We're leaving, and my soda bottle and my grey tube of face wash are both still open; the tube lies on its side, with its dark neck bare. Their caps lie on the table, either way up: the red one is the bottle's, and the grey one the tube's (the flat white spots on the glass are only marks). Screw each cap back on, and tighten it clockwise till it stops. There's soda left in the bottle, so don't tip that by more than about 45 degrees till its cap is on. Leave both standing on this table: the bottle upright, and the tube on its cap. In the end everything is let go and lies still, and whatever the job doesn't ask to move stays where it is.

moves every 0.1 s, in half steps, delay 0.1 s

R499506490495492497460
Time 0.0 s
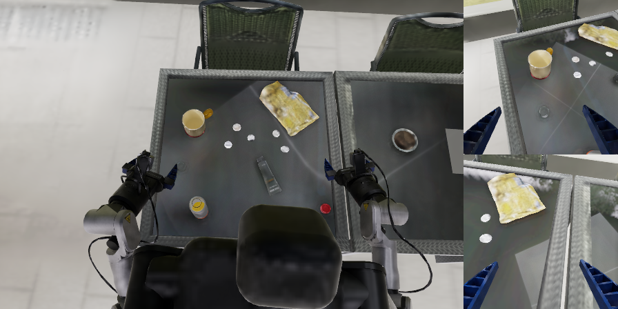C571 R597782346485558580598498520102e600738223 L440753333529556578594498466102e433746224

R495512479493486495460
R491528453486466488469
R485544427477450483488
R490556406475436479500
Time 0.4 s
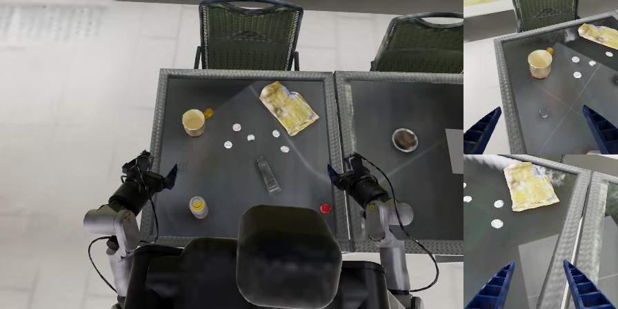C571 R593786337472566570590494543059e608732223 L440753333529556578594498466102e433746224

R485560397475424481500
R489562395478424485500
R485556401482424490500
R488546417488436498500
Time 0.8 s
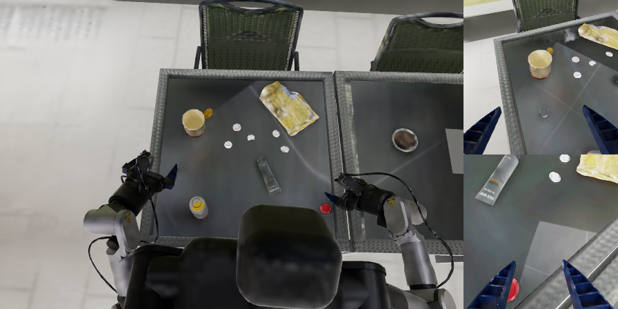C571 R589798315449578536551495586058e617724228 L440753333529556578594498466102e433746224

R490536435490448501500
R494526458492466501500
R497516476496480501500
R499506490498490500500
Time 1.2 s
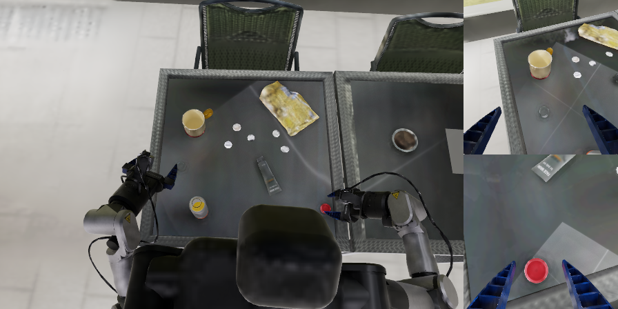C571 R587803306441579516526499597058e619723234 L440753333529556578594498466102e433746224

R499502496e507492505
hold
hold
hold
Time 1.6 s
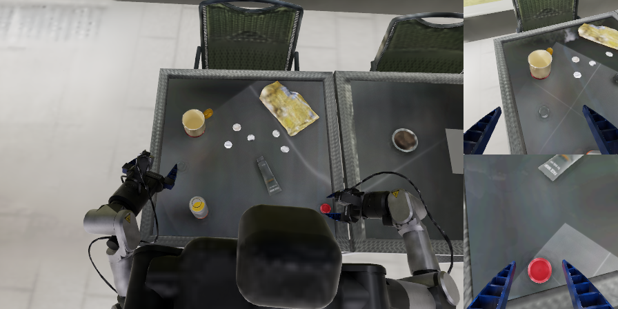C571 R587804305440579515524500597058e619722235 L440753333529556578594498466102e433746224

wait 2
R500520502
R500540502
R498550498
R498550498
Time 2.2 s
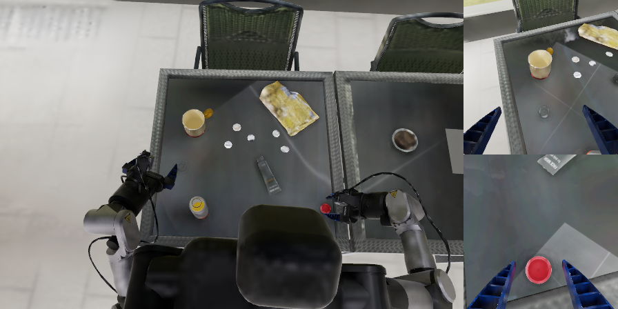C571 R588810305441579515524500597058e617724237 L440753333529556578594498466102e433746224

R498538500
R496528501
R496514501
R496504499
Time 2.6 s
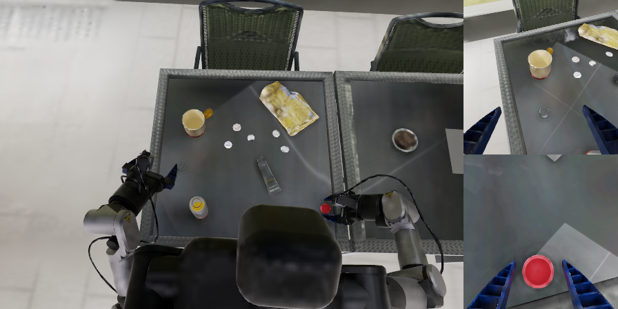C571 R587816305441579515525500597058e615727239 L440753333529556578594498466102e433746224

hold
hold
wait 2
R500502500500500500460
R500502500500500500460
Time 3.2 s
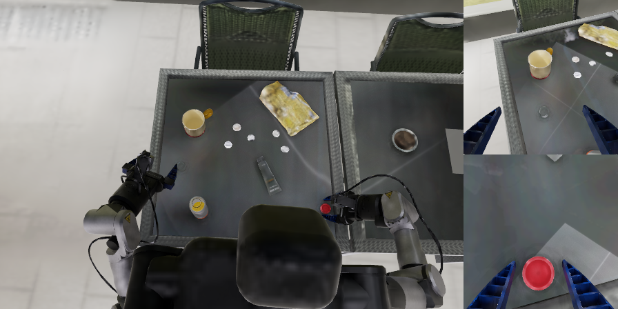C571 R587816305440579515525500597045e615727239 L440753333529556578594498466102e433746224

R500502498500500500460
R500500500500500500462
R500500500500500500462
R500500500500500500462
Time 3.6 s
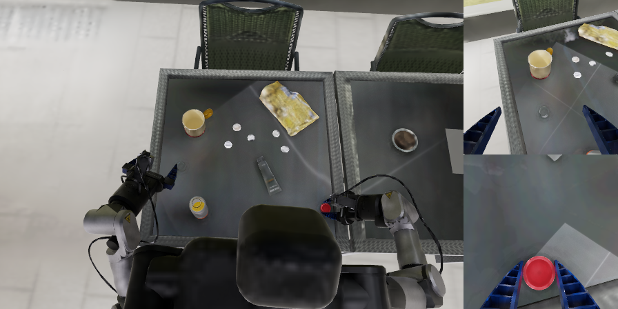C571 R587816305441579515525500597038e615727239 L440753333529556578594498466102e433746223

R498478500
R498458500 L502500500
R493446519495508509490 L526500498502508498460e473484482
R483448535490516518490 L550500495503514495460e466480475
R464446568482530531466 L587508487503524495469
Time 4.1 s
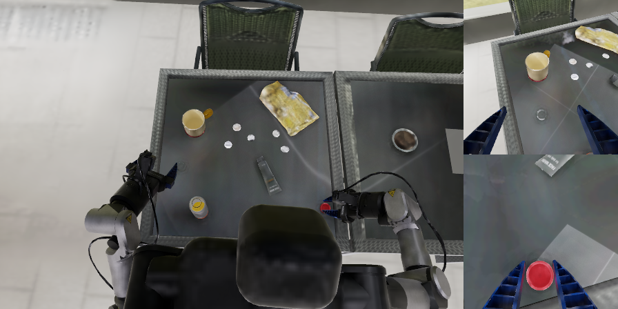C571 R585807308436576515530506595014e616725241 L445753333534554577592497461069e431745222

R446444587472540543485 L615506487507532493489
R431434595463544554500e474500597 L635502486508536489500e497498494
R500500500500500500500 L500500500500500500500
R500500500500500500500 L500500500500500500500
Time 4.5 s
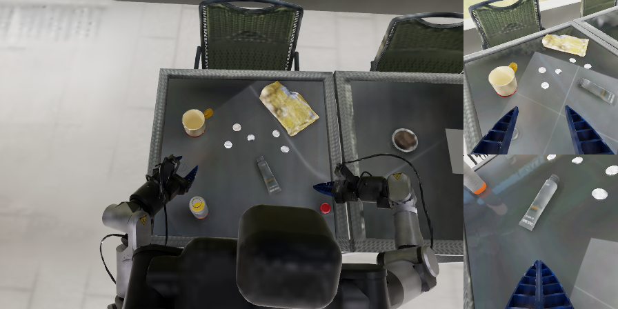C571 R576799321425563520544525586000e613726251 L461754331548550572585495447059e430744220

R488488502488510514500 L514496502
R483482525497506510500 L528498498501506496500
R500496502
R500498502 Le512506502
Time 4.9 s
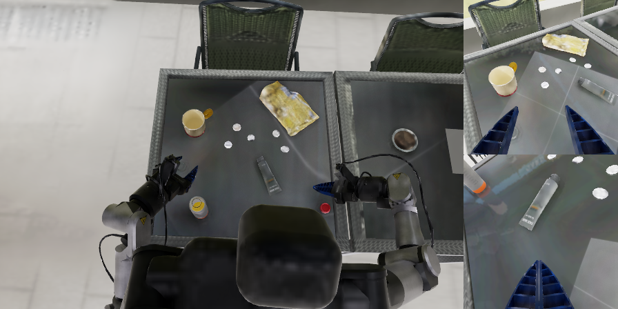C571 R575798321422560520546533583000e613725251 L463753331549549572584495446059e429744220

Le512506502
hold
hold
hold
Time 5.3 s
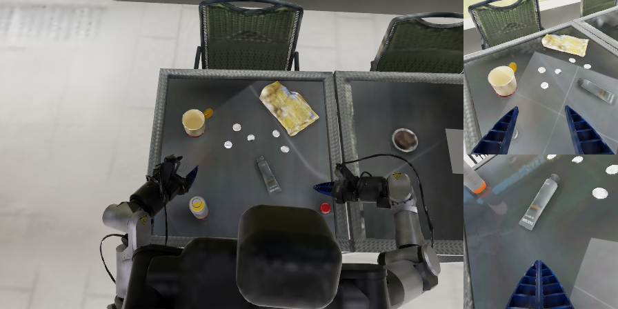C571 R575797321422560520546533583000e614725250 L463753331549549572584495446059e430744220

R507502493503496490540
R514506484505492481540
R534518459510480456540
R548528440513470435528
R545524435510462434515
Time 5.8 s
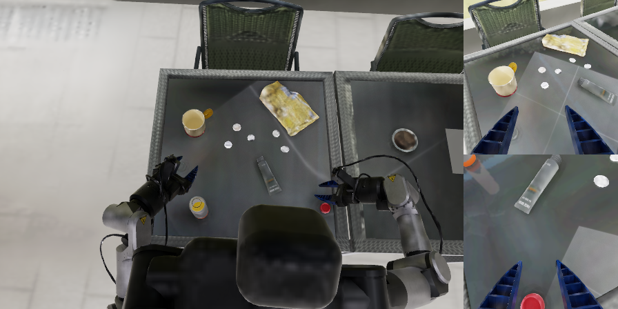C571 R582801315441579516543514589052e619721245 L463753331549549572584495446059e430744220

R539522436505462441506
R526514458502472461500
R514508472501482478500
R510504486500492488500
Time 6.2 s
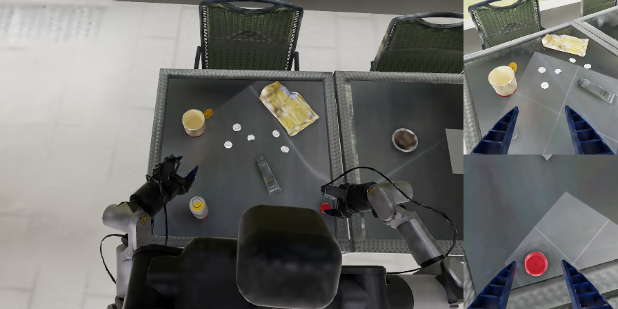C571 R588804307465593509526500596057e624714240 L463753331549549572584495446059e430744220

R503502493
R503502495
R503502495
R504502497
R504502497
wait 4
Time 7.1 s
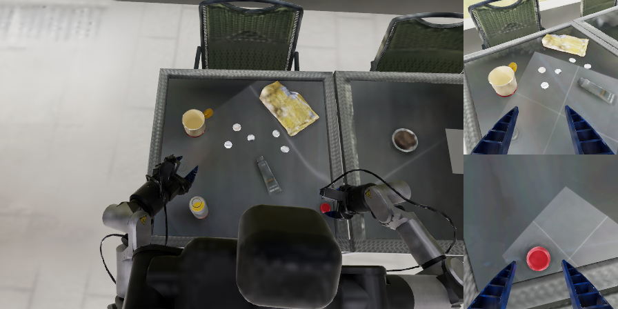C571 R588804306467594509525500597057e624714240 L463753331549549572584495446059e430744220

R500520500
R498538500
R494546499
R494546501
R496536503
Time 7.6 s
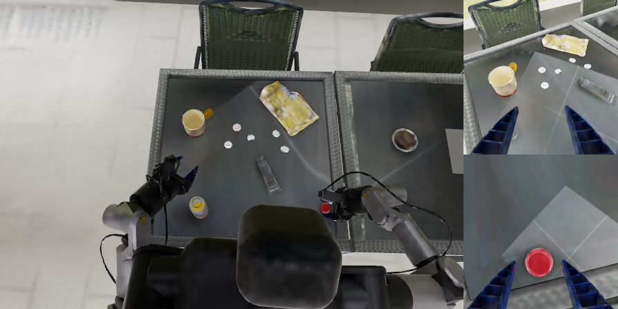C571 R588813305467594509525500597057e622717241 L463753331549549572584495446059e430744220

R496524503
R497510505
R496504503
R496500503
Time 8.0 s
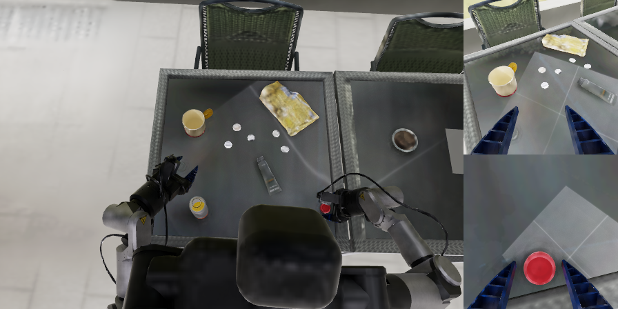C571 R588816305467594508525500597057e621719241 L463753331549549572584495446059e430744220

R496500503
R496500503
R496500503
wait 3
R500500500500500500460
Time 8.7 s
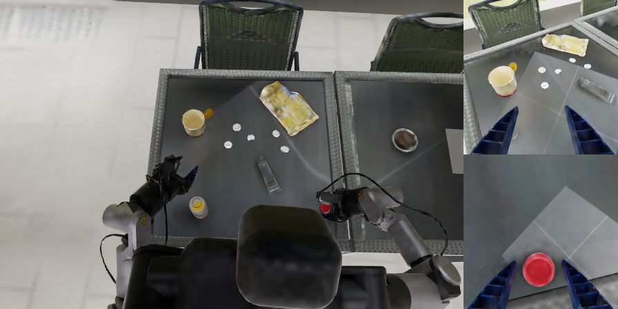C571 R588816306467594509525500597057e621719241 L463753331549549572584495446059e430744220

R500500500500500500460
R500500500500500500460
R500500500500500500463
R500500500500500500463
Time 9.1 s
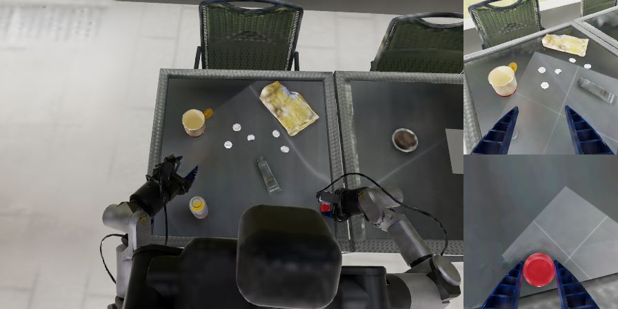C571 R588816306467594509525500597037e621719241 L463753331549549572584495446059e430744220

R500500500500500500463
R500478500
R498456500
R487436508500508514490 L518494499505512503500e471490506
R474428514502514528490 L536490499507524507500e458488518
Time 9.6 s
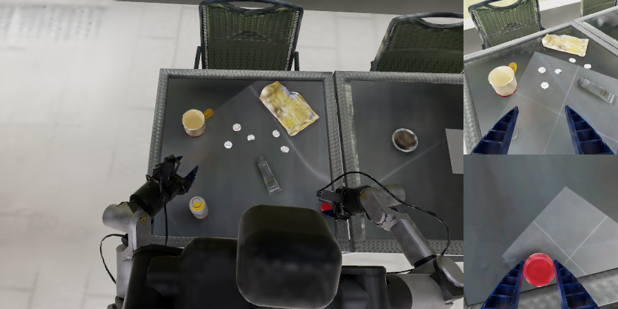C571 R585808306462592509527501596037e622717240 L465752331551548572582497444059e428744222

R457416524503522546490 L564486499514542512500
R438404531501530561490 L585478500520554513500
R433398536496532571490 L595474500524560511500
R429394537493530576490 L599474500528560510500
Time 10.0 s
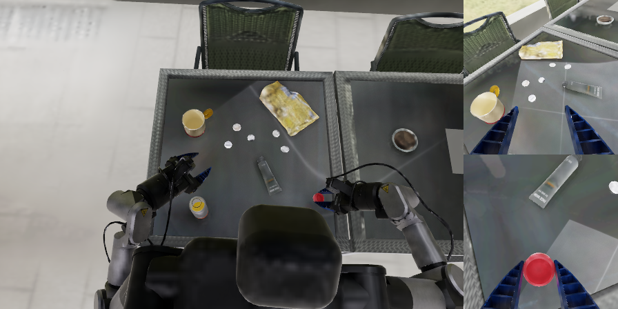C571 R572789312430569519541516590037e622718238 L480748331570544556557513419059e421742232

R429394541489528578490 L599474500531560508500
R427394539487522579490 L601472497533560503500
R425392541487516579490 L599472500535558501500
R423390542486512581490 L601472499536556499500
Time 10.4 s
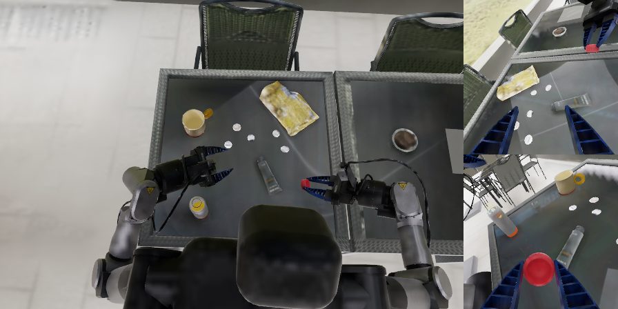C571 R557766320407523528536547580037e614727240 L501742330588536532518537409059e420742250

R423390540484506581490 L599472500537554492500
R425392537486500581490e439542549 L599472498539554488500
R434408532488496568490e443530551 L585476500533544489500
R441430525490492556490 L573478499527536490500
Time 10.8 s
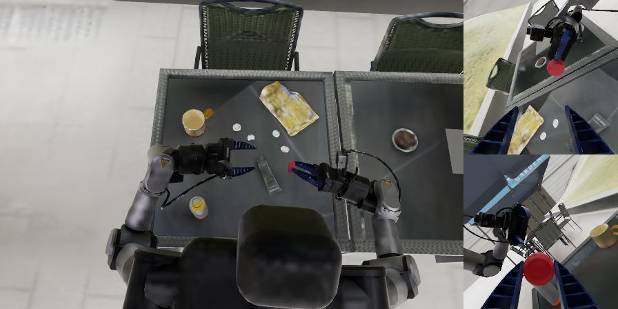C571 R542744327408474530505568574037e603736247 L520737330597525506489561422059e427741267

R460448518494494539490 L548486499519524491500e519484548
R475466512496496525490 L530492500511514494500e503484532
R493484505497498510490 L510502501504506499500
R496496501e505496507 L504500501
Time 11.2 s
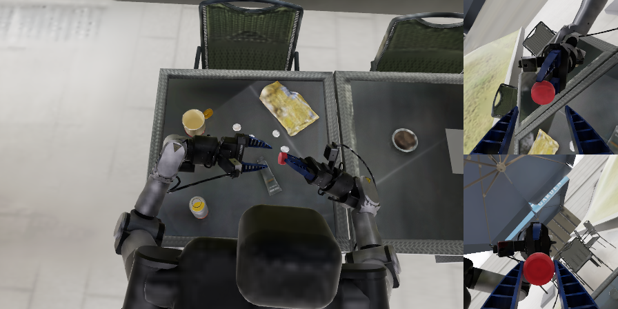C571 R536737330414457529489569571037e596739252 L527735329598521496483570430059e431740275

Re509494505
hold
hold
hold
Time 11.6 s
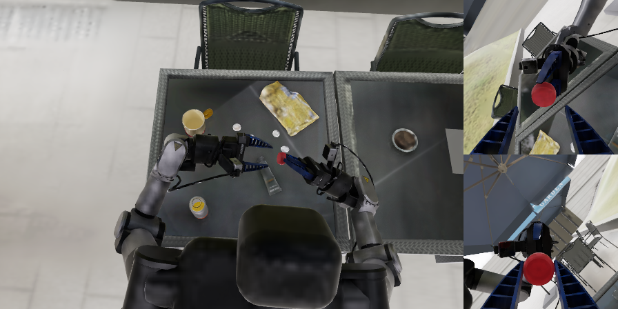C571 R536736330414457528488570571037e596738253 L527735329598521496482569430059e432740276

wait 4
L518506497
L538510496
L548510495498502500500
L546508497
Re513490506 L534506499
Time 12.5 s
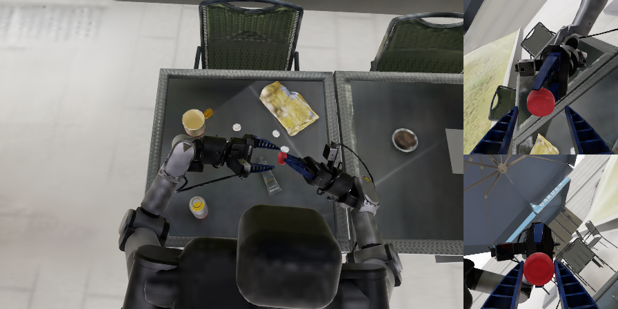C571 R536736330414457528488570571037e597738253 L535737329598521496482569430059e435740277

Re515490506 L526504498
R498504498 L512502500500500500460
L506500499500500500460
L502500500500500500460
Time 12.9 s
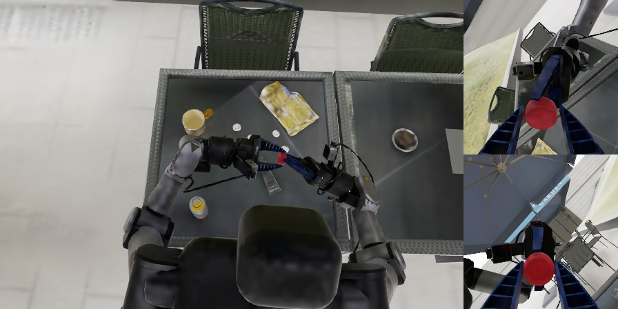C571 R536737330414457528489570571037e598737253 L538738329598521495481569430038e437740278

L502500500500500500462
L502500500500500500462
L502500500500500500462
R500500500502500500519
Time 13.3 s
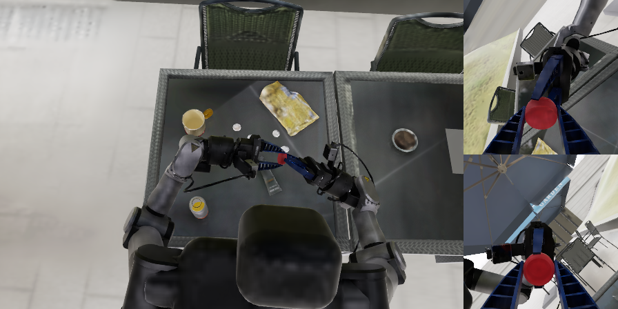C571 R537737330414457529488570571037e598737253 L538738329598521495482569430038e438740278

R500500500502500500519
R500500500500500500517
hold
hold
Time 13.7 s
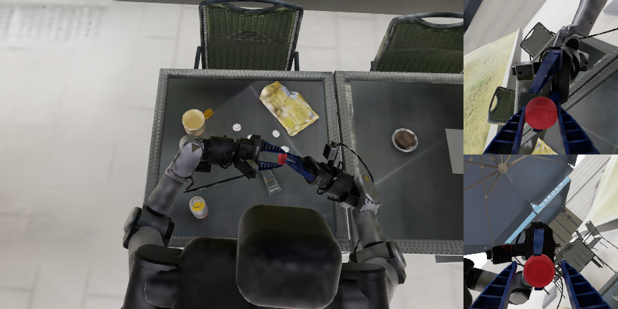C571 R536736330414457528488569571055e598737254 L538738329598522495481569430038e438740278

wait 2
R519510493
R538520486
R535524489502500498500 L492502497499500504490
R519524491503502495500 L485504496497498508490
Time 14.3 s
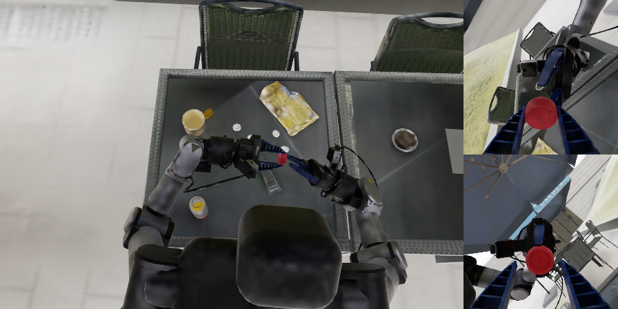C571 R542739328415456528489569572055e599736254 L538738329597522495481568429038e436740278

R475542479510500484532 L455514484494496525490
R443556470519500477532 L431524472487496538490
R416568462526500470520 L402534464486492555490
R403578458530502467500 L387540458483488563490e396420519
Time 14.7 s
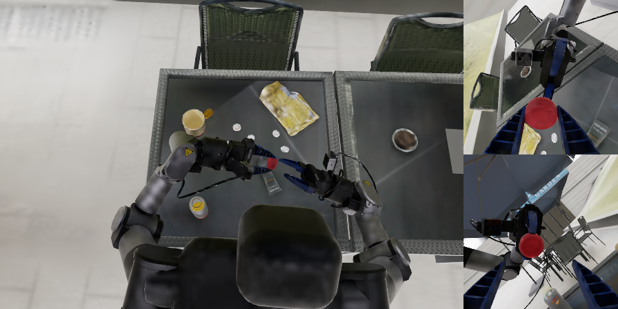C571 R532750323409468525500560580086e599736253 L525743324589546496468553422038e425733279

R396582453534500467500 L378538457486486567490e398402523
R396582453534498467500e480516487 L378542453486484569490
R396580455534494469500e477514493 L378538455488482568490
R396584451534492469500 L378538455490480566490
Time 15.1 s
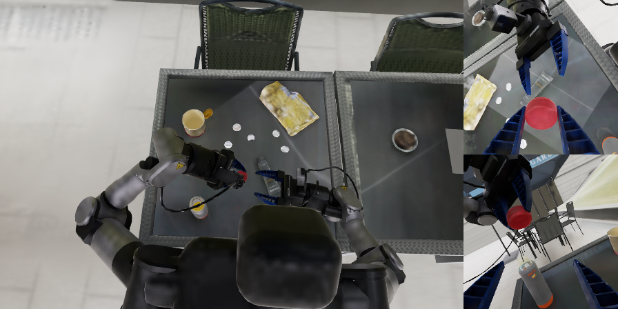C571 R512769314403486518512536593086e595740250 L500751314557582497460525412038e410715283

R394580455534492471500 L378536457493478566490e457388524
R396578455534490471500 L380536457495478565490e464364530
R409566461529490476500 L394530465499480559490
R422552467525490480500 L410524469501484548490
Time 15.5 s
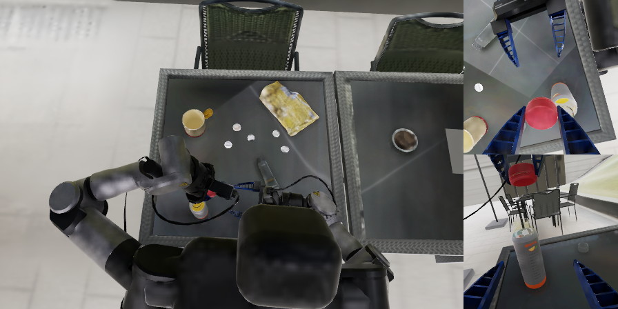C571 R492786305401504511511510599086e588743249 L476758306516599499471504404038e404697287

R437534481518492487500 L441516480503490532490
R444520490509496493500 L462510487501496520490
R457508498 L483504494499498510490
R467500499 L494500499
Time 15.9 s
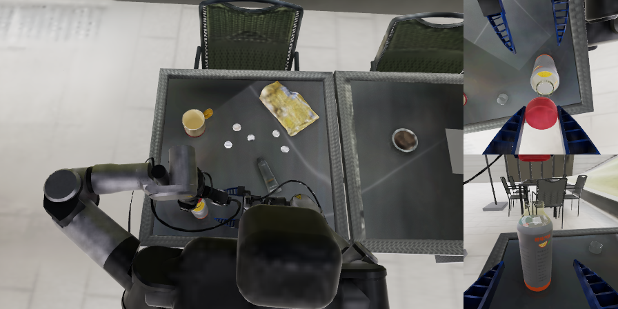C571 R481791302401511508508501600086e582745250 L468761303500600500476500403038e405686290

R480498503 Le500468500
R486498502 Le498462500
R492500501 L494500503
R496500501
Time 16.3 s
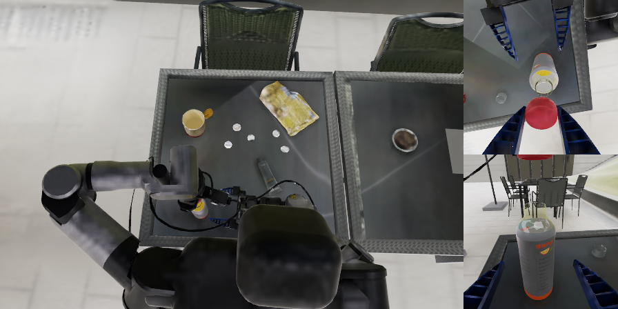C571 R478791302401510508508501600086e581745251 L468761303499600500476500403038e405683291

hold
hold
hold
hold
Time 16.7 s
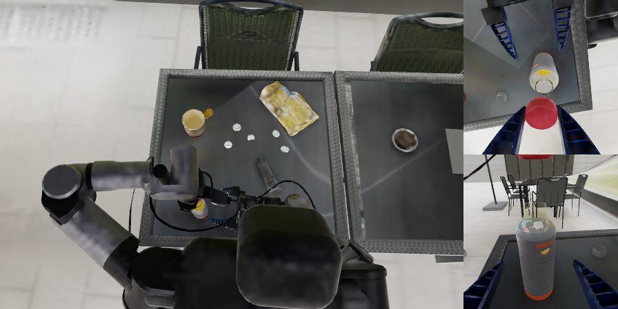C571 R478791303401511508508501600086e580745251 L468761303500600500476500403038e405682291

hold
hold
hold
R476500502 L497500496
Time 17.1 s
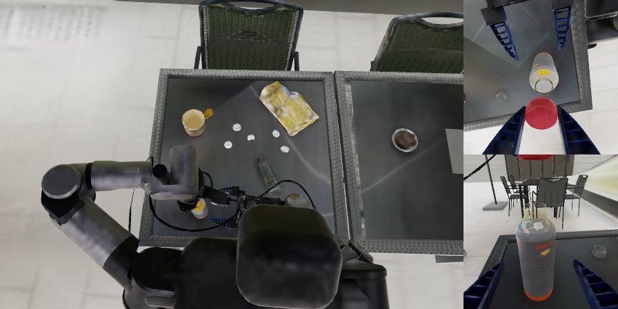C571 R478791303401510508508501600086e579745252 L468761303500600500476500403038e405682291

R452500503 L495500495
R440496503 L495514495
R442498502 L495528495e500486498
R456500502 L497534492e502486502
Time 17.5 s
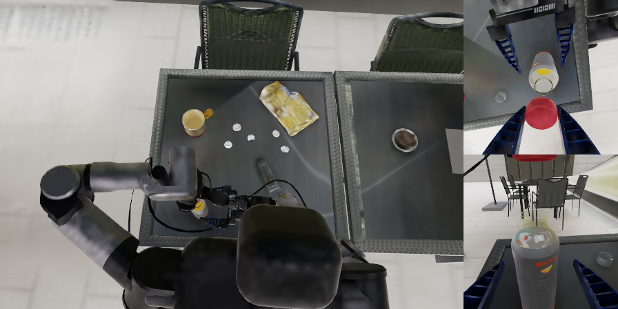C571 R468791303401510508508500600086e574746253 L467763302500600500476500403038e405682291

R468500501 L495532497
R486502500 L500526498
R494500499 L499520496
Re506496511 L500510498e502490502
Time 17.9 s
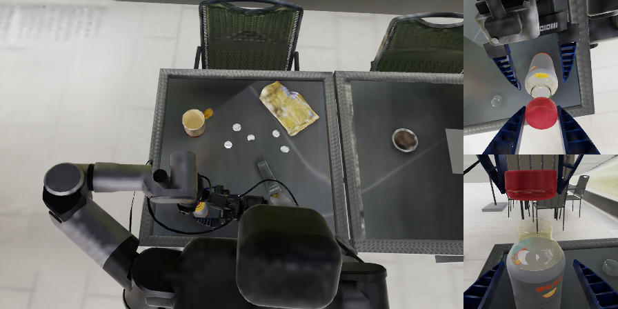C571 R464790304401510508508501600086e571746255 L466768302500600500476500403038e405681291

Re506496511 L502504498e502486502
R504506497
R504504499
hold
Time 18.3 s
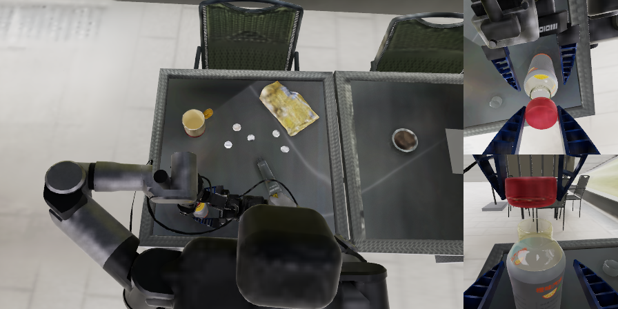C571 R464791304401510508508500600086e571745256 L466769302500600500476500403038e406680292

hold
hold
hold
hold
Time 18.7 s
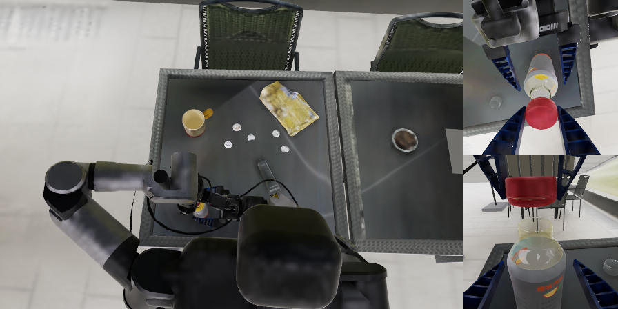C571 R464791303401510508508501600086e571745256 L466769302500600500476500403038e406680292

hold
R500500502500500500460
R500500500500500500460
R500498500500500500460
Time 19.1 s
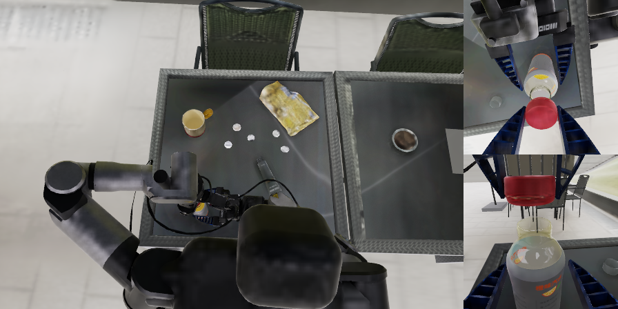C571 R464791304401511508508501600058e571745256 L467769302500600500476500403038e406680292

R500498500500500500460
R498498500500498502460
R498498498500498502460
R498502502 L502500502
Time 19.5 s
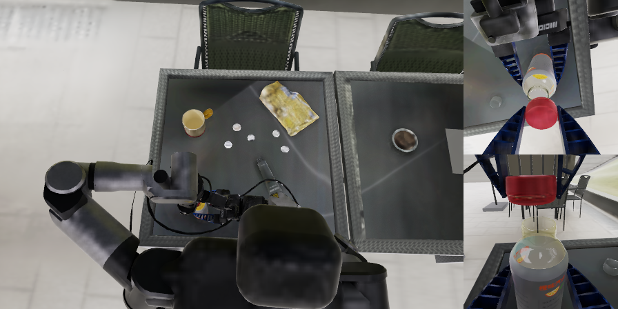C571 R464791303401510507508500600058e571745256 L467769302500600500476500403038e406680292

R498504500 L503500504502500500490
R500504500 L503508504
L505518503502502502490
R502504500 L504524501e516498516
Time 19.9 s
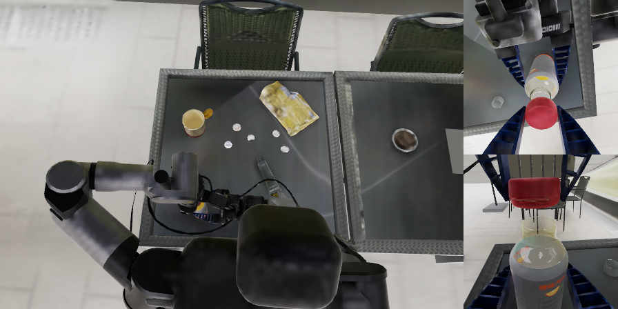C571 R464791304401510508508501600058e571745256 L467770303499600502476501403038e407681292

R502504500 L502526500e516494516
Re509496509 L498522502502500502490
Re512496510 L500520500
R502504498 L502516498
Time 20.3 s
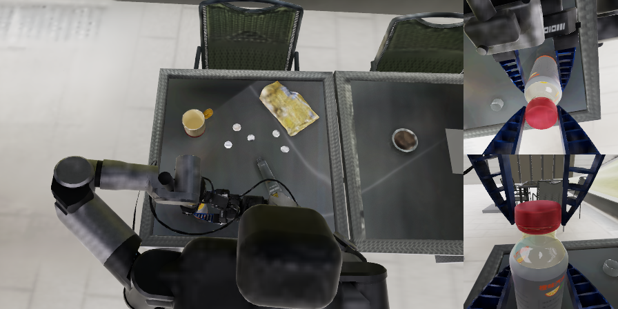C571 R464791304401509507507501600058e571745257 L467775303498600503476502403038e409681294

L502512498
L502506500
L502506500e507494505
L502506498e507494505
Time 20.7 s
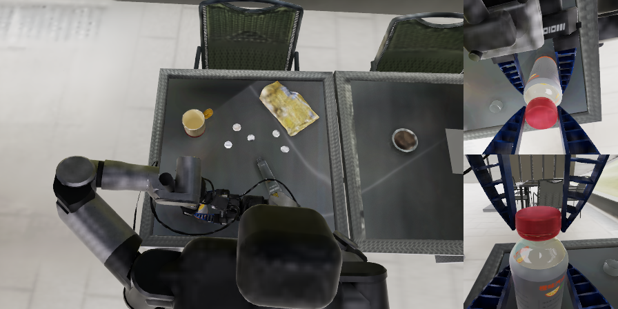C571 R464791304401510508508501600058e571745258 L468776303499600502476502403038e409681295

L500504498
L500504498
L500504498
L500504498
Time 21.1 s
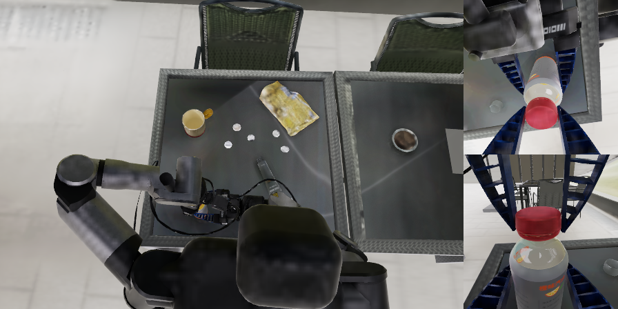C571 R464791304401510507508501600058e571745258 L468776303498600503476502403038e409680295

L500504498
L500504498
L500504498
L500504498
L500504498
L502504498
L502504498498538500490
L502506500498576502490
L502506500500586500490
L502504500500586500490
L502504498500548500490
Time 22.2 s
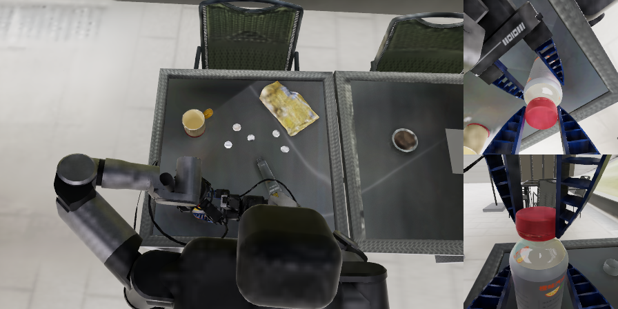C571 R464791304401510507508500600058e571745258 L468776303499600503425501434038e410679295

L502502498500512500490
hold
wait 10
L502506500500500498504
L500508502
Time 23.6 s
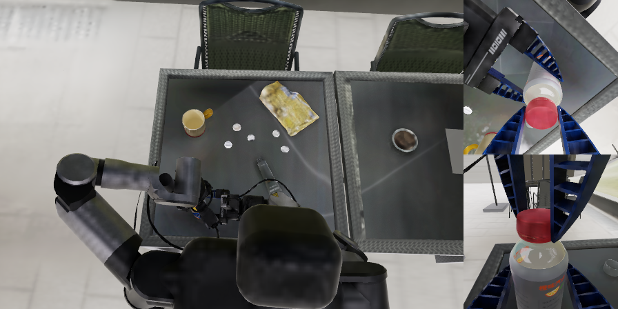C571 R464791304401510507508500600058e572745258 L468776304499600503422501438038e410679295

L500508502500544500500
L500506502500586500500
L502504502500598500500
L502500502500598502500
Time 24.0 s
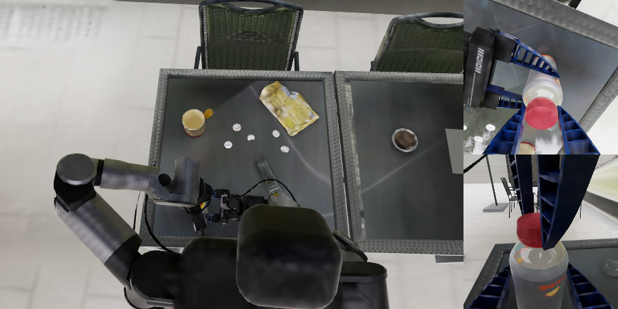C571 R464791304401510507508501600058e572745258 L468777304501600503401501485038e409678295

L502498500500598502500
L502498500500600500500e491508493
L502498500500600500500e489512492
L502500500500596500500
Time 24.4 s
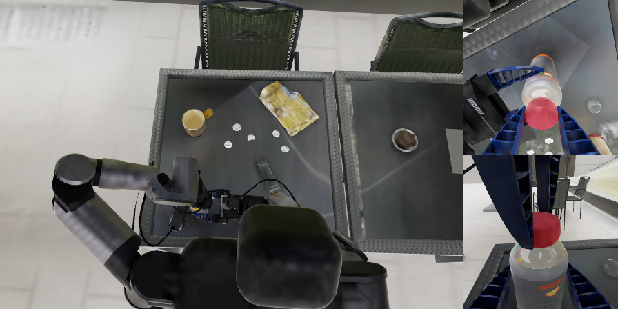C571 R464791304401509507508501600058e572745258 L468777303502600502418500557038e409677294

L502500500500586500500
L502498500500574500500
L500498500500538500500
L500498502500508500500
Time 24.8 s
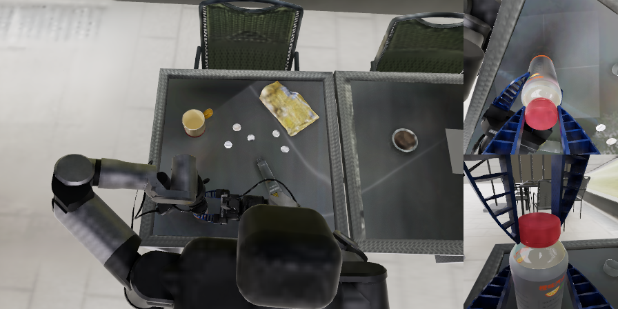C571 R464791304401509507507501600058e571745258 L468777303502600501455500590038e409677294

hold
hold
L502500500500530500500
L502500500500558500500
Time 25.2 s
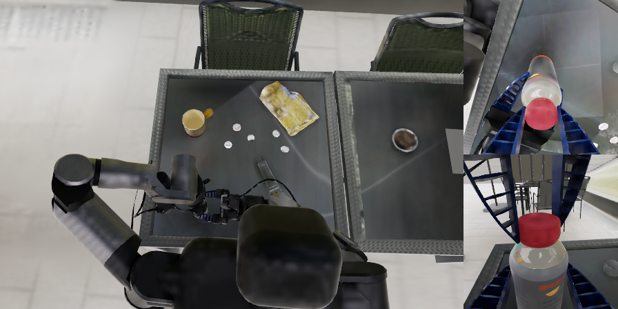C571 R464791304401509507508501600058e571745258 L468777303502600501463500593039e409677294

L500500500500536500500
L498500500500508502504
hold
hold
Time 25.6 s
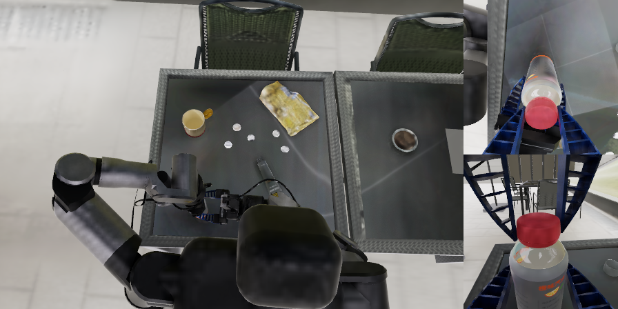C571 R464791304401509507508501600058e571745258 L469777303502600500479500598039e409677295

hold
hold
R500502500500500498526 L498500500500500500517
R500502500500500498526 L500500500500500500517
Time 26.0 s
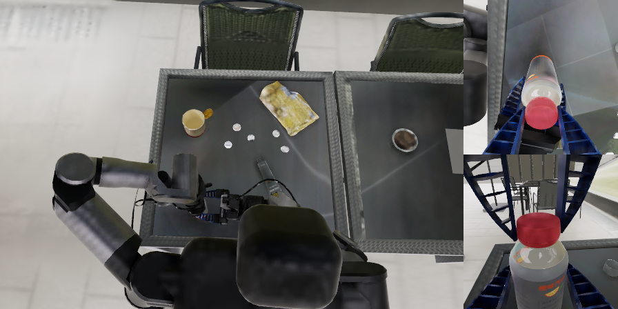C571 R464791304401510508508501600061e572745258 L468777303502600500479500598044e409677295

R502500500502500500522 L500500500500500500512
R496490501500500502505
R496492501
R498494500
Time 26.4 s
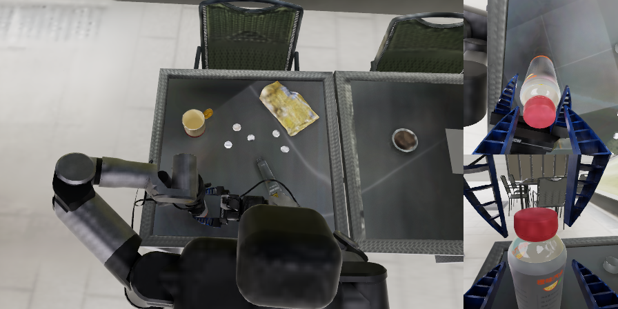C571 R464792303401511508508501600083e572744258 L468777303502600500479500598055e409676295

hold
R524498498 L500476500
R550500497 L500454500
R574502495 L501454504
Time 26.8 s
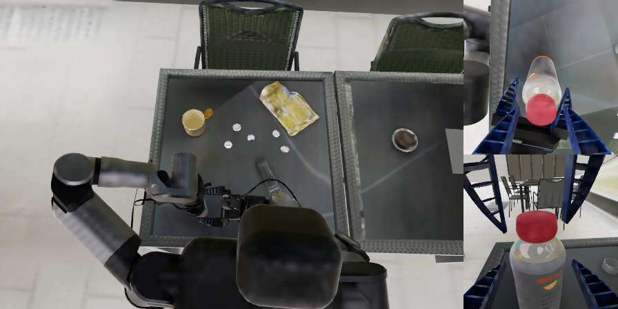C571 R468791303401511507507500600083e576744257 L468773303502600500478501598055e409675294

R582500494 L501466504
R558502498 L492468517502484500496
R530502500 L485468533500468500500
R508498499 L470470569500434500500
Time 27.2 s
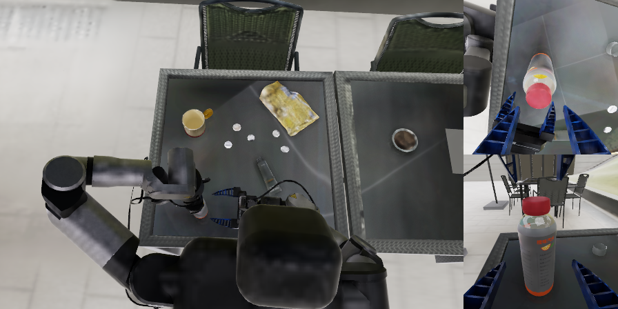C571 R480791302401511508508501600083e583743254 L467767306502600500468501595052e407671291

R504500499 L459472595500406500500
L451508608500396500500
L449544609500394500500e506544515
L451584592496404503500e514566526
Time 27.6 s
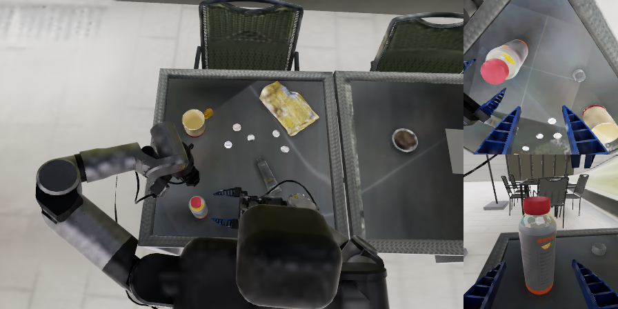C571 R480791302401511508508501600083e584743254 L457768327501600501413500549052e407673292

L460604583498414500500
L468618569498426500500
L467622562498434500500
L474610546498448500500
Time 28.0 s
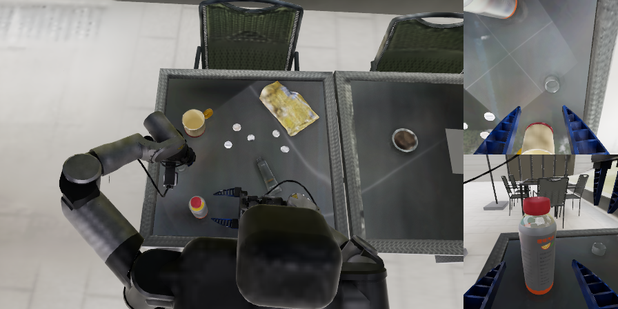C571 R480791302401511508508500600083e584743254 L450790343501600501400501495052e413687297

L477596534498460502500
L487566522498474500500e527558506
L492542511498484500500e516542502
L499518506500492500500
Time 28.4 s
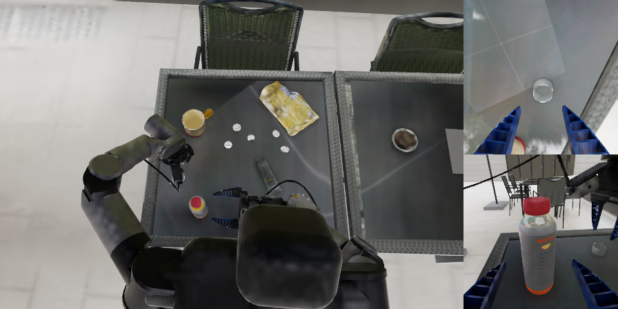C571 R480791302401511508508500600083e584743254 L447804348500600500403500474052e418697300

L502506502
hold
hold
L502518498
L503538495
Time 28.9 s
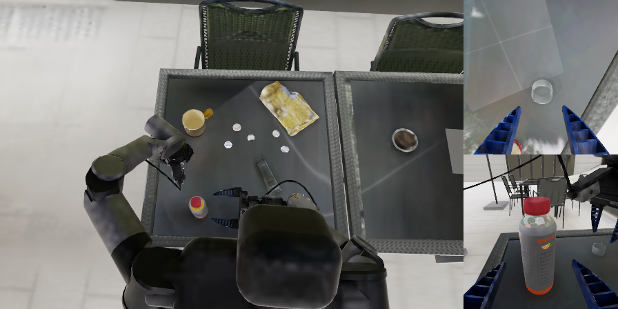C571 R480791302401511508508500600083e584743254 L447806348500600501404500473052e420700300

L501548492
L499548494
L497536496
L499526496
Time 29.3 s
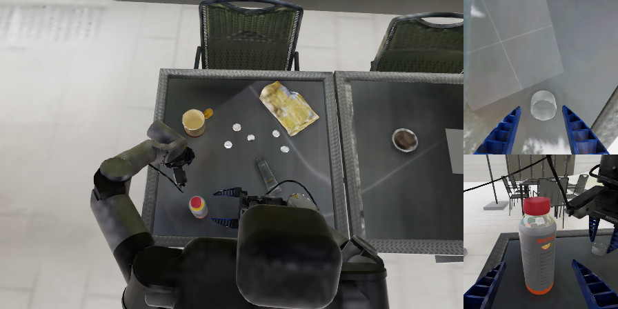C571 R480791302401511508508500600083e584743254 L447814347500600500404500473052e422705300

L498514500
L500506500
hold
hold
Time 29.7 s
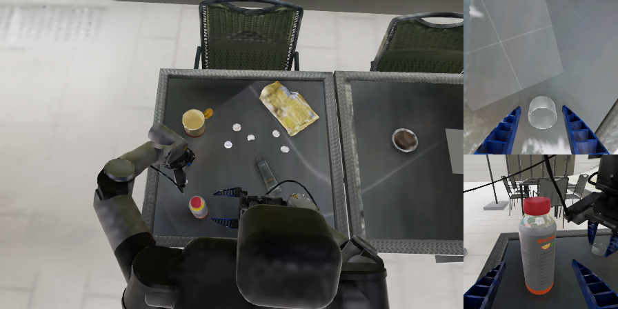C571 R480791302401511508508500600083e584743254 L447816348500600500404500473052e423706300

hold
L500500498500500500460
L500500498500500500460
L500500500500500500461
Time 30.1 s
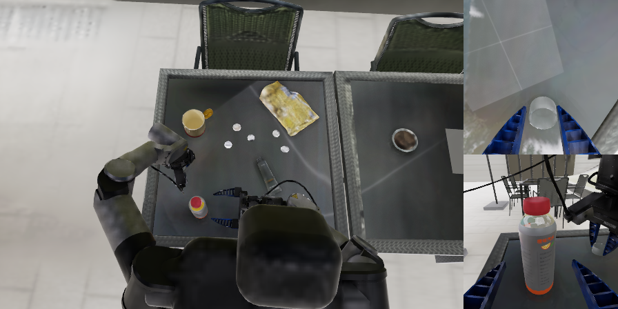C571 R480791302401511508508500600083e584743254 L447816347500600500404500473032e424706300

L498500500500498500468
L498500500500498500468
L500500500500500500468
R500498500 L500478498
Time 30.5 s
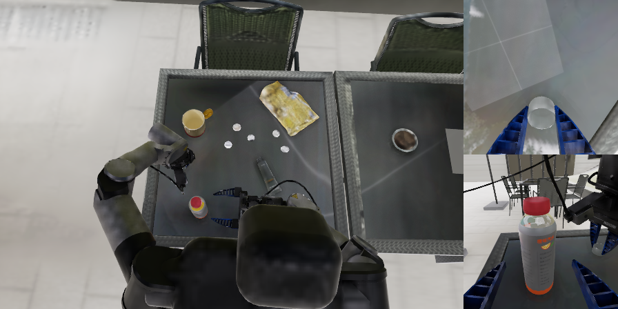C571 R480791302401511508508501600083e584743254 L447816347500600500404500473032e423705300

R502498500502500502500 L502454498500500498490
R514490500516504502468 L521440491494494489490
R526484500527506502468 L543440479487488480490
R546470499547510503480 L575436463477480469490
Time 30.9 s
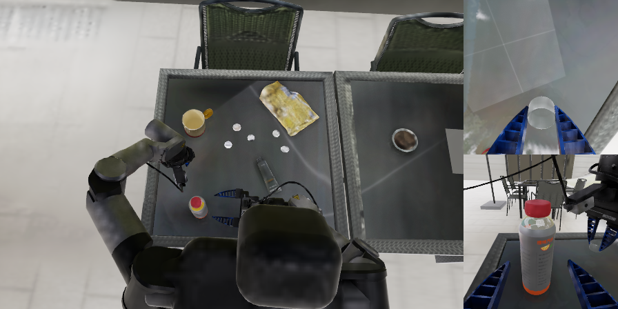C571 R483789302401509511510490599055e586744249 L451806344507600495405505468032e419701299

R561458499561516503500 L596430452470474460490
R570454498567520500500 L607426444463470457490
R572454497569520500500 L606426440459470457490
R572452497568522496500 L609426442457472458490e501530490
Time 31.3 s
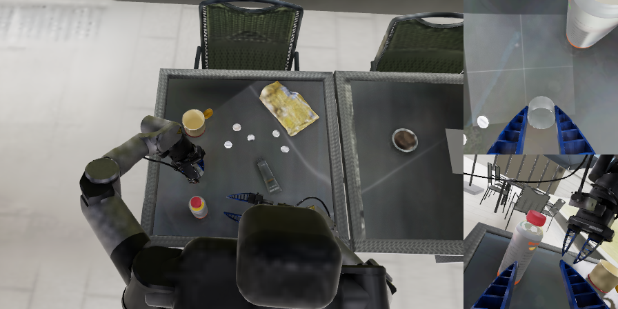C571 R496780302403499524520444581052e590743235 L473791332539589475418521446032e417701298

R573452499566526494500 L606426440456474460490e504538489
R572452497566526492500e481496414 L610426437452476461490
R573452499563528491500e471496423 L608426438450480461490
R571450504563532487500 L608426440448482463490
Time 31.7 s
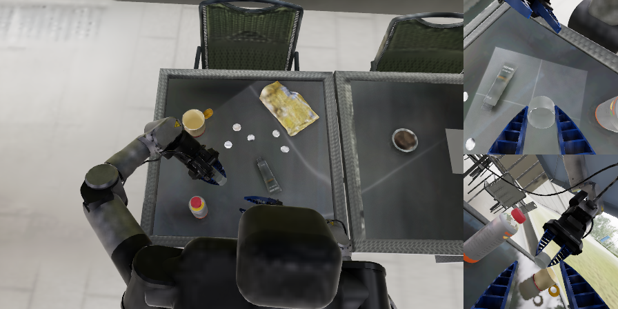C571 R510770302408489538527412540052e589742219 L495775320567561458436519426032e419708296

R571452502562532485500 L606428440446484465490
R561458499553528486500 L593436446451490471490
R555466500543526488500 L578446454458492476490
R536474501529518492500 L552464470473494484490
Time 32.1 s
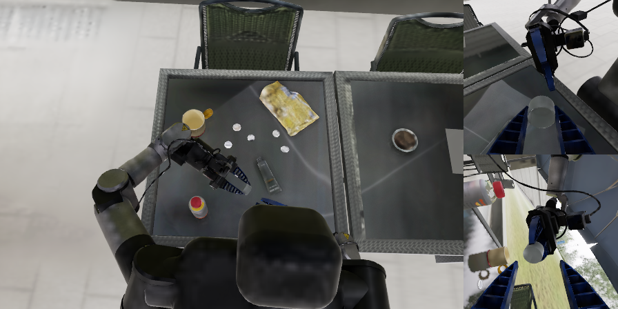C571 R523762302416481550520402497052e585741209 L514762309581529449446504416032e423715295

R522484501518510495500 L533478479484498488490
R508492501510504499500 L515488492491500495490
R502498502 L506496497
R500498500
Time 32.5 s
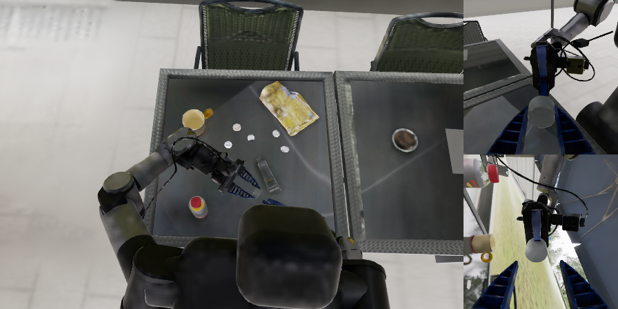C571 R525760302417479552518402489052e583741207 L518759306582522448447500415032e425718295

hold
hold
hold
hold
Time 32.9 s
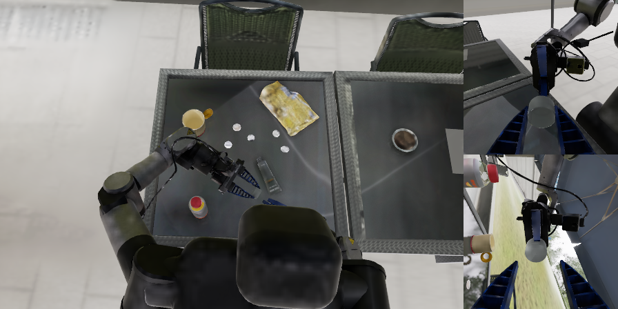C571 R525760302417479552518402489052e582741207 L518759306582522448446500416032e425718295

R485498510
R469496521
R459492524
R461490524
R470492519
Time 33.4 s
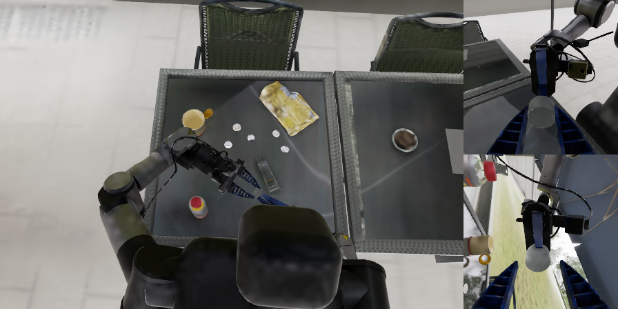C571 R519759306418479553518402489052e581742209 L518759306582522448446500416032e425718295

R478492513e512502512
R487496506500500500460e515498508
R494500499500498500460 Le499490506
R498502498500500500461 Le499490506
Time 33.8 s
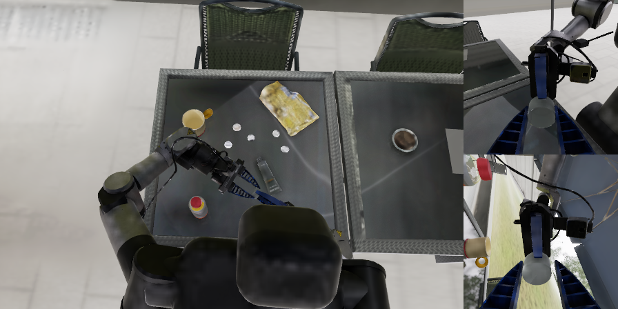C571 R517758308418479553518402489032e581743211 L518759306583521448446500416032e425718295

R498500498500500500468
R498500498500500500468
R498498498500498500468
L498502502502500500518
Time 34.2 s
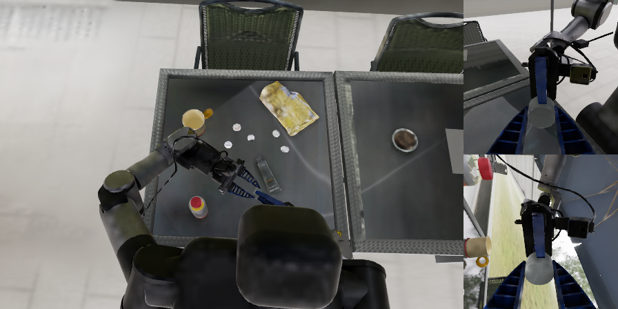C571 R517758308418479553518402489032e581743211 L518759306582521447446500416032e425717295

L500500502502500500518
L500500502500500500516
hold
hold
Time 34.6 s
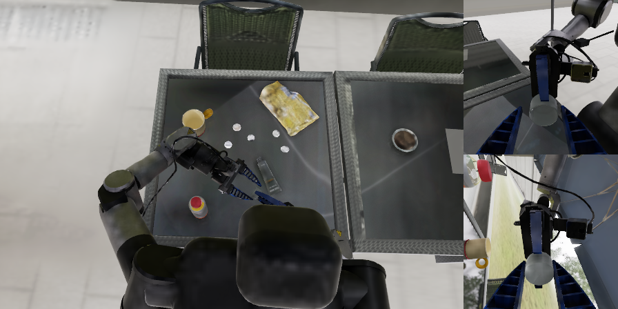C571 R516758308418478552519402489032e581743211 L518759307582522448446500416049e425717295

hold
hold
L481494511
L461490524
R504500499 L464498532507496503507
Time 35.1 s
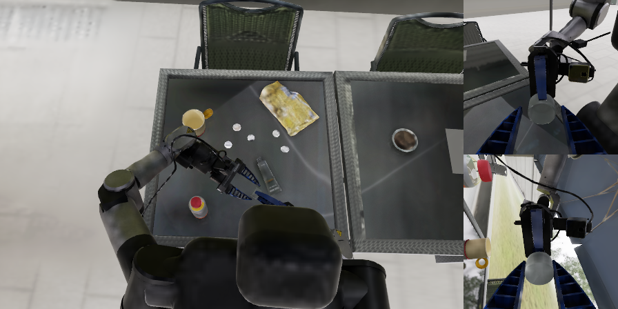C571 R516758308418478552518402489032e582743211 L514758308582521447446500416049e425716296

R506498497 L480506529513496504507
R518492487 L505532536535498515500
R529488478e529482478 L525556547554496524500
R538486468e532476471 L538570553569502532500
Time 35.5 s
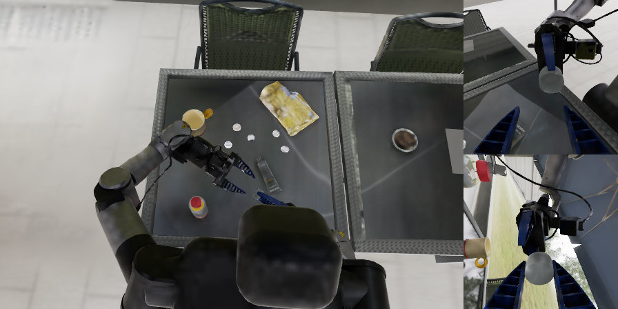C571 R520756306418478553519402488032e584741209 L515765316580541457448514416055e424711298

R539484464 L541582557577506541500
R543480463 L545584560580512547500
R545482465 L545584558576516549500
R545482463 L549582556571522554500
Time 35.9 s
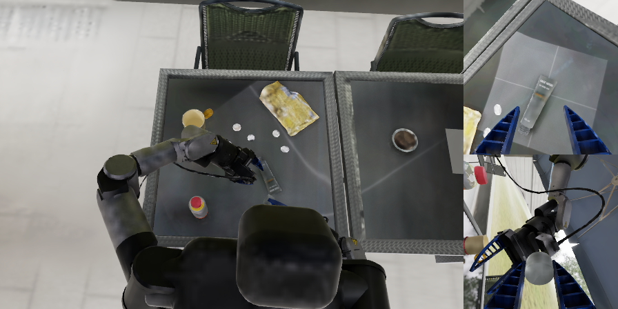C571 R528752299418478552519402489032e589736203 L523784330557581488435536433055e434703304

R545482463 L547582556567526559500e647476539
R538484468 L542570552555526555500e648502517
R532486473 L537562545543520548500
R524490482 L525542533529512532500
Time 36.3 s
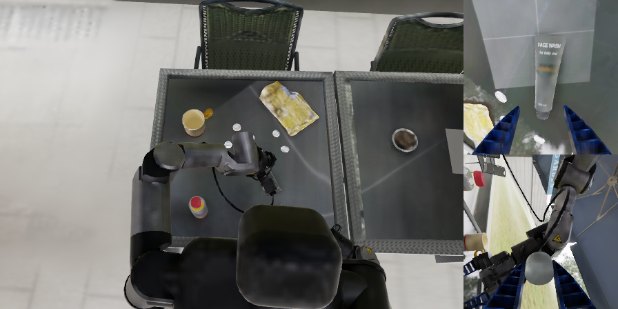C571 R536749293418478552519402489032e592732198 L531799341522596518413528459055e458700309

R514496488 L517526518517508520500
R507498495e493498493 L502512514508502511500
R504500497 L503504504
hold
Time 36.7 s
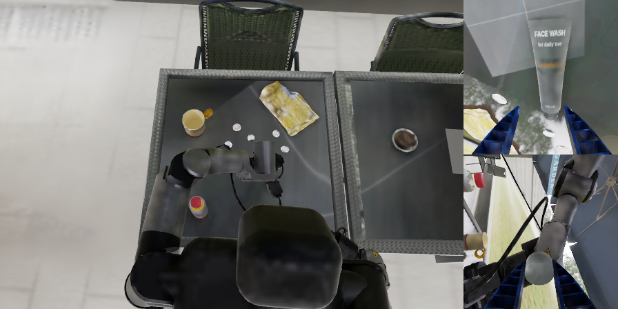C571 R538748292417478552518402489032e593730196 L533803343514596525409523464055e469702308

hold
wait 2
L500520498
L501542496
L501554492
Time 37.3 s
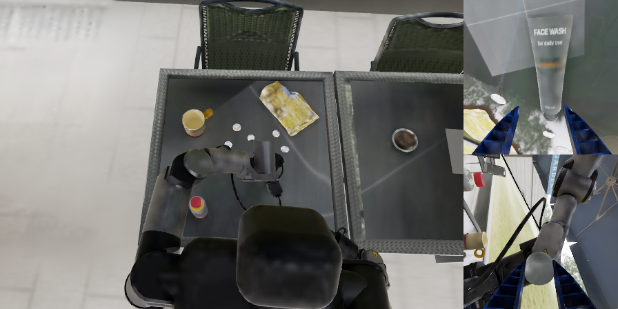C571 R538748291418478552518402489032e592730196 L533806343514596525409523464055e471704307

L501552494
L500540498e505542481
L500528498e502536484
L502514498
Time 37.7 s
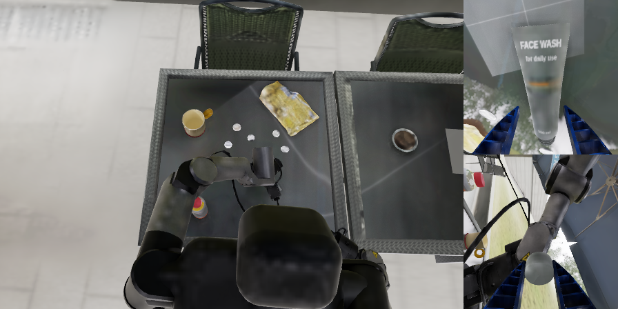C571 R538748291418478552518402489032e592730196 L533815342514596525409522465055e473710304

L504504497
hold
hold
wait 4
L500502500500498500488
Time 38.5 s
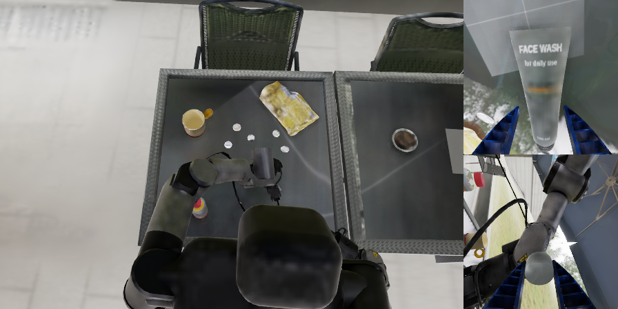C571 R538748291418478552518402489032e592730196 L533815342514596525409522464055e473712303

L500504500500498500488
L500504500500500500460
L500502502500500500460
L500500500500500500460
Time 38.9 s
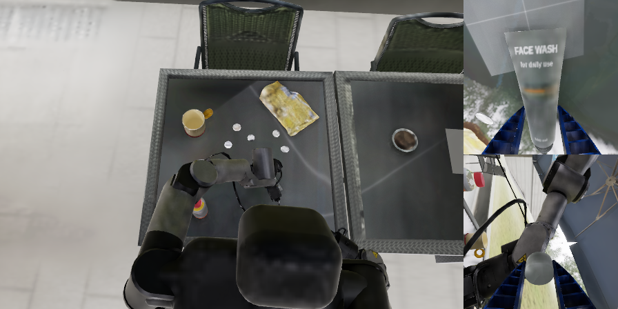C571 R538748291418478552518402489032e592730196 L533816342514596525409522464039e473712303

L500500500500500500461
L500500500500500500461
L498478500
L498456500
R503504508496496488490 L503442493503520495490
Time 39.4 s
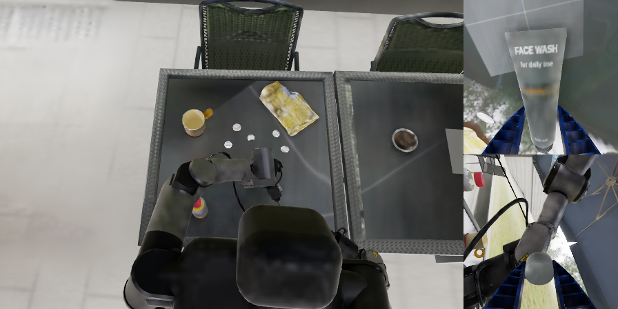C571 R538748291418478552518402489032e594729197 L533812342513596525409522464039e470710304

R508506515495492477490 L504444483503536492490
R518508526492482461490 L501448465508562487490
R521514535488474449490 L503452453515582482490e403476516
R526512541487470441490 L502454443523592480490e398482507
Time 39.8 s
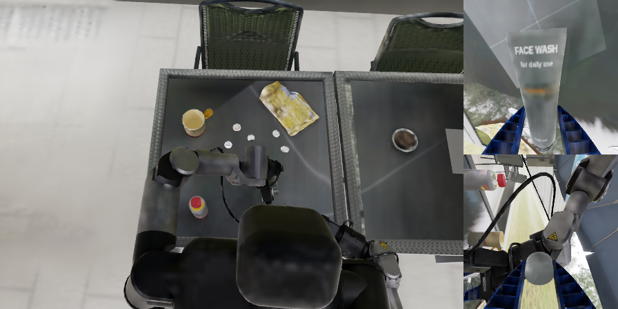C571 R541752296410505544494400498032e607723204 L534801335532592521405531507039e457702309

R526512541489468437490 L503452439529592476490
R526512543489464437490 L503450439536590472490
R526512543487462439490e572424645 L497452440541588474490
R526512543488464443490e541440644 L499452439548582471490
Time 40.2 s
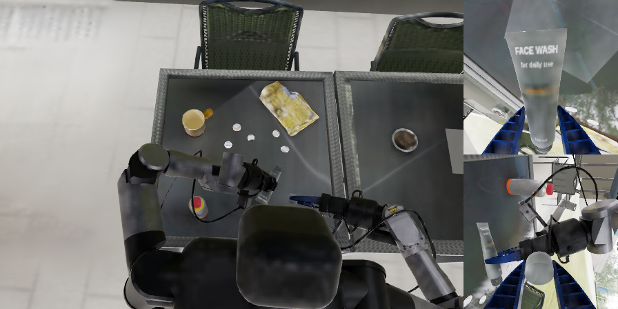C571 R547756304414548519452412504032e625709226 L536791323561579511440536572039e440699308

R526508543490466449490 L499452441552578468490e434504479
R522506537492472459490 L498462446546562471490
R517504534493476467490 L500466458541548474490
R509502523495484479490 L500476470528532482490
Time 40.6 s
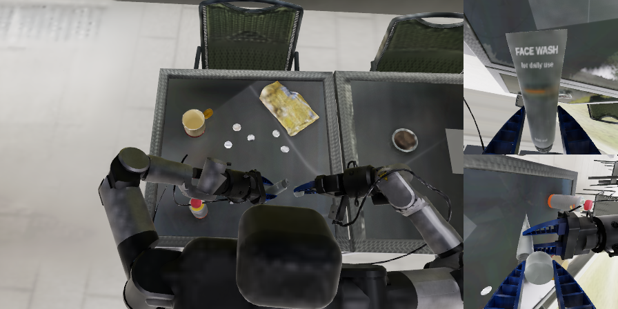C571 R552759310432573498427432498032e628701248 L537782312579561503488511599039e429699305

R503498518496490488490 L499484482517518489490
R501500506497496494490 L501492492509508495490
R499498504e501490508 L502496498
hold
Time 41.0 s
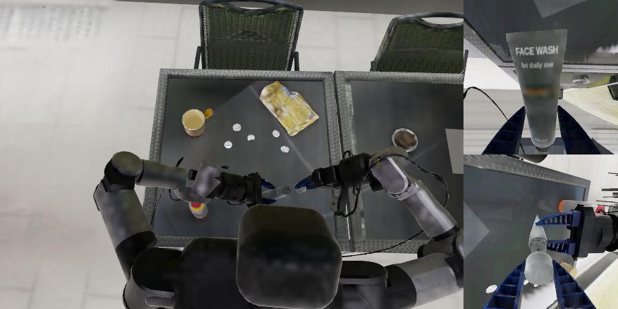C571 R552759312435576494424435496032e627701256 L537780310582557501496504600039e426701303

hold
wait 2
R500500502
R501500504
R492512503502502502490
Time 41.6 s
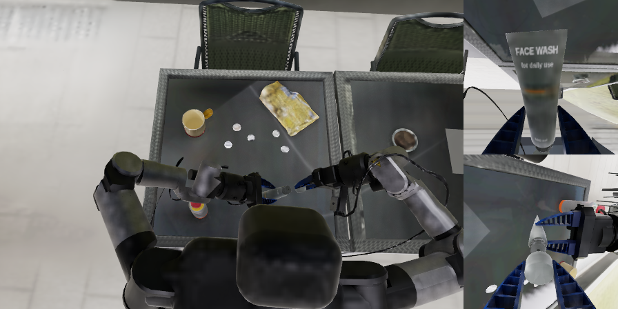C571 R552759312436576494424436496032e627700256 L537780310582557501496504600039e426701303

R482522503
R477530497e495510505
R475530498e493512507
R478528499
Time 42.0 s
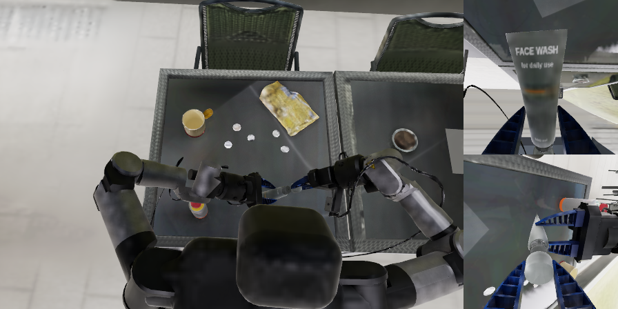C571 R549764313435576495424435495032e626702257 L537780310582557501496504600039e426701303

R476526500502500500490
R478524499
R479522495
R487516496
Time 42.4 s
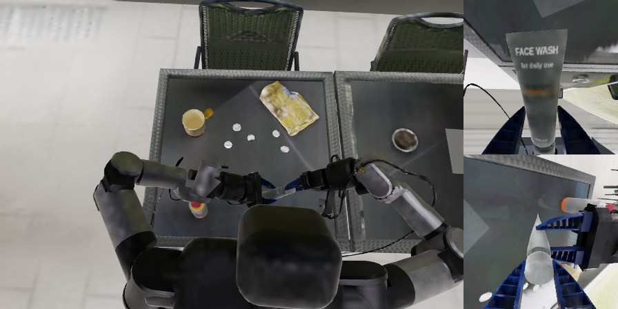C571 R545768313436576496424435495032e625705258 L537780310582557501496504600039e426701303

R492510497
R493508497
R495506497
R495504497 L504496497
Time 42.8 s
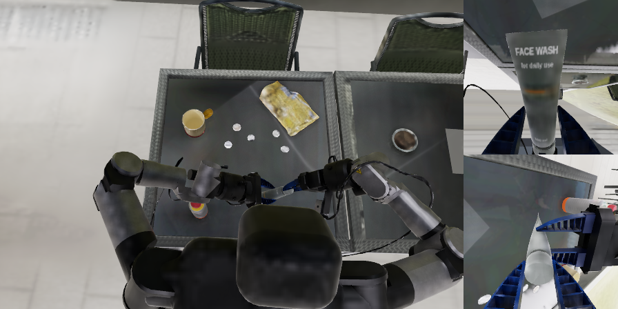C571 R544769313436576496424436495032e624705258 L536781310582557501496504600039e426701303

R495504497 L504496497
R495504497 L504496497
R495504497 L504496499
R495504497 L502496500
R495504497 L502496500
R495504497 L502498500
R495504497 L502498498
R495504497
R495504497
R495504497
R497504496474530500490
R499506496449558497490
R499506494443566496490
R499506494441566495490
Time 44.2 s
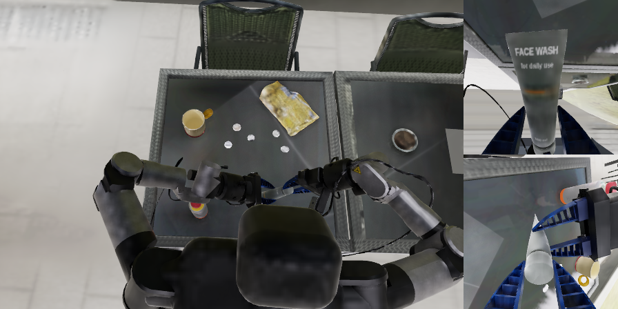C571 R544770313436577497429442540032e624705258 L536781310582557501496504600039e426701303

R499504494467536497490
R497504496492508499490
R497504496
R497504494
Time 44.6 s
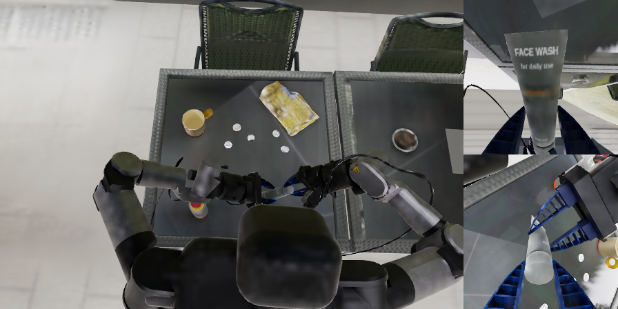C571 R545770313436577496436450558032e624703260 L536780310582557501496504600039e426701303

R497504494
R497504496
R495504497
R495504497
R495504497
R497504496
R497504496
R495504495
R495504495
R497504494480524499490
R497506494459546498490
R497504492453552497490
R497504492451554495490
R497504492471530498490
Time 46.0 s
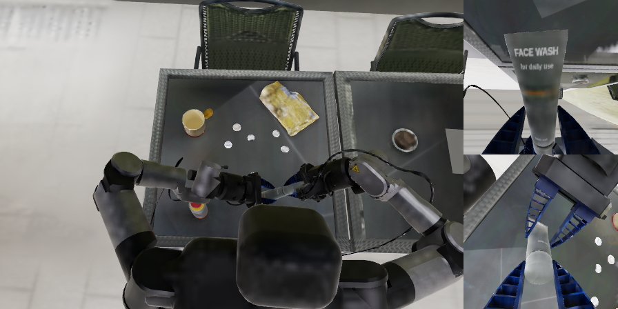C571 R545770312437578496464476590032e624702260 L536780310582557501496504600039e426701303

R497504494494506501490
R497504494
R497504494
R495504495
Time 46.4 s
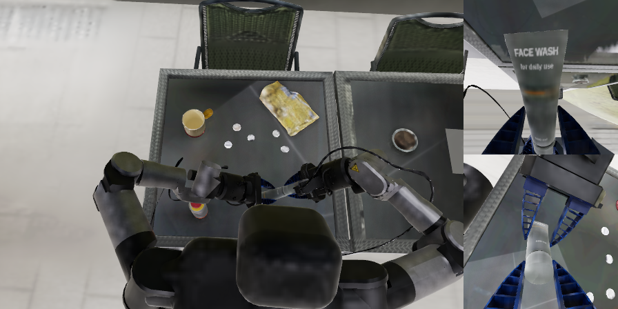C571 R545770312437577496467478592032e624702261 L536780310582557501496504600039e426701303

R495504495
R495504495
R495504495
R495504495
R495504495
R495504495
R495504495
R495504495
R495506495469532498504
R493508493443564496500
R493508493435574495500
R495504493436572493500
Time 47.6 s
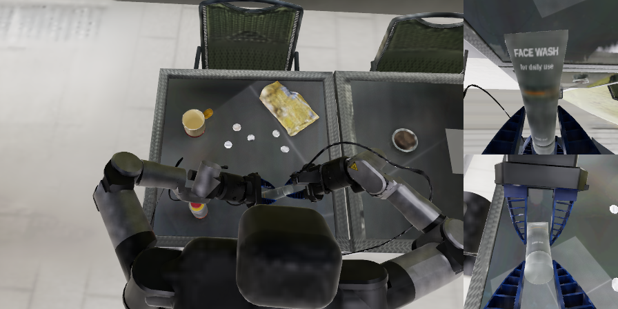C571 R545771312437577494505511599032e624701263 L537780310582557501496504600039e426701303

R495502493436572493500
R495502495436574493500
R497500494435574495500
R497496494435574495500e498506500
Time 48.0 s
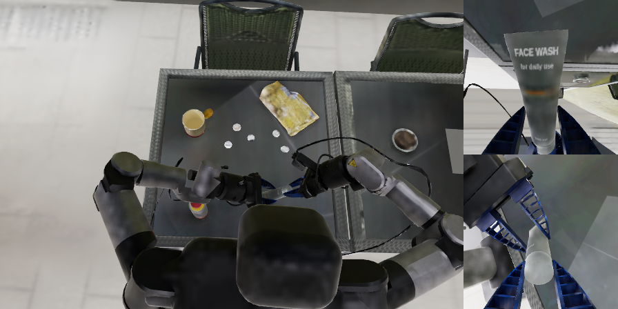C571 R544771311437577493555551566032e623700264 L537780310582557501497504600039e426701303

R497498494436574493500e498506498
R495498497437574495500 L497504505
R493500497445566496500 L497504505
R495500497451556497500 L497504505
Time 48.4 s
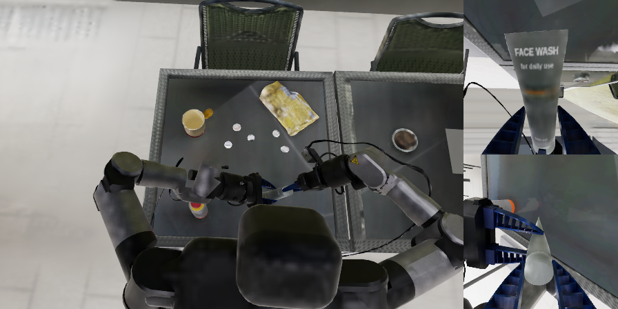C571 R544770311436576492577564502033e623700264 L537780310583556500497504600039e426701303

R495500495473528498500 L496504503
R497500496492506501500 L496504503
R497500496 L496504503
R497500496 L496504503
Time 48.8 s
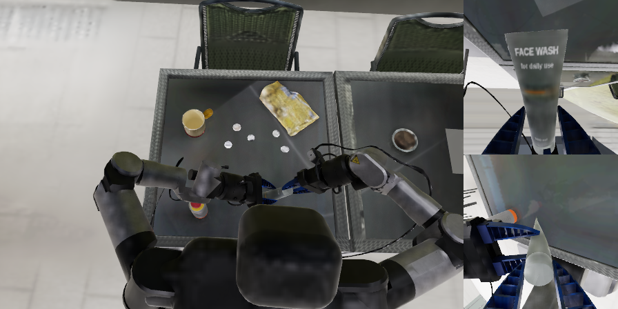C571 R544770311435576492576563485033e623700265 L537780310583556500497504600039e426701303

R497500496 L496504503
R497500496 L496504503
R497500496 L498504502
R497500496 L498502502
R497500496
R497498496
R498498498
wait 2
R498498498500500500517
R498498498500500500517
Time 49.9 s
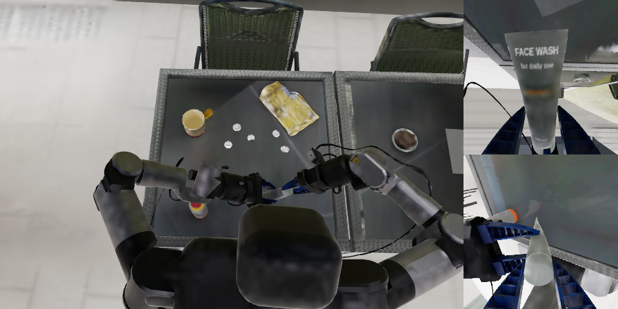C571 R543770310435575491576564485037e623700265 L537780310582557501496504600039e426701303

R500502502502500498512
R505504505 L503498493
R503502504 L503498493
R503500504 L501498496
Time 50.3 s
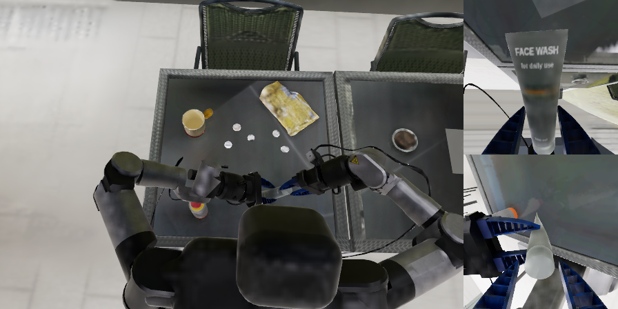C571 R543770310435576491576563485049e623700265 L537780311582557501496504600039e426701303

L501498496
R517484504
R531466506
R533464507 L500496502496496499490
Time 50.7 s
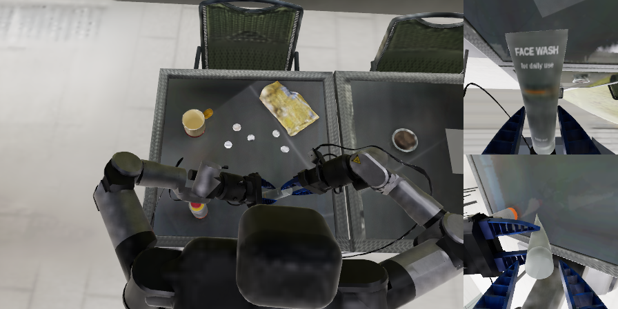C571 R546767310435576491576563485049e624698264 L537780310582557501496504600039e426701303

R529472506 L500492502492492497490
R527478504 L499476504473470494490
R531482504 L499462504456452492490
R537480503 L501454504439438483490
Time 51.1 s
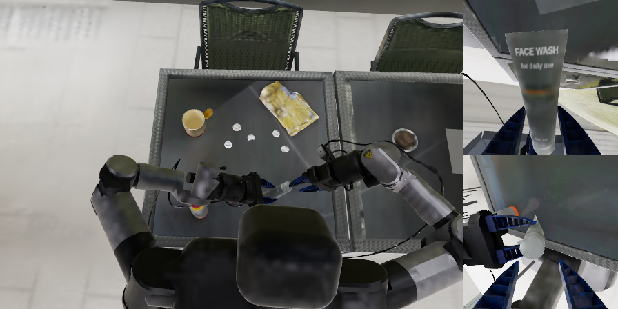C571 R551762311435576491576563486049e626694262 L537776311583555507477522595039e421707297

R543478502 L501452506428428476490
R545478503 L497462507423426471490
R545478503 L499468506424428467490
R547478503 L499482506423430461490
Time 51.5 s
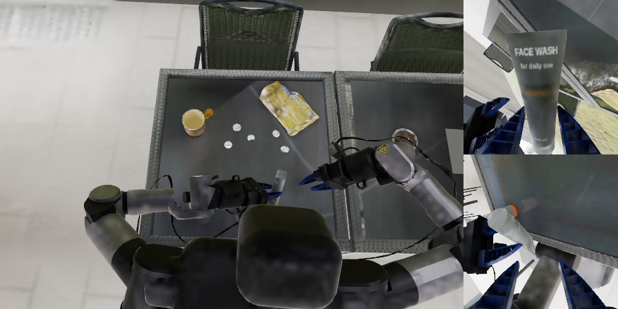C571 R559757311435576491576563486049e628690260 L537768313585547524447570548039e415725279

R547476501 L499490506423432457490
R543478502 L497506507422434453490
R541480502 L497510507424436449490
R533484503e504472497 L497526507425440444490
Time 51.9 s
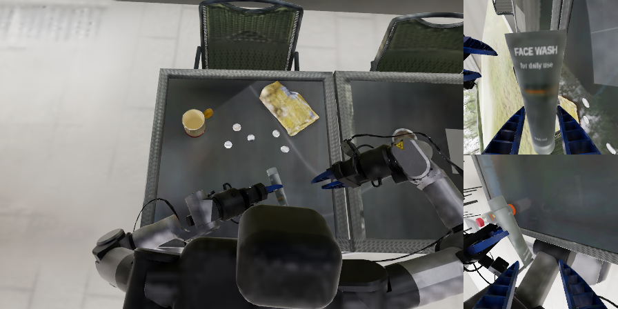C571 R568753311435576491576563486049e629686258 L537767314584536541470593478039e422742252

R525488502e502472500 L497536508426444440490
R516494502 L495552507426446436490
R508496501 L495558507428448434490
L495570507429454432490
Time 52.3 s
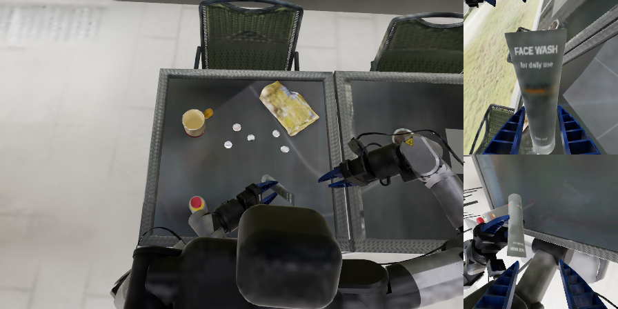C571 R571751312436576492576563485049e629683258 L536776316578524557529568432039e433748233

L497578507433458427490
L500578502444468437490
L502572500456476446490
Re499484504 L504548499472486464490
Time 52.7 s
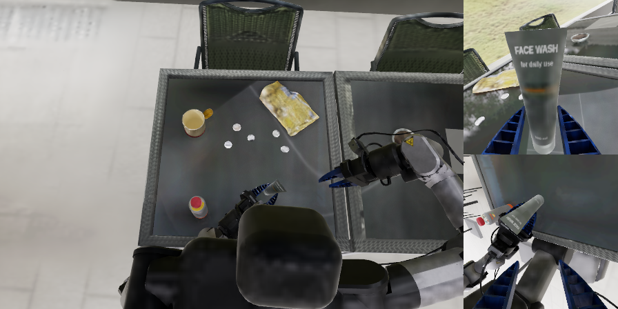C571 R571751312436576492576563485049e629683258 L535790318570514570569511428039e437750234

Re499482504 L506532497485494480490
L504512499495496491490
L504504497
L504498497
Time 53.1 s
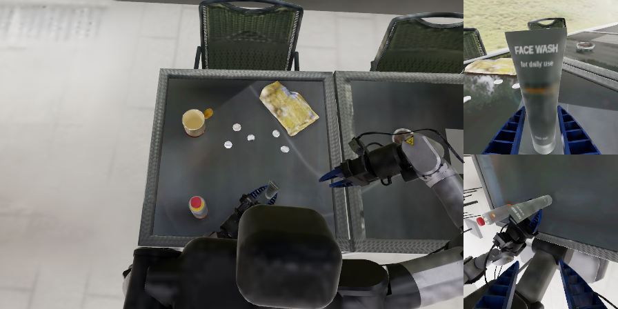C571 R571751312436576492576563485049e629681258 L536794318569512571572501430039e438750240

hold
hold
hold
hold
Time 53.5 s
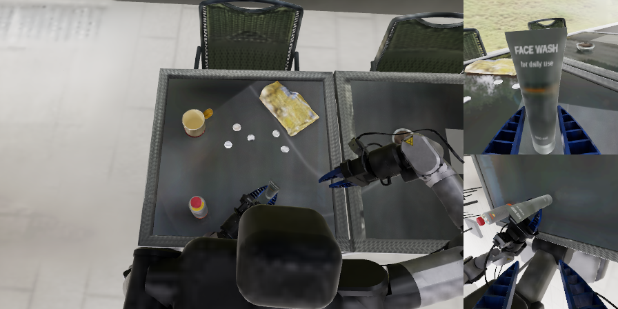C571 R571751312436576491576563485049e629681258 L536794317569512571572501430039e438750240

hold
hold
L500510500
L500522502502500500490
L500530502
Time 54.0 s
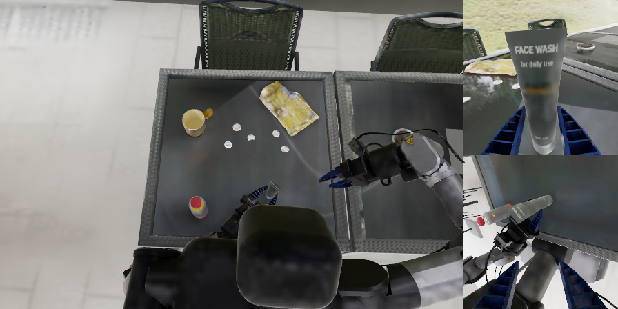C571 R571751312436576492576563485049e629681258 L536796317569512571572501430039e439751242

L500530502502502500490
L500528500
L500526500
L502518500
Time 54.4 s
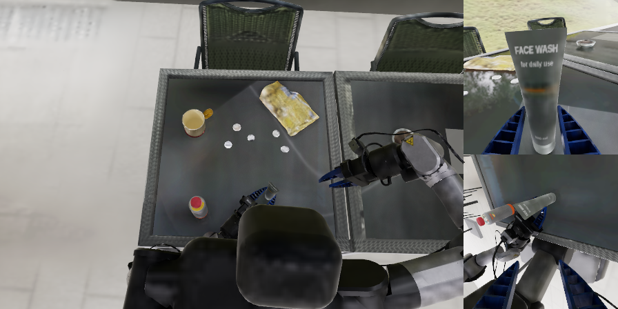C571 R571751312436576492576563485049e629681258 L536801317570511571571501430039e441751246

L500512502
L500508502500500500529
L498508500500500502529
L498506498500500502525
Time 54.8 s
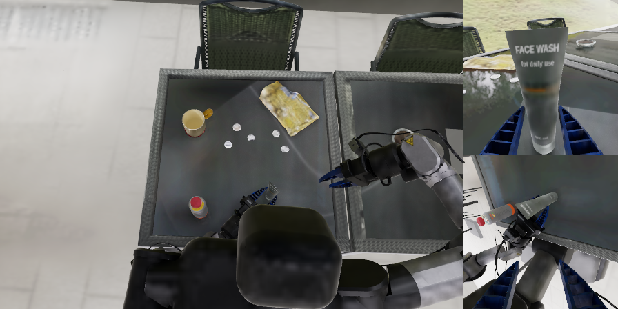C571 R571751312436576492576563485049e629681258 L536802318570510571571502430062e443751247

L498504500500500500506
L498504500
hold
hold
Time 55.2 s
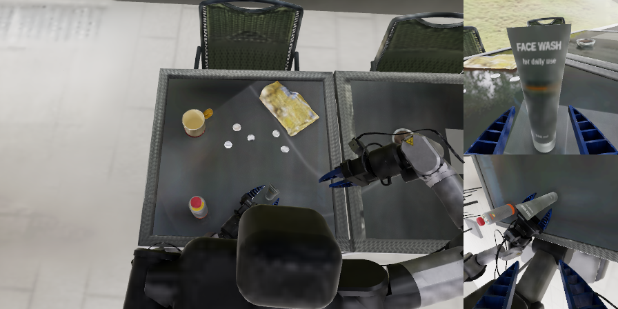C571 R571751312436576492576563485049e629681258 L536803318570510571571502430067e442751247

L486498488
L474494474
L457494456
L448490447
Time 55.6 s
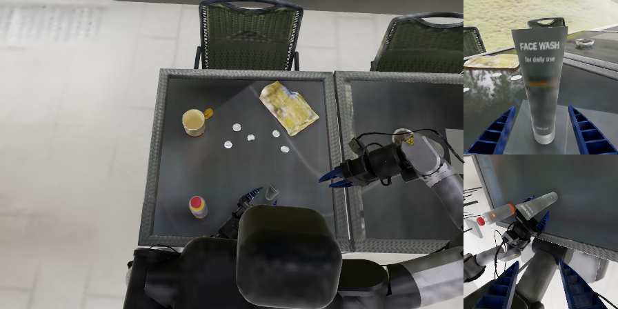C571 R571751312436576492576563485049e629681258 L531801313570510571571502430067e438750244

L452492450
L462492459
L476494475
L486498486
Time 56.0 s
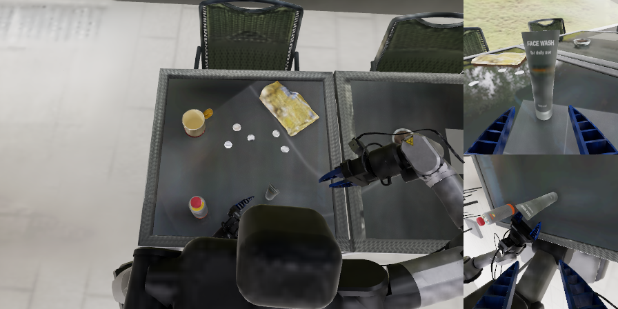C571 R571751312436576492576563485049e629681258 L524800305570510571571502430067e430748239

L495498495
hold
hold
hold
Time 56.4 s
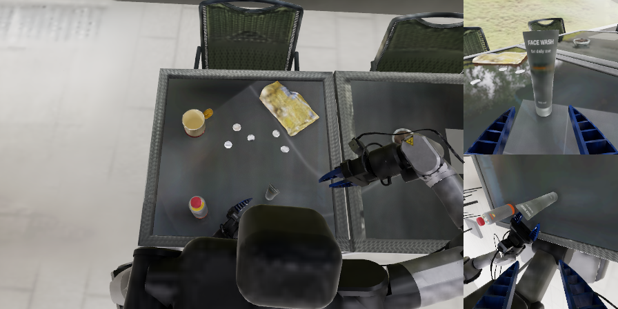C571 R571751312436576492576563485049e629681258 L523799305570510571571502430067e429747238

hold
hold
hold
hold
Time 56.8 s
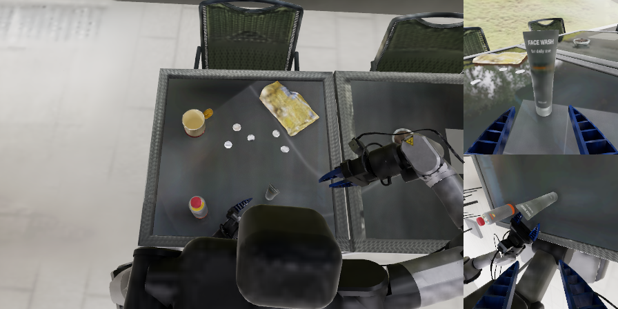C571 R571751312436576492576563485049e629681258 L523800304570510571571502430067e429747238

hold
hold
hold
hold
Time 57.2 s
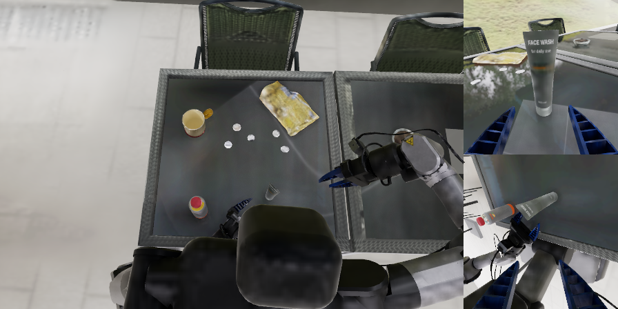C571 R571751312436576492576563485049e629681258 L523799304570510571571502430067e429747238

hold
hold
hold
hold
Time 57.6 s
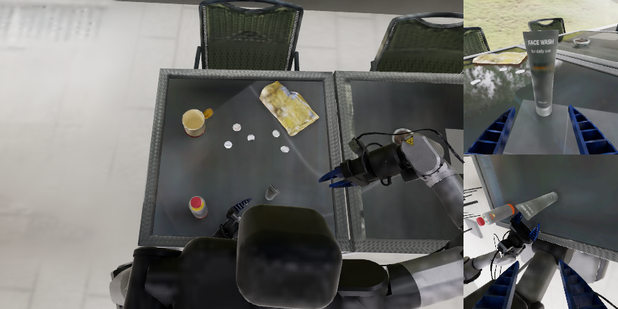C571 R571751312436576492576563485049e629681258 L523799304570510571571502430067e429747238

done
